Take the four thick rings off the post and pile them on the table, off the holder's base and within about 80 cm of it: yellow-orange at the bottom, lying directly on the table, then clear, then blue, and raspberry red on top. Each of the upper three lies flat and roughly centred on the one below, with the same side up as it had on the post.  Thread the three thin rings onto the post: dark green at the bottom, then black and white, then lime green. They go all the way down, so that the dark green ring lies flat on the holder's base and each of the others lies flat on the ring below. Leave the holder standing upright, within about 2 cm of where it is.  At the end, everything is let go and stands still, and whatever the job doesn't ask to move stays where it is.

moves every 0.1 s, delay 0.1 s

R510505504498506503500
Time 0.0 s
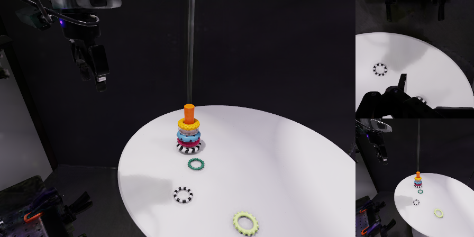C529 R446547370499600502434497575088e361462289

R520509508495512505500
R529513512494515508500
R529512514494516508500
R526510512495516508500
R526511512495516508500
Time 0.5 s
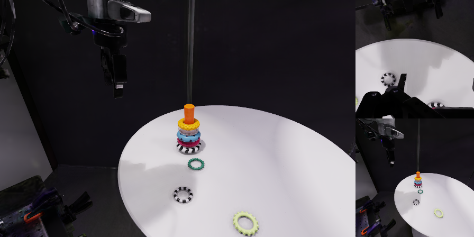C529 R457552374488599496455498589088e375458303

R527513512496516509500
R528513512497516510500
R527511512498516510500
R527511512498516509500
R526512513498516509500
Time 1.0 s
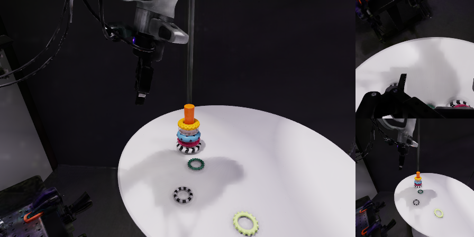C529 R471560379470595497484499599088e396460317

R526512513498516510500
R527512513500516510500
R528512513501516510500
R526512512501516510500
R525512512501516510500
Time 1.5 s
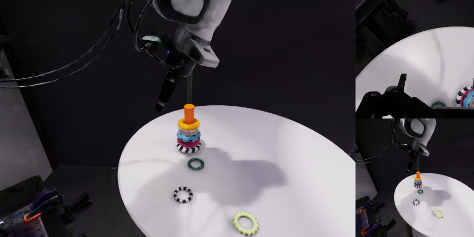C529 R485567385455589507515499599088e415469327

R525512513502516509500
R525512512503516509500
R525512512503516509500
R525513512504516509500
R525513513505516509500
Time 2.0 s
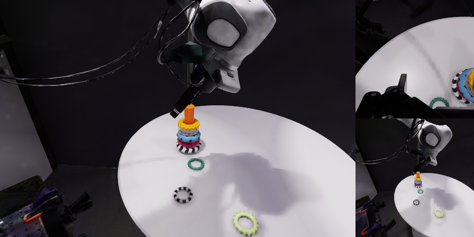C529 R498574390446580527544500590088e430480331

R525513512505516509500
R526513512505516508500
R525513512506516507500
R523512512506515506500
R519510510506512505500
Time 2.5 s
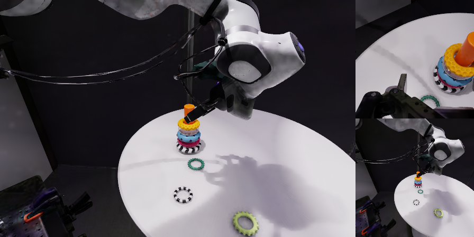C529 R511581396447568550569500572088e441490330

R516508509505510504500
R508504506502505502500
R507503504502504502500
R508503505502505502500
R509506504503506502500
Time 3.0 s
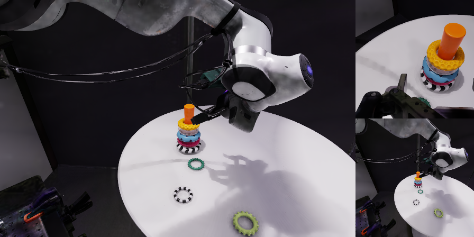C529 R517584399451562561578500562088e445495329

R507505503502504501500
R506502504502503501500
R506502504502504501500
R507505504502504502500
R505504503502503501500
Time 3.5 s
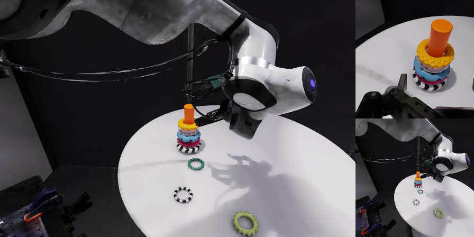C529 R521587400454558567583500556088e446497328

R503501502
hold
hold
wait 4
R495506509
R490513518
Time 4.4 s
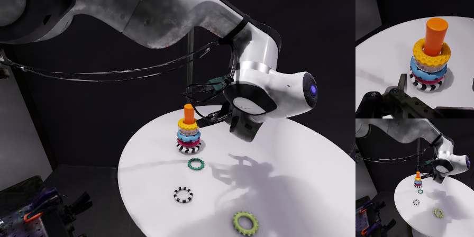C529 R522587401455557569584500555088e447498328

R486519524
R487520524
R488518522
R488518523
R488518522
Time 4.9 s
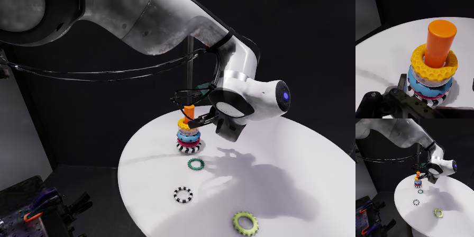C529 R515596412455557569584500555088e446499333

R490515519
R493511513
R495509510
R495509509
R495508509
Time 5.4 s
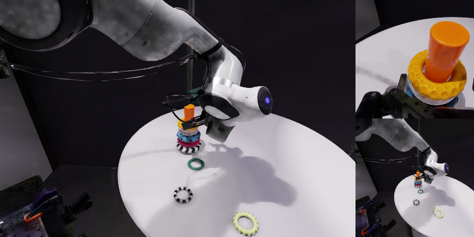C529 R511602421455557569584500555088e446501336

R497506507
R499504504
R498504503
R497505505
R497505505
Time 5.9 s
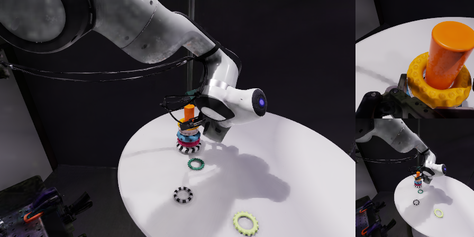C529 R509604423455557569584500555088e446502338

R499505504
R499504502
R500504502499501500460
R500504501499500500460
R500503501499500500460
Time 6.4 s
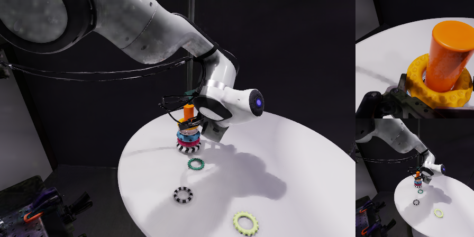C529 R508605425455557569584500554087e445502338

R500504500
R500504500
R500503500
R500503500
R500503500
R500503500
R500503500
R500491500
R500479500
R500459500
R499445500
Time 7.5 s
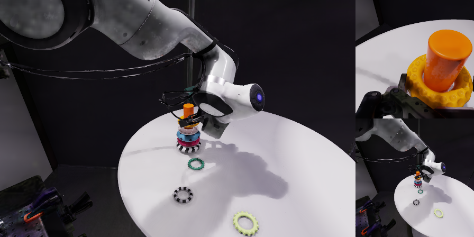C529 R508600425456558569584500554087e444499338

R498443499
R497447499
R490463494
R483474489
R476490485
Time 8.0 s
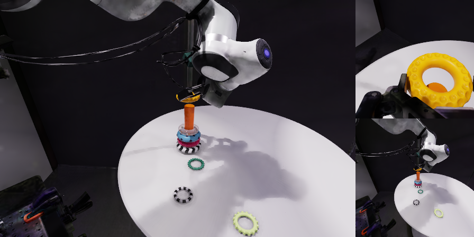C529 R506575425455558568584500554087e437487334

R476498485
R475505484
R473507483
R473510483
R474512484
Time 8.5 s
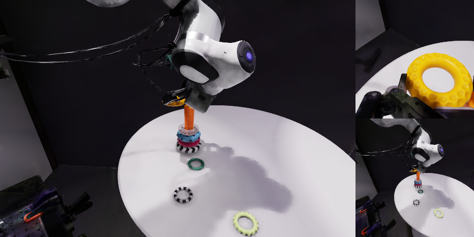C529 R493576417455558568584501555087e429478330

R476517486
R478520487
R481522489
R483524490
R486526492
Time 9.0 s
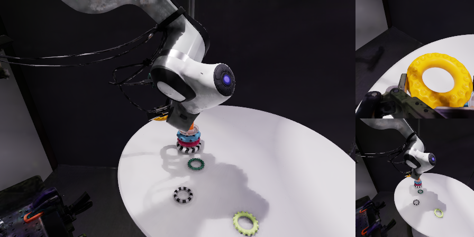C529 R482587410455558568584501555087e425475329

R488528493
R491530495
R492530496
R494530498
R495531498
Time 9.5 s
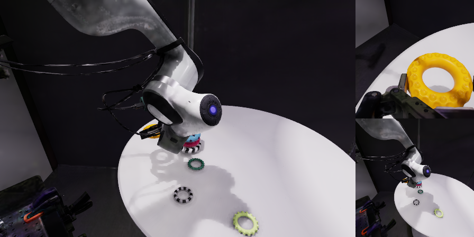C529 R476603406455558568584501555087e429478331

R497531499
R499531499
R501528501
R501524501
R501518501
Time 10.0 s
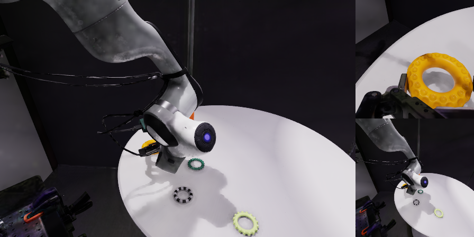C529 R474620405455558568584501555087e435486334

R501508501
R502506501
R502507501
R501510501
R501508502
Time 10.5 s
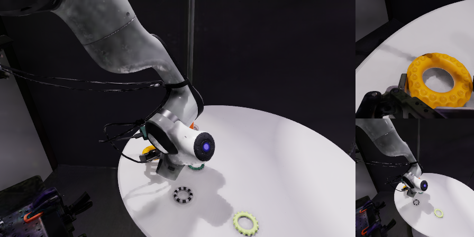C529 R474626405455558568584501555087e438490335

R502505502
R502504501
R501506501
R502506501
R502502502
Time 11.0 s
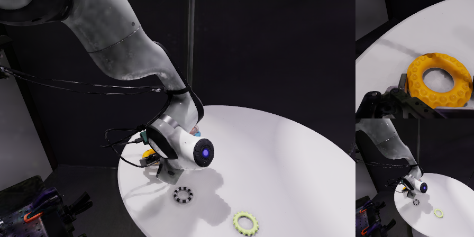C529 R474629405455558568584501555087e440493336

R502501501
hold
hold
R501501500501500500514
hold
R502499498
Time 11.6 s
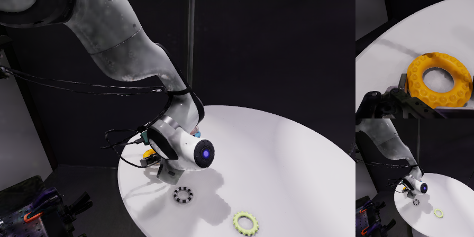C529 R474630405455557568584500555087e441493336

R503496496
R509486487
R515477477
R523471475
R526472481
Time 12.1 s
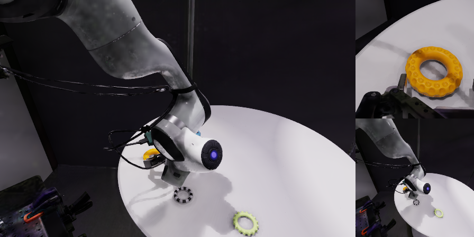C529 R480625399456557569584500554088e441491333

R522480493
R517486500
R519487503
R526484503
R530482504
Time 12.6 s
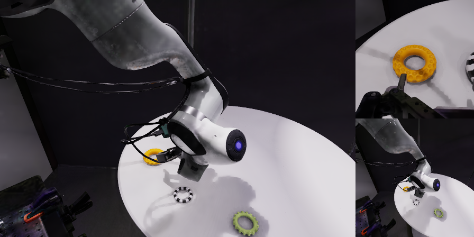C529 R492616397456558569584500554088e441491330

R528483506
R526485510
R525485513
R523487518
R521490523
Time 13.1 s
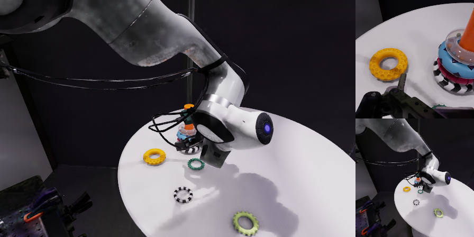C529 R506608402456557569584500554088e445496331

R513496526
R507498523
R503499518
R503498510
R500499508
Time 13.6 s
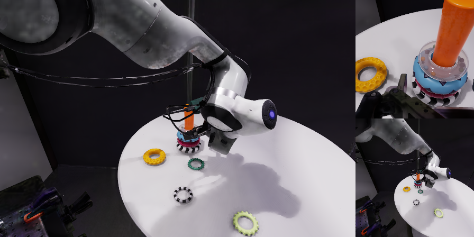C529 R512607413455557569584500555088e447502334

R498500509
R499500511
R499501509
R500500506
R500499506
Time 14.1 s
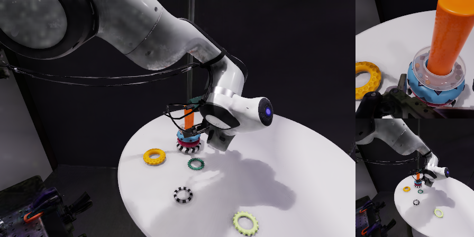C529 R511608417455557569584500555088e447504336

R499499508
R499500508
R499500504
hold
R500497499
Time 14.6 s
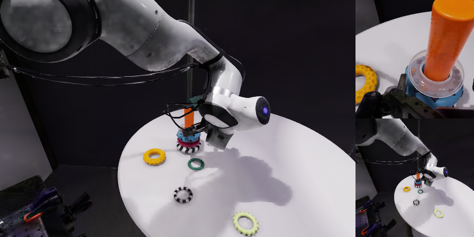C529 R511608420455557569584500555088e447505337

R500497499
R500497500
R499498500
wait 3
R497502503
R495504506
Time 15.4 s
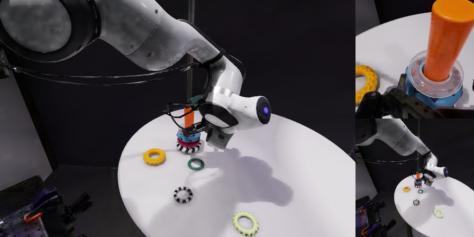C529 R511608420455557569584500555088e447505337

R495506508
R497506507
R499504503
R499504503
R498504505
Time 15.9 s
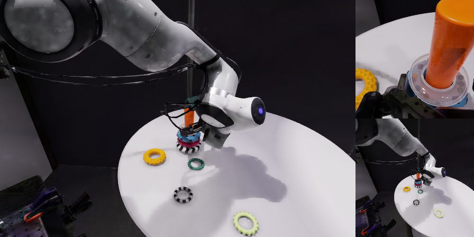C529 R509609422455557569584501555088e447505338

R498505505
R499505504
R499503502
R500502502500501499460
R500501502500501499460
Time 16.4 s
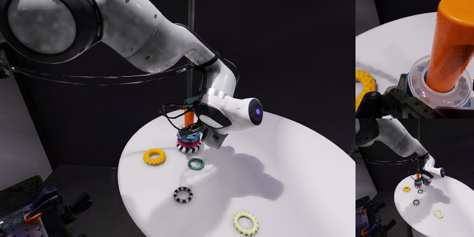C529 R508611424455557569584501554087e447505339

R500501501500500500460
R500501500500500500460
R500501500500500500460
R500501500500500500460
hold
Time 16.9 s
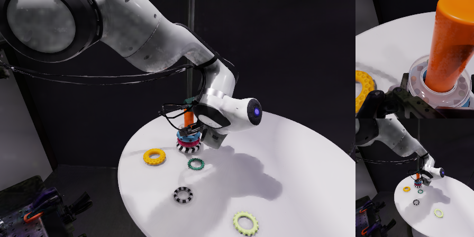C529 R508611424456557569584500554082e446504339

hold
R500488501
R501475501
R500454501
R499444499
R499441499
R499443499
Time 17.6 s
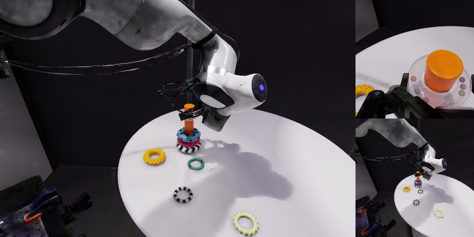C529 R509592425456557569584500554082e442496337

R493455495
R487465491
R479484486
R475495485
R471505482
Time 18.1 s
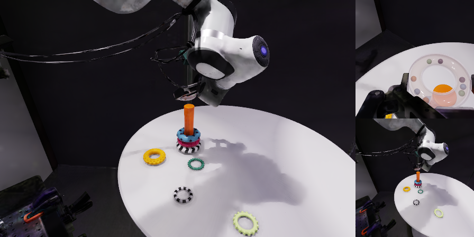C529 R503573422455557569584501554082e434484332

R470507483
R470510483
R472513484
R474518485
R476520486
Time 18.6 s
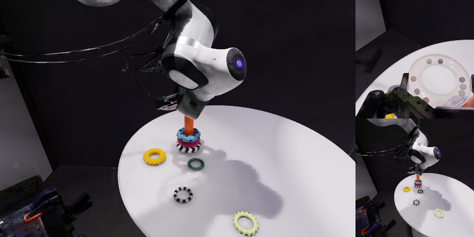C529 R488579414455557569584501554082e426476329

R479524488
R481526489
R484528491
R487530493
R491532495
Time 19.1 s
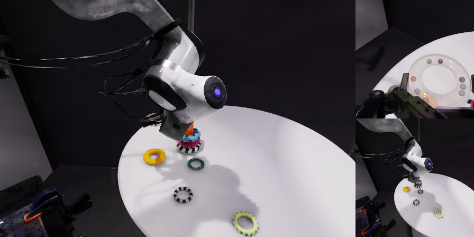C529 R478593408455557569584501554082e425475329

R493534496
R495534497
R496534498
R499519500
R501516501
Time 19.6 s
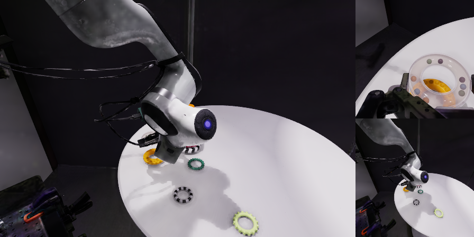C529 R474610406455557569584501554082e431481332

R502515500
R499522499
R500515500
R502508502
R502506501
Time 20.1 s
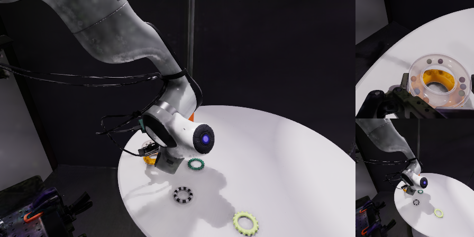C529 R474618406455557569584500554082e435486334

R500511500
R501510500
R502507501
R502506501
R501507500
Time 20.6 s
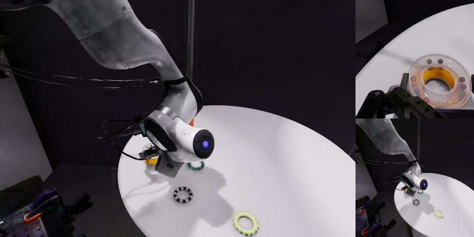C529 R474622406455557569584501554082e437488335

R501507500
R501504500
hold
hold
hold
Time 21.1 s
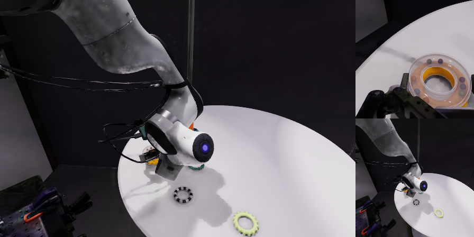C529 R474625406455557569584500554082e438490335

hold
R501499500500500500514
R501500500500500500506
R502498498500500500506
R503497496
R508489487
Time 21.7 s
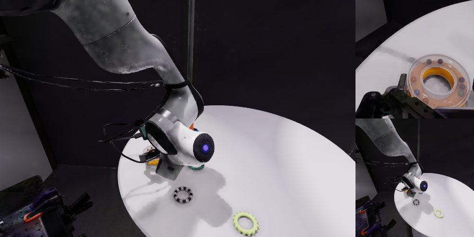C529 R474625405456557569584500554088e438489334

R512481479
R517478475
R516481475
R514488481497502504460
R513491485494505508460
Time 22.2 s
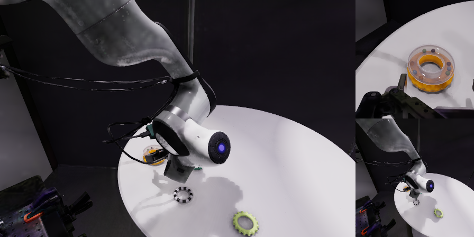C529 R482617395456557569585501553087e438486330

R514492488493507509460
R514494488493508510463
R517494487492509511473
R520494486492509512484
R521493490491509512494
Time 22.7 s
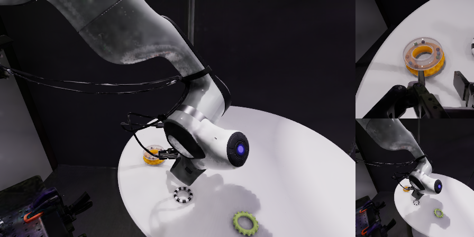C529 R490613388456558569590523538041e439487328

R519494491491510513500
R518495496491510512500
R518496498491510512500
R517497501491510512500
R516498503491509513500
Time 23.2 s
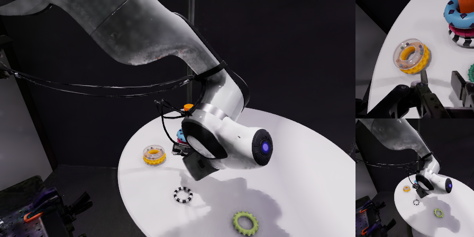C529 R500610385457559568587547514038e442490327

R515499506491510513500
R515499508491510512500
R513499511491510512500
R511499513492510512500
R512501516492510512500
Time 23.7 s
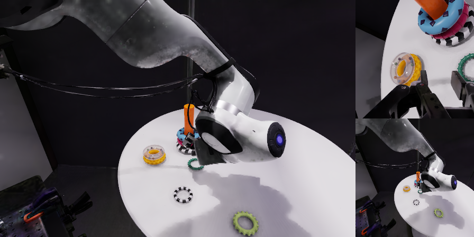C529 R508610389456559568574567489038e444495330

R511502517491510512500
R511501520491510512500
R510501523491511512500
R509503523492510511500
R508504521493508509500
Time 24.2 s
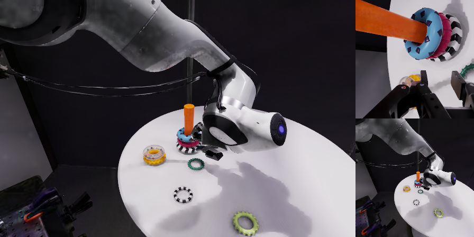C529 R513611399456560567553578466038e447501334

R506503517494506507500
R505501513496505506500
R504500510497504504500
R503501509497503504500
R501501509497503503500
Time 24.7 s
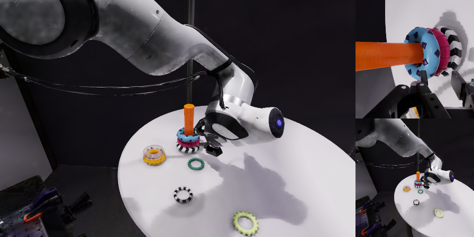C529 R516612407456560567540580455038e448505337

R501501508498503503500
R502501507498503503500
R502502506498502503500
R502501507498501502500
R500500504
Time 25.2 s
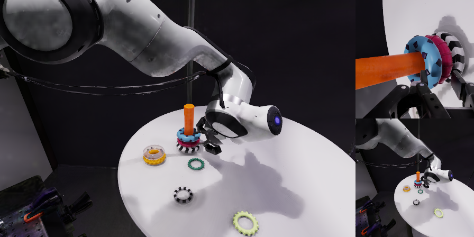C529 R517613411457560567533580450038e448508338

hold
hold
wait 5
R497503503
R495506505
R495508506
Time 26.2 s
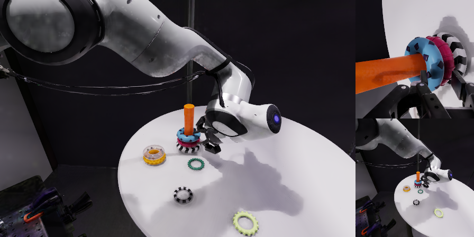C529 R516613412456560566533580449038e448508339

R497507506
R499504503
R498503503
R498504505
R497505505
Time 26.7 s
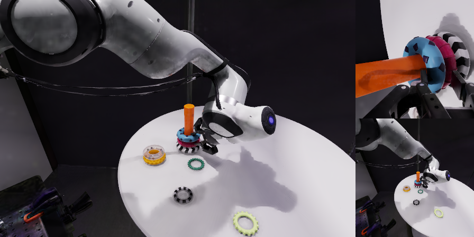C529 R514615414456560566533580449038e448509340

R499504504
R499503502
R500502502501501500462
R500501502501501500462
R500501501500500499464
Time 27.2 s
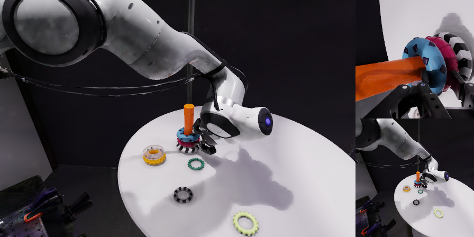C529 R513616415456560567532580449032e448509341

R500503500500500499472
R500503500500500500472
R500503500500500500472
R500502500
R500502500
R500502500
R500502500
R500490500
R500479501
R500457501
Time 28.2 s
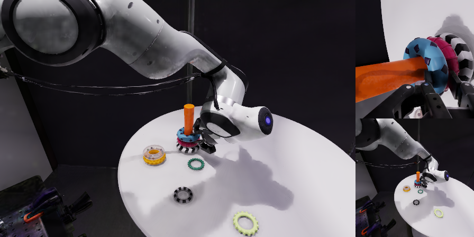C529 R514615415456560567533580449028e447507340

R499443501
R499439500
R498443501
R497447501
R497447500
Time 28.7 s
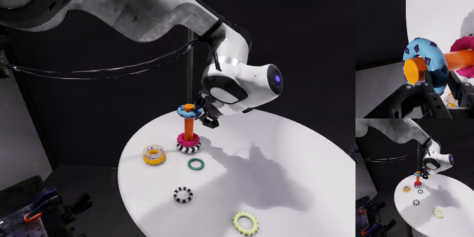C529 R514587416456560567533580449028e441494337

R490460495
R483474491
R476493488
R476500487
R474507485
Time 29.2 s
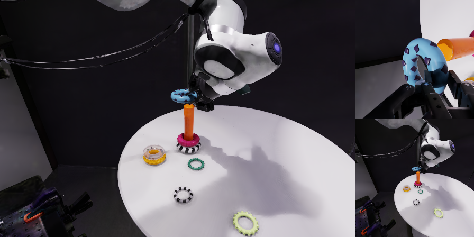C529 R507573413456560567533580449028e433484334

R472510483
R472512484
R473514485
R476518488
R478521488
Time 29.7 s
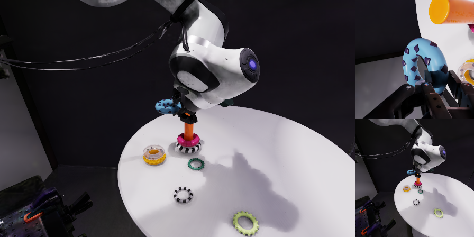C529 R493581405456561566533580449028e426476331

R481522490
R482523491
R484525492
R485527493
R489529494
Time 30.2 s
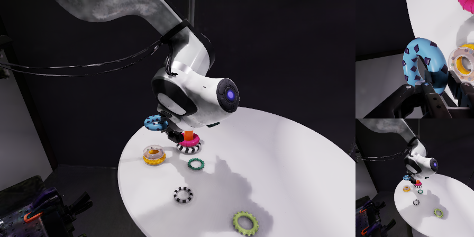C529 R483595400456561566533580449028e425476331

R490529495
R495516498
R497514500
R499514501
R498520499
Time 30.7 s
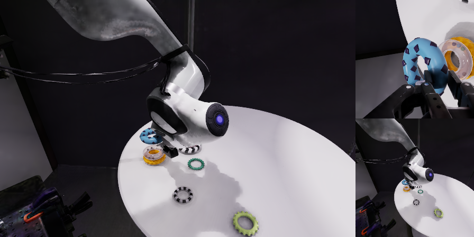C529 R479606398456561566533579449028e428479333

R499512500
R502505501
R502504502
R500509501
R501508502
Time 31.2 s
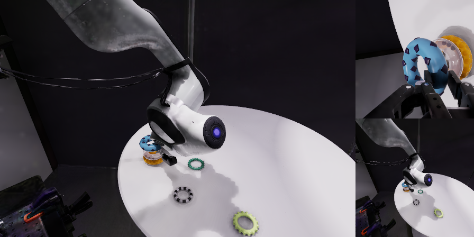C529 R478614397456561566533579449028e431482334

R502505502
R502504502
R501506501
R501506502
R502502502
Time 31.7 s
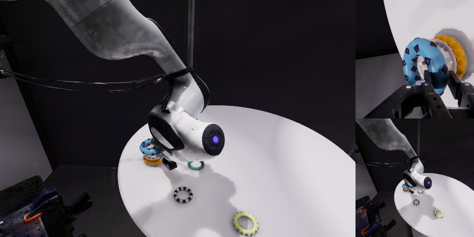C529 R478618397456560566533580449028e433485336

R502500501
hold
hold
R501500501500501500514
R501500500500501500510
R502498498500500500510
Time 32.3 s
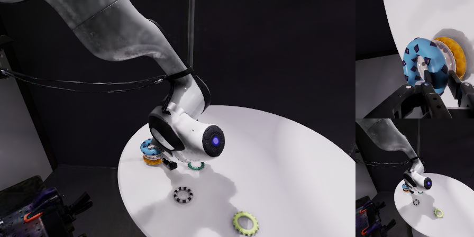C529 R479618397456560567533580449031e434485335

R502495496
R508487488
R514480481
R519482486
R520491496
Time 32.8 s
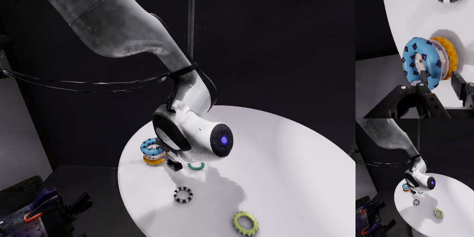C529 R484613392457560567533580449038e434484334

R522503508499500500500
R526506512498500499500
R530504514
R530504515
R530506516499499500500
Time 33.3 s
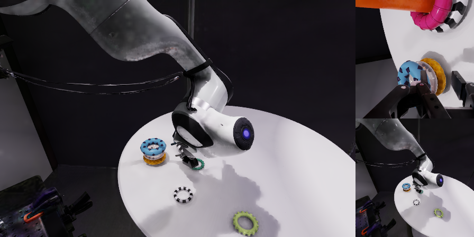C529 R497614396458562566534578448038e439490335

R530506517
R518502511
R514501510499500500500
R515502509
R518502514
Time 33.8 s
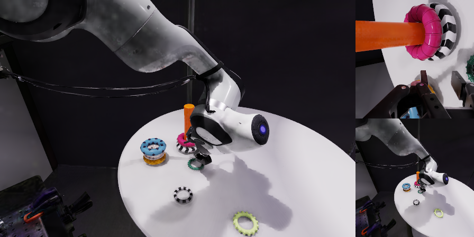C529 R508617403459563565535577447038e445500337

R510502508
R506501505
R506498506
R506500509
R505501508
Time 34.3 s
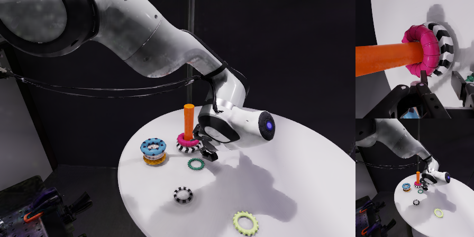C529 R514618407459564565535577447038e447505339

R505500505499499500500
R504499505
R504499506
R504500506
R503499503
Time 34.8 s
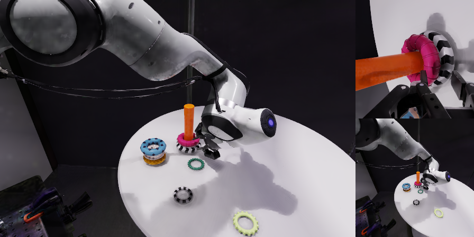C529 R516619410459564565535577446038e448509340

hold
R499499499
R499498499
hold
hold
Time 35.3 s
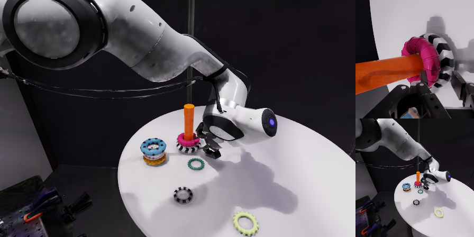C529 R517619411458564564535577446038e449510340

hold
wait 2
R497504504
R495506507
R495507509
R497506508
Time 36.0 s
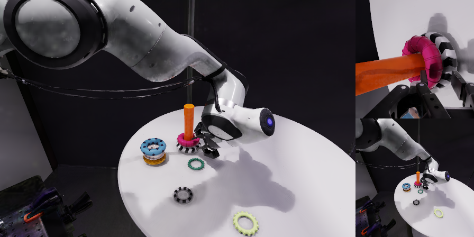C529 R515620412458564564535577446038e448510341

R499503505
R499504504
R498505505
R498506506
R499504505
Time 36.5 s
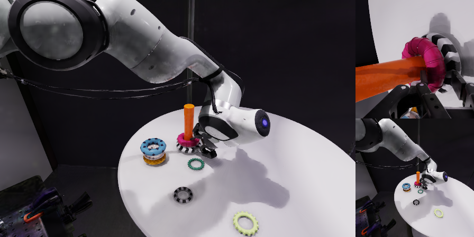C529 R514622414458564564535577446038e448511342

R500503504
R500502503500501500462
R500501502500501500462
R501501502500500500464
R500504500500500499473
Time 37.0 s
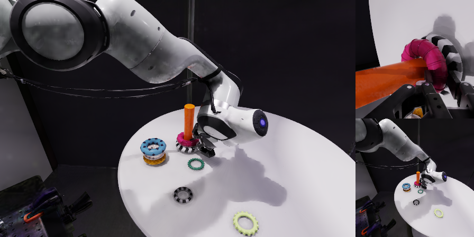C529 R513622416458564564534577446027e448511342

R500503500500500499474
R500503500500500500474
R500503500
R500503500
R500503500
R500503500
R500491500
R500480501
R500458501
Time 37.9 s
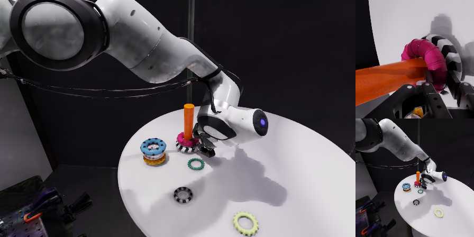C529 R514621416458564564535577446027e447509342

R499444502
R499440501
R498444501
R498446500
R499443500
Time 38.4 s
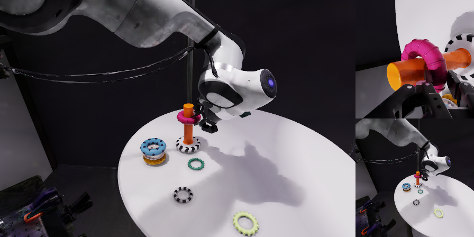C529 R514594417458564564535577446027e441496339

R496446499
R492451497
R486470493
R483483490
R476498486
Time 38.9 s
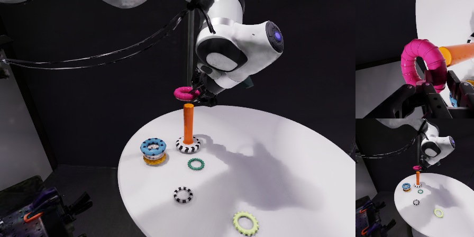C529 R510571415458564564535577446027e433484335

R473503483
R470508482
R473511483
R475517486
R477519487
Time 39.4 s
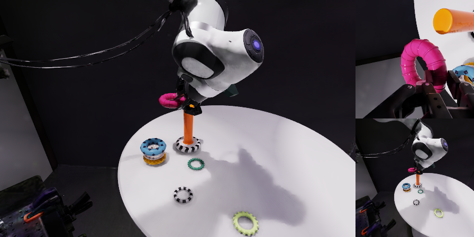C529 R497576407458564564534577446027e425476331

R479520488
R480521488
R481523489
R482524490
R484525492
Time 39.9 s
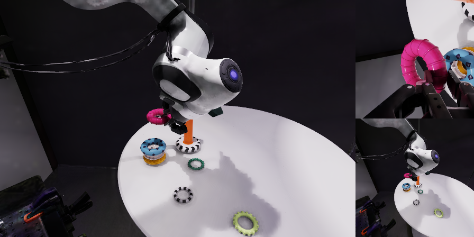C529 R486589401458564564534577446027e423474330

R485525492
R492515496
R496514498
R498514500
R495520498
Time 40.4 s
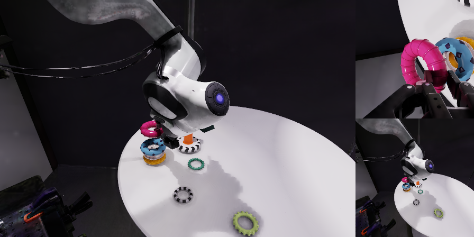C529 R480599397458564564535576446027e424475331

R497512500
R501505501
R502505502
R501509501
R501509502
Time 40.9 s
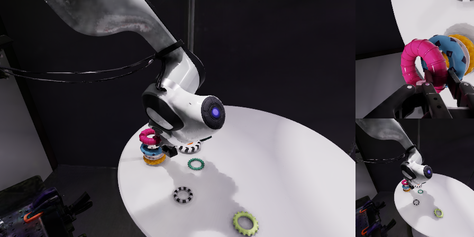C529 R479606397458565564535576446027e426477332

R502505502
R502504502
R501505501
R501506501
R501503502
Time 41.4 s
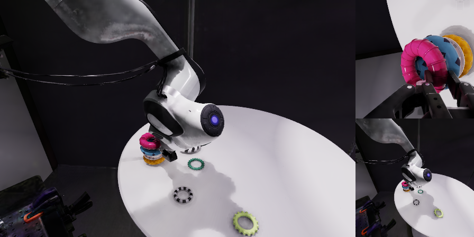C529 R479610397458565564535576446027e428479334

R502499502
R502499502
R501499501
R501499501
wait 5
R500500500500500500514
R500500500500500500512
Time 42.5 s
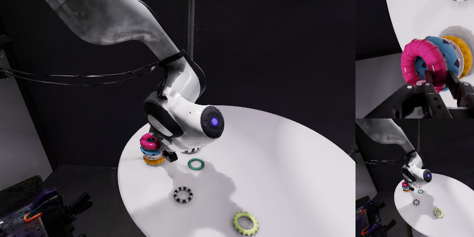C529 R479610397458564564535577446027e429480334

R502498499500500500512
R503496497500500500505
R508489488
R511482481
R513483481501498498539
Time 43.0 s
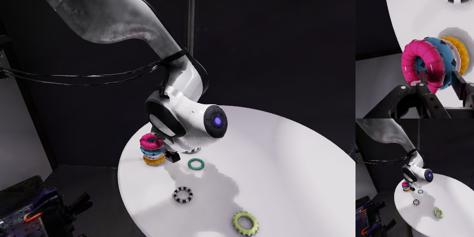C529 R482608394459564564535577446039e429479333

R510490487503497496539
R509503493505494492537
R512507494508493489527
R518511495509492488518
R519513497509492488508
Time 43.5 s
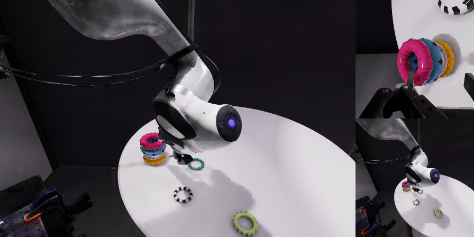C529 R488606388461564567550575457074e430479329

R520513500508492487500
R520512501509492487500
R517510500508492487500
R513509500508492487500
R510507501508492486500
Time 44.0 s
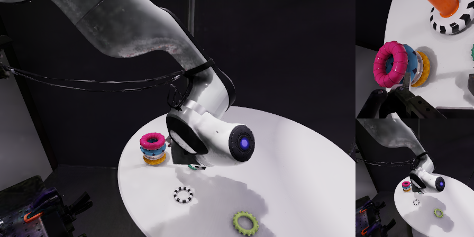C529 R498612388466562571573565478078e437486329

R511507502508493486500
R513509502507493486500
R513510501507492486500
R513509502507492485500
R513509502507493485500
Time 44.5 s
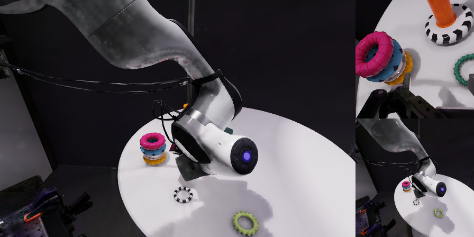C529 R504616388472560575590545498078e441489328

R513510502507493485500
R513510503506493485500
R513510503505493487500
R511508503504494489500
R509506503504496491500
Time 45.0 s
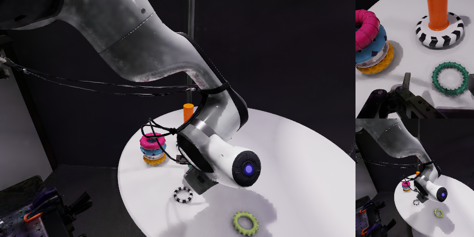C529 R511621389478559578597519514078e445494328

R505503501502498495500
R503503500501498496500
R505503501501497494500
R506505502502497494500
R506506502502498494500
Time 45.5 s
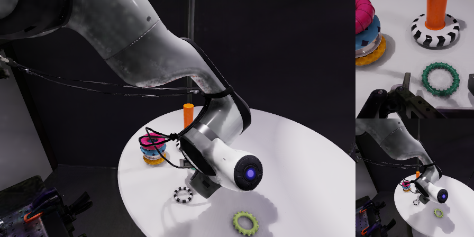C529 R514623390480558579598507519078e446496327

R506505501502497494500
R504503500501498496500
R501501501
hold
hold
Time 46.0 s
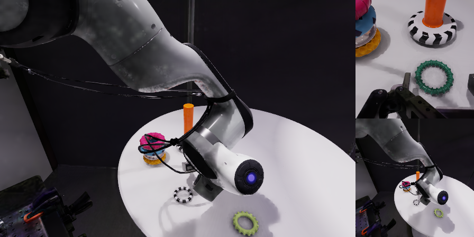C529 R516624391482558580597500522078e448499327

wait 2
R499505504
R498510508
R497512510
R499507506
R500503504
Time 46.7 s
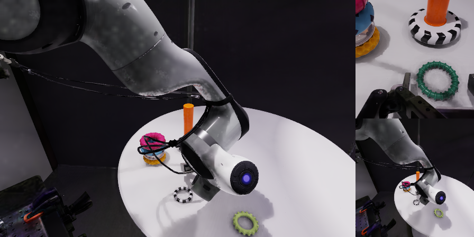C529 R514628393481558580597500523078e448500328

R501503504
R499506506
R500505505
R500503505
R500502505
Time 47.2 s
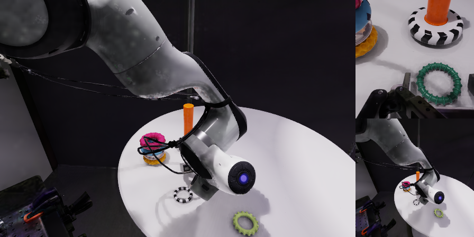C529 R514629395482558580597500523078e449502329

R499504504
R499504503
R501501502500500500460
R501500501500500500460
R501500501500500500460
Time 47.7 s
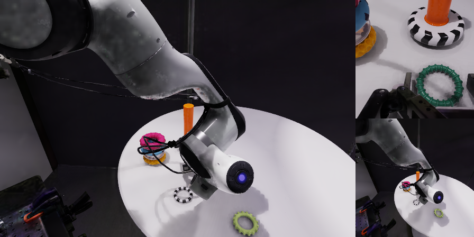C529 R514630397482558580597500522070e449502330

R500501501500500500460
R500501501500500500460
R500501500500500500460
R500501500500500500460
hold
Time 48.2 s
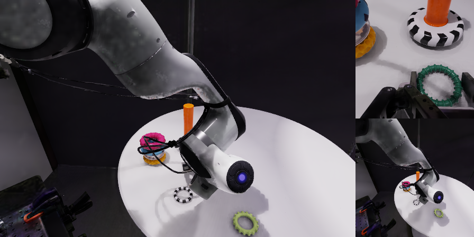C529 R514630397482558580597500522063e449502330

R500489500
R500476500
R499457502
R496447503
R495446505
R495448506
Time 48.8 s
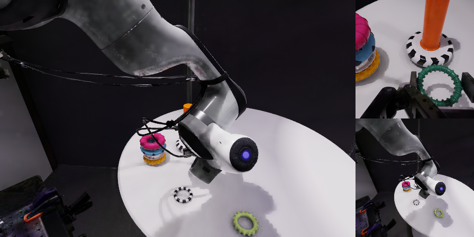C529 R514613399482557580598499522063e443492329

R495449508
R495449509
R493450512
R493451514
R492459518
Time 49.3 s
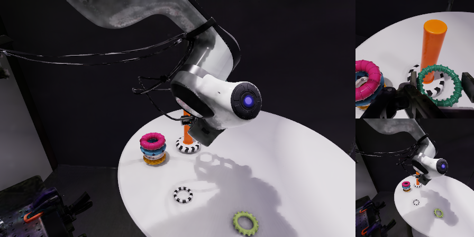C529 R513587405482557580597499522063e432480327

R493466520
R492481522
R495490520
R495496516
R498497508
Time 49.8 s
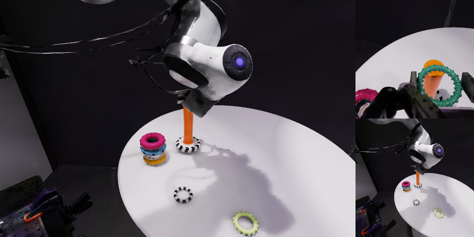C529 R510575416482558580597500523063e426475328

R499500506
R499503507
R498504509
R498503508
R499501506
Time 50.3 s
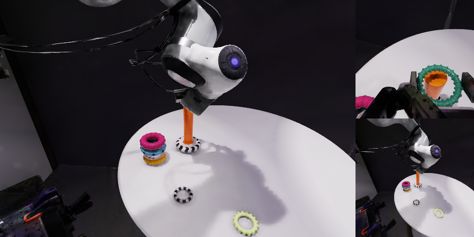C529 R509576420482558580597500523063e426476330

R499501506
R499502506
R499501505
R500499502
hold
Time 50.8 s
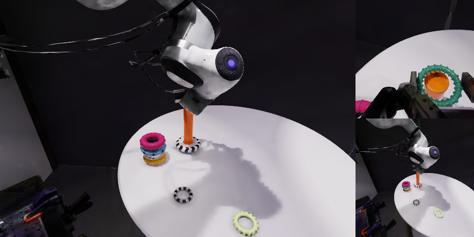C529 R508578423482558580597500523063e427477331

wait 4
R499505508
R499512515
R500519514
R501521507
R502522500
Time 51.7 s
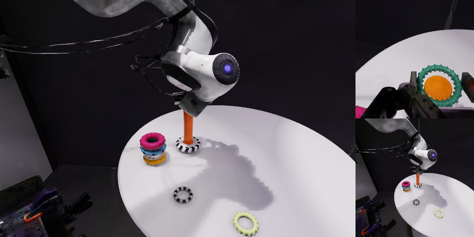C529 R508583427482558580597500522063e429480334

R501525499
R501531500
R501533501
R502532500
R501532500
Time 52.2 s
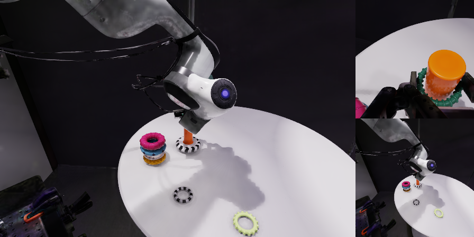C529 R508597426482558580597500522063e435486336

R501531500
R501531501
R502529501
R502525500
R501519500
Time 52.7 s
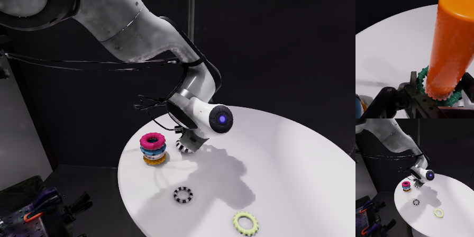C529 R508613426481558580597500522063e440494339

R501510501
R501508501
R501509501
R500512500
R501510500
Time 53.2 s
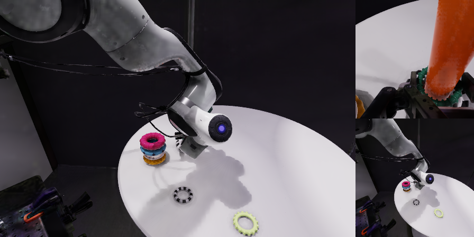C529 R508619426482558580597500522063e443498339

R502507501
R501507501
R500509501
R500507500
R501503500
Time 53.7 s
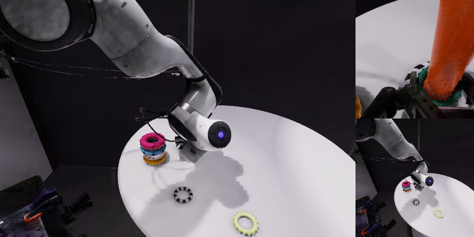C529 R508623426482558580597500522063e444501340

hold
hold
hold
R500501501500500500515
R500501501500500500515
R501499498500500500515
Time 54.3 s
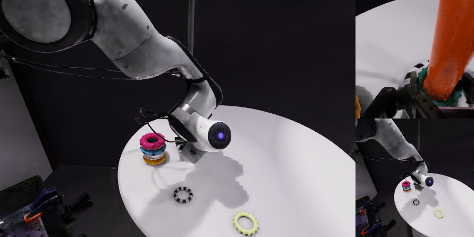C529 R508624426482558580597500522066e444501340

R502497495500500500509
R504488484
R504481475
R503480467
R500485466
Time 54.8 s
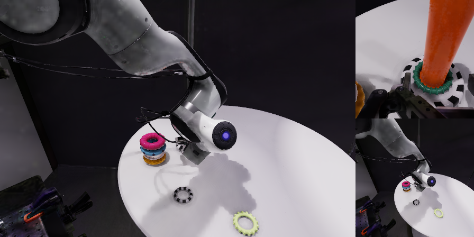C529 R511619419482557580598499522078e444498337

R496496466
R494500466
R493503464
R493504464
R493503465
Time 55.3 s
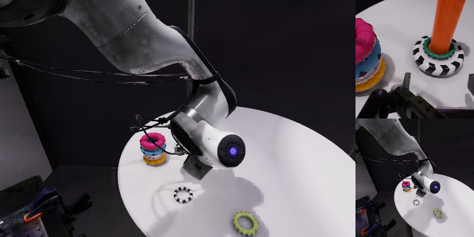C529 R509618401482558580598500522078e443492330

R492504466
R492503466
R493504465
R493503465
R493503465
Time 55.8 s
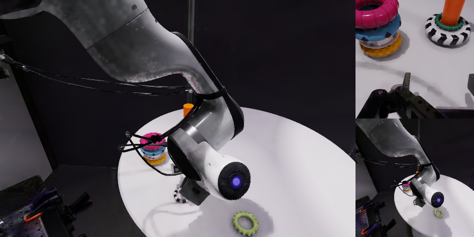C529 R507621383482558580598500522078e443490323

R492503466
R493503466
R495502480
R495501482
R495502482
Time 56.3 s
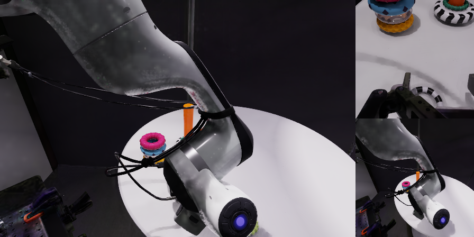C529 R504623368482557580598500522078e444489318

R495502477
R497499486
R497500491
R496501492
R496501489
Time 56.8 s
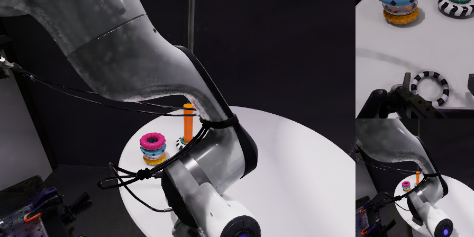C529 R503624360482557580597500522078e444489315

R497500490
R497500492
R497500493
R497501492
R497501492
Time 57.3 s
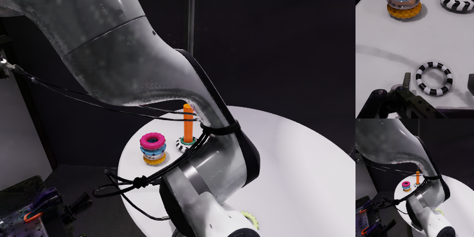C529 R502624356482558580598500522078e444489314

R498500495
R498499498
R499499500
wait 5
R499505506
R498509511
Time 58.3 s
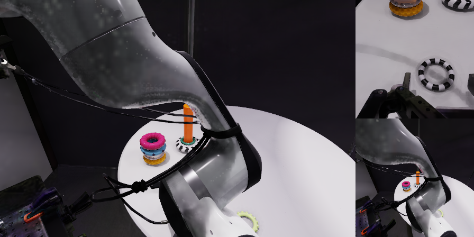C529 R501624354482557580597500523078e444490314

R499512514
R501508508
R501504505
R500504504
R499506507
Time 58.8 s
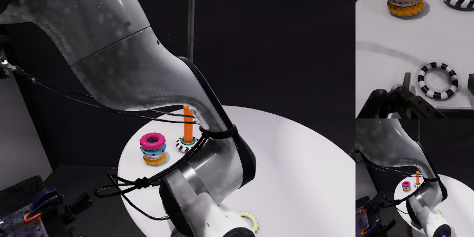C529 R501628359481558580597500523078e445491315

R500507506
R500505506
R501504505
R500504504
R500505504
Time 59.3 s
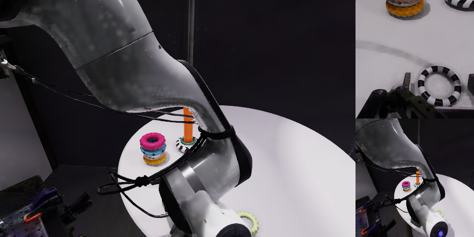C529 R500630362481557580597501523078e446492316

R501503502500501500460
R501502501500501500460
R501501500500501500460
R501501500500500500460
R501501500500500500460
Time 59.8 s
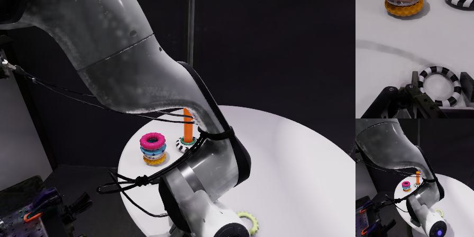C529 R500630362481557580597501522060e446493317

R501501500500500500460
R500501500500500500460
hold
R500487502
R500473503
R501458517
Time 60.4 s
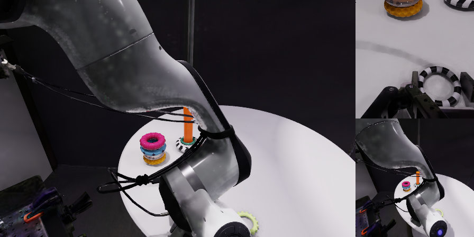C529 R501628363482557580598501522060e445491317

R501454529
R500459540
R501463540
R503462538
R503461538
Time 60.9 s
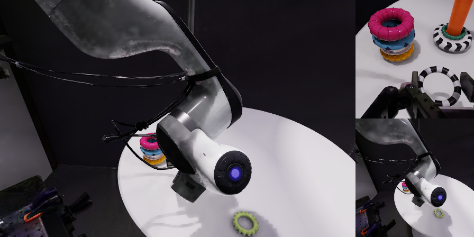C529 R502606379481557580597501523060e435480320

R504462541
R503463542
R504464542
R504463541
R504464542
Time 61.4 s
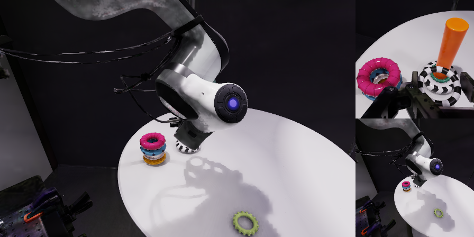C529 R505587401481557580597501522060e427475324

R503466542
R503471539
R504475535
R502487518
R501497504
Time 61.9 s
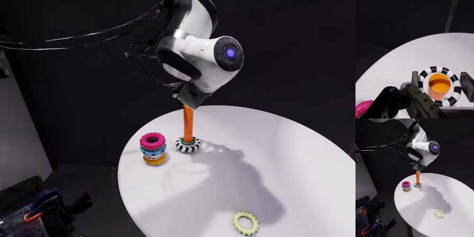C529 R507571421482557580597500522060e424474328

R500503496
hold
R499498501
hold
hold
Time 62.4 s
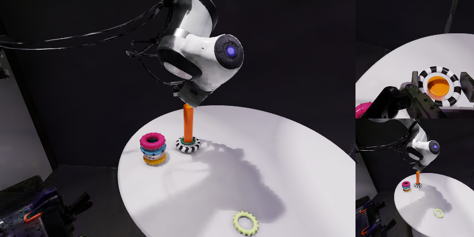C529 R507571421481558580597501522060e424475329

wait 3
R501509508
R503517517
R504524520
R505523515
R504519505
R503519501
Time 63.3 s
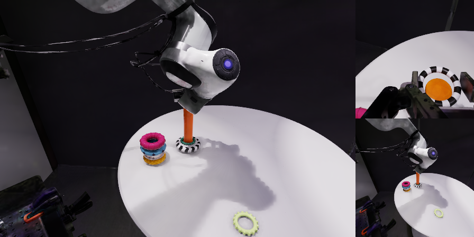C529 R508580427481558579597501522060e428479333

R502526500
R502532501
R502535501
R502535501
R502535501
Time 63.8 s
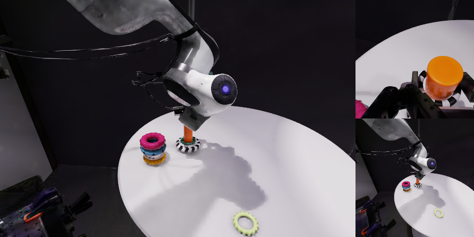C529 R508595427481558579597501522060e434485335

R503535501
R502533501
R502527501
R502520501
R502511501
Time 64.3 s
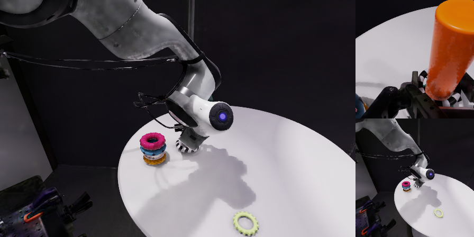C529 R508611426481558579597501522060e440493338

R502510501
R502510501
R502513501
R502511501
R502508501
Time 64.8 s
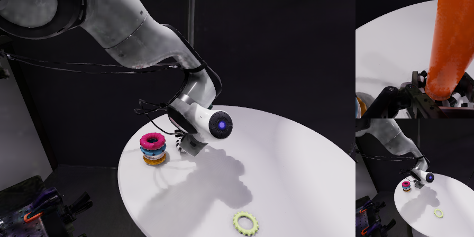C529 R508617426481558579597501522060e442497339

R502507501
R501508501
R501509501
R502506501
R502502502
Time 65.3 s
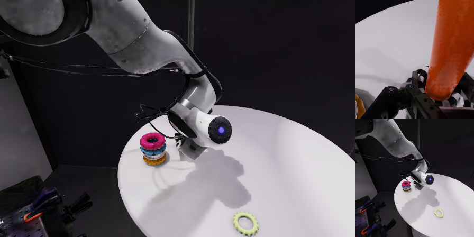C529 R508620426481558579597501522060e443499339

R502500502
hold
hold
hold
hold
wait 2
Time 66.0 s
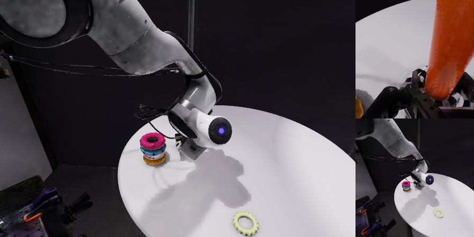C529 R508620426481558580597501522060e443499339

R500500500500500499519
R500500500500500499519
R500498497500500500519
R500496494500500500512
R503489484
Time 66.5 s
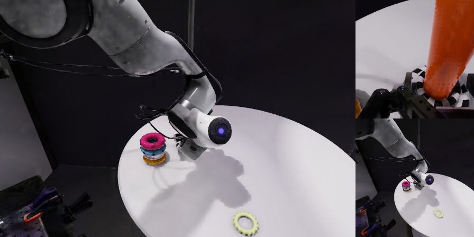C529 R509620426482558580598500522077e443499339

R504482476
R506481470
R506484470
R507492470
R508496469
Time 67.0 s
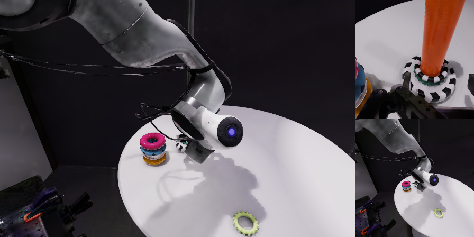C529 R512613413482558580598500522078e442494333

R510499468
R510500468
R511501469
R511501470
R511502470
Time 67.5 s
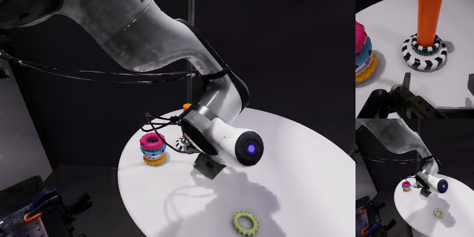C529 R518613397483558580598500521078e444493327

R511502470
R512502469
R512502469
R512503469
R511503470
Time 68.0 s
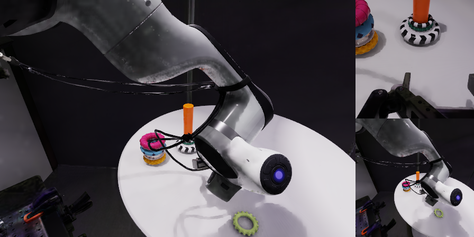C529 R524614380483558580598500521078e447495321

R511503470
R511503470
R512504469
R512504469
R512504470
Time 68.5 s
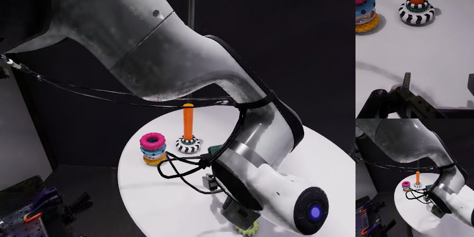C529 R530616364483558580598500521078e451499315

R512504470
R512505470
R511506470
R511506470
R512507470
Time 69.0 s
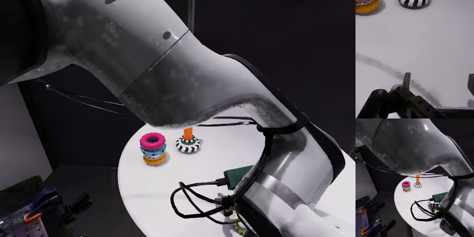C529 R536619348483558580598500521078e454506309

R507504482
R506504485
R505504486
R508505481
R503503487
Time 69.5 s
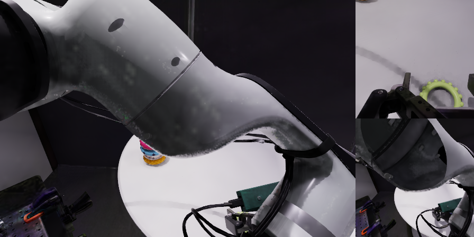C529 R540621338483558580598500522078e457512304

R503503492
R503503494
R504504491
R502503490
R502501492
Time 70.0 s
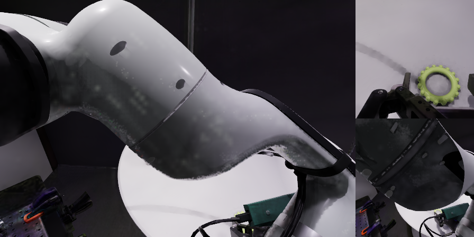C529 R542623333482557580598500522078e458516301

R502501494
R502502494
R502502494
R501501496
hold
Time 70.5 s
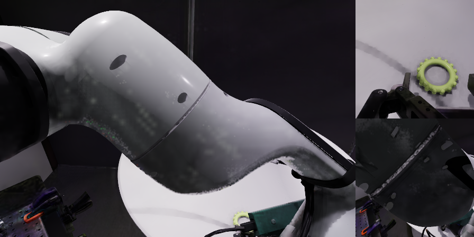C529 R543624330482557580598500522078e459518299

hold
hold
hold
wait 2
R499505506
R499509512
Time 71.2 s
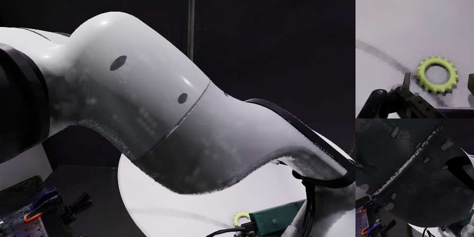C529 R543624330482558580597500522078e459519300

R500511514
R501506508
R501503504
R500503504
R499505507
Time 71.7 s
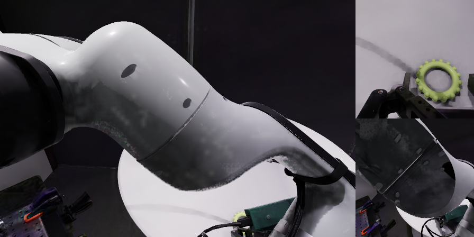C529 R542628334481558579597500523078e459520301

R500505506
R500504505
R500503505
R500504505
R500503504
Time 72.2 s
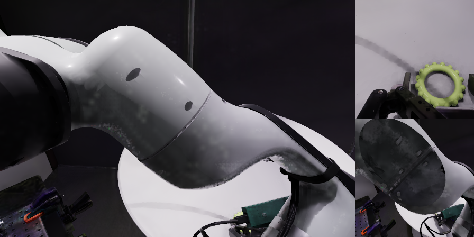C529 R542630337481558579597501523078e459521302

R500501502501500500460
R500500501501500500460
R501500500501501500460
R501500500500501499460
R501500500500501499460
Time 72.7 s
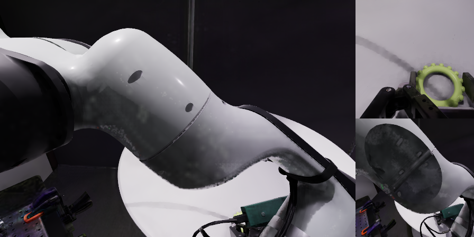C529 R542630337481557580597501522065e459521303

R500500501500500500460
hold
hold
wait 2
R499488501
R498475503
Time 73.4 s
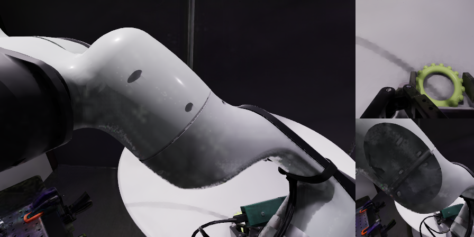C529 R542630338482557580598500522065e459520303

R497474505
R496484506
R491495515
R489495523
R487488530
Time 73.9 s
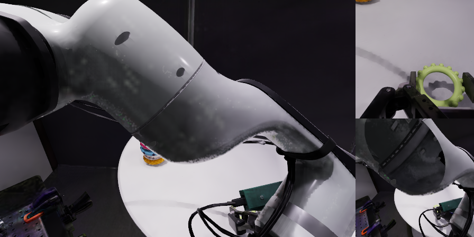C529 R540622342481557580597501523065e457513305

R486486530
R485486529
R485485528
R486484528
R486483528
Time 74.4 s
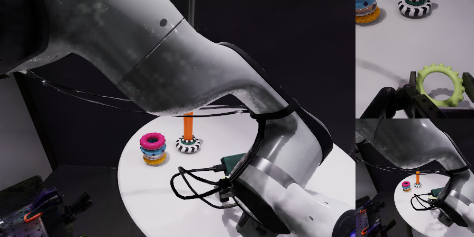C529 R533614358481557580597501523065e452502312

R486482527
R486482527
R485480529
R484478532
R481473538
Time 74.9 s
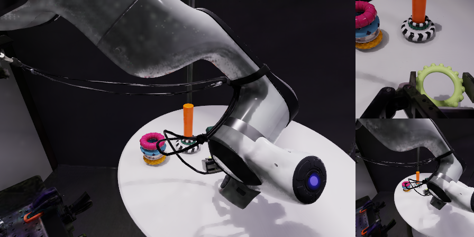C529 R527605373481557580597501523065e445492317

R479470542
R478469544
R479470543
R480470542
R480470542
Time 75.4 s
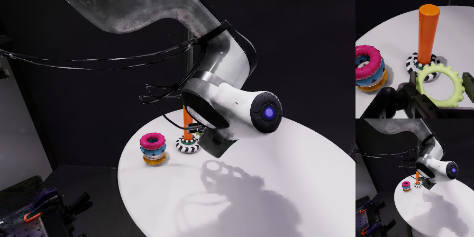C529 R517589396481557580597501523065e435481323

R480470543
R481470543
R484473538
R487476534
R493488517
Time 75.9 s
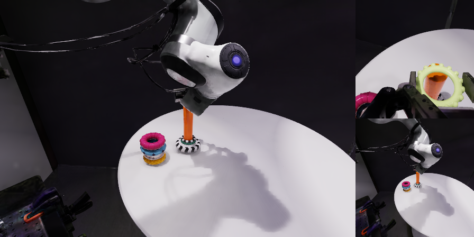C529 R508573418481557580597500523065e426475327

R498497504
R501502496
hold
hold
hold
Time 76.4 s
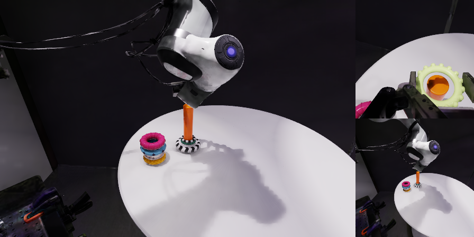C529 R507571421481557580597501522064e424474328

hold
hold
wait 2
R501508508
R502516517
R503522520
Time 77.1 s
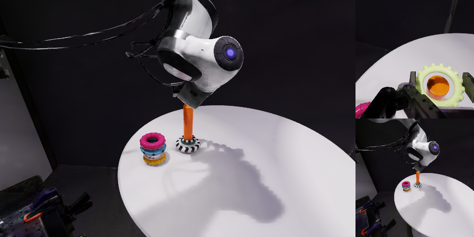C529 R507573422481557580598501522064e425475329

R503520516
R503516505
R502517501
R501523500
R501526500
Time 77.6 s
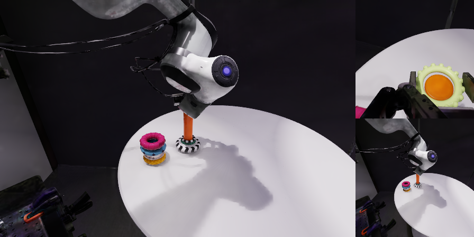C529 R508584427481558580598501522064e430481333

R501530500
R501531500
R501532500
R502532500
R502529500
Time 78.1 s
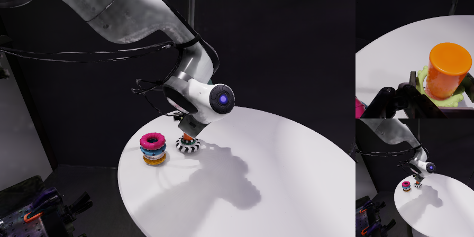C529 R507601427481558580597501522064e436488336

R502525500
R501519501
R501509501
R501507501
R501507500
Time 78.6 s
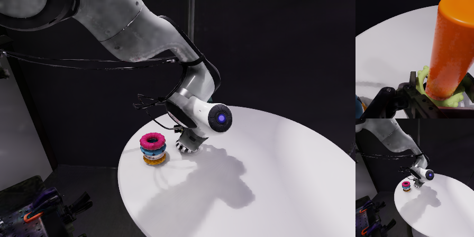C529 R507612426481558580597501522064e441494338

R501510500
R502509501
R502506501
R501506501
R500506500
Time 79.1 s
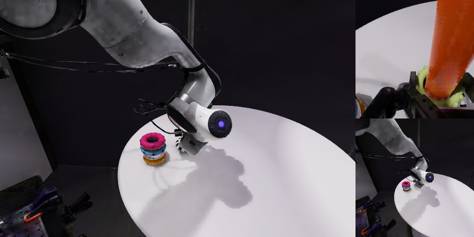C529 R508616426481558580597501522064e442496338

R501506501
R502502501
hold
hold
hold
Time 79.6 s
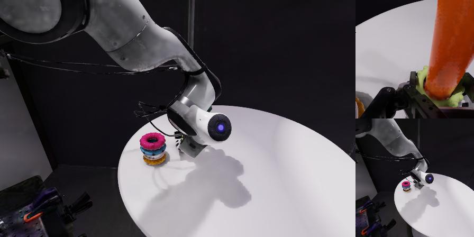C529 R508618426482558580598500522064e443498338

hold
R500499500500500500514
R500500500500500500514
R500498497500500500514
R501497495500500500508
R503488483
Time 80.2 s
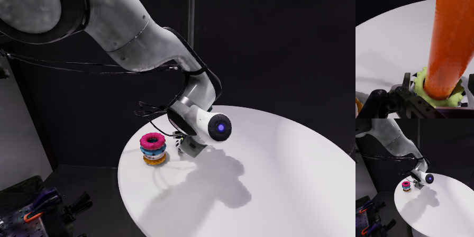C529 R508618426482557580598500522078e443497337

R505481474
R506467467500499500510
R505460469500499500510
R501458480500500500508
R499461489
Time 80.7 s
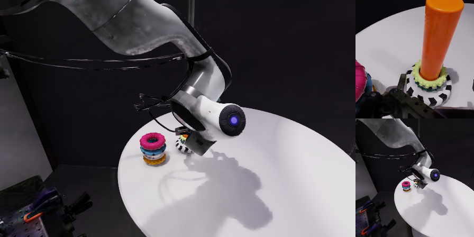C529 R512603413482557580598499522088e439488331

R497481497
R498496499
R498505499
R500502500
hold
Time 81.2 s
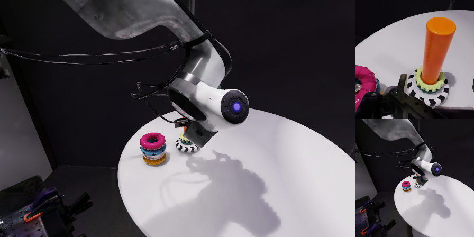C529 R511596411482557580598500522088e435483329

hold
hold
hold
hold
hold
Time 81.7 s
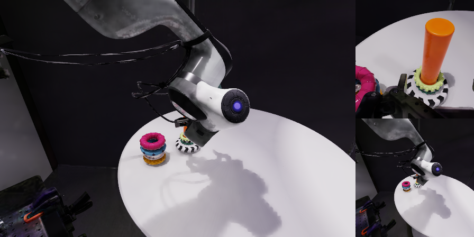C529 R511596412482557580598500522088e435483329

hold
hold
hold
hold
hold
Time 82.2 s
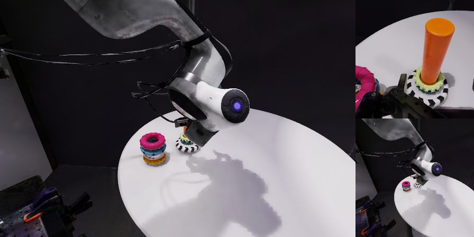C529 R511596412482557580598500522088e435483329

hold
hold
hold
hold
hold
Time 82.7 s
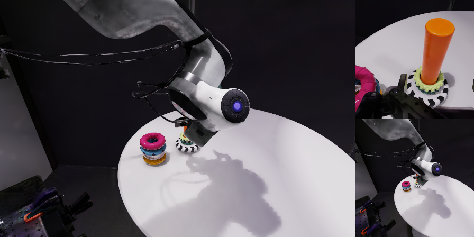C529 R511596412482557580598500522088e435483329

done
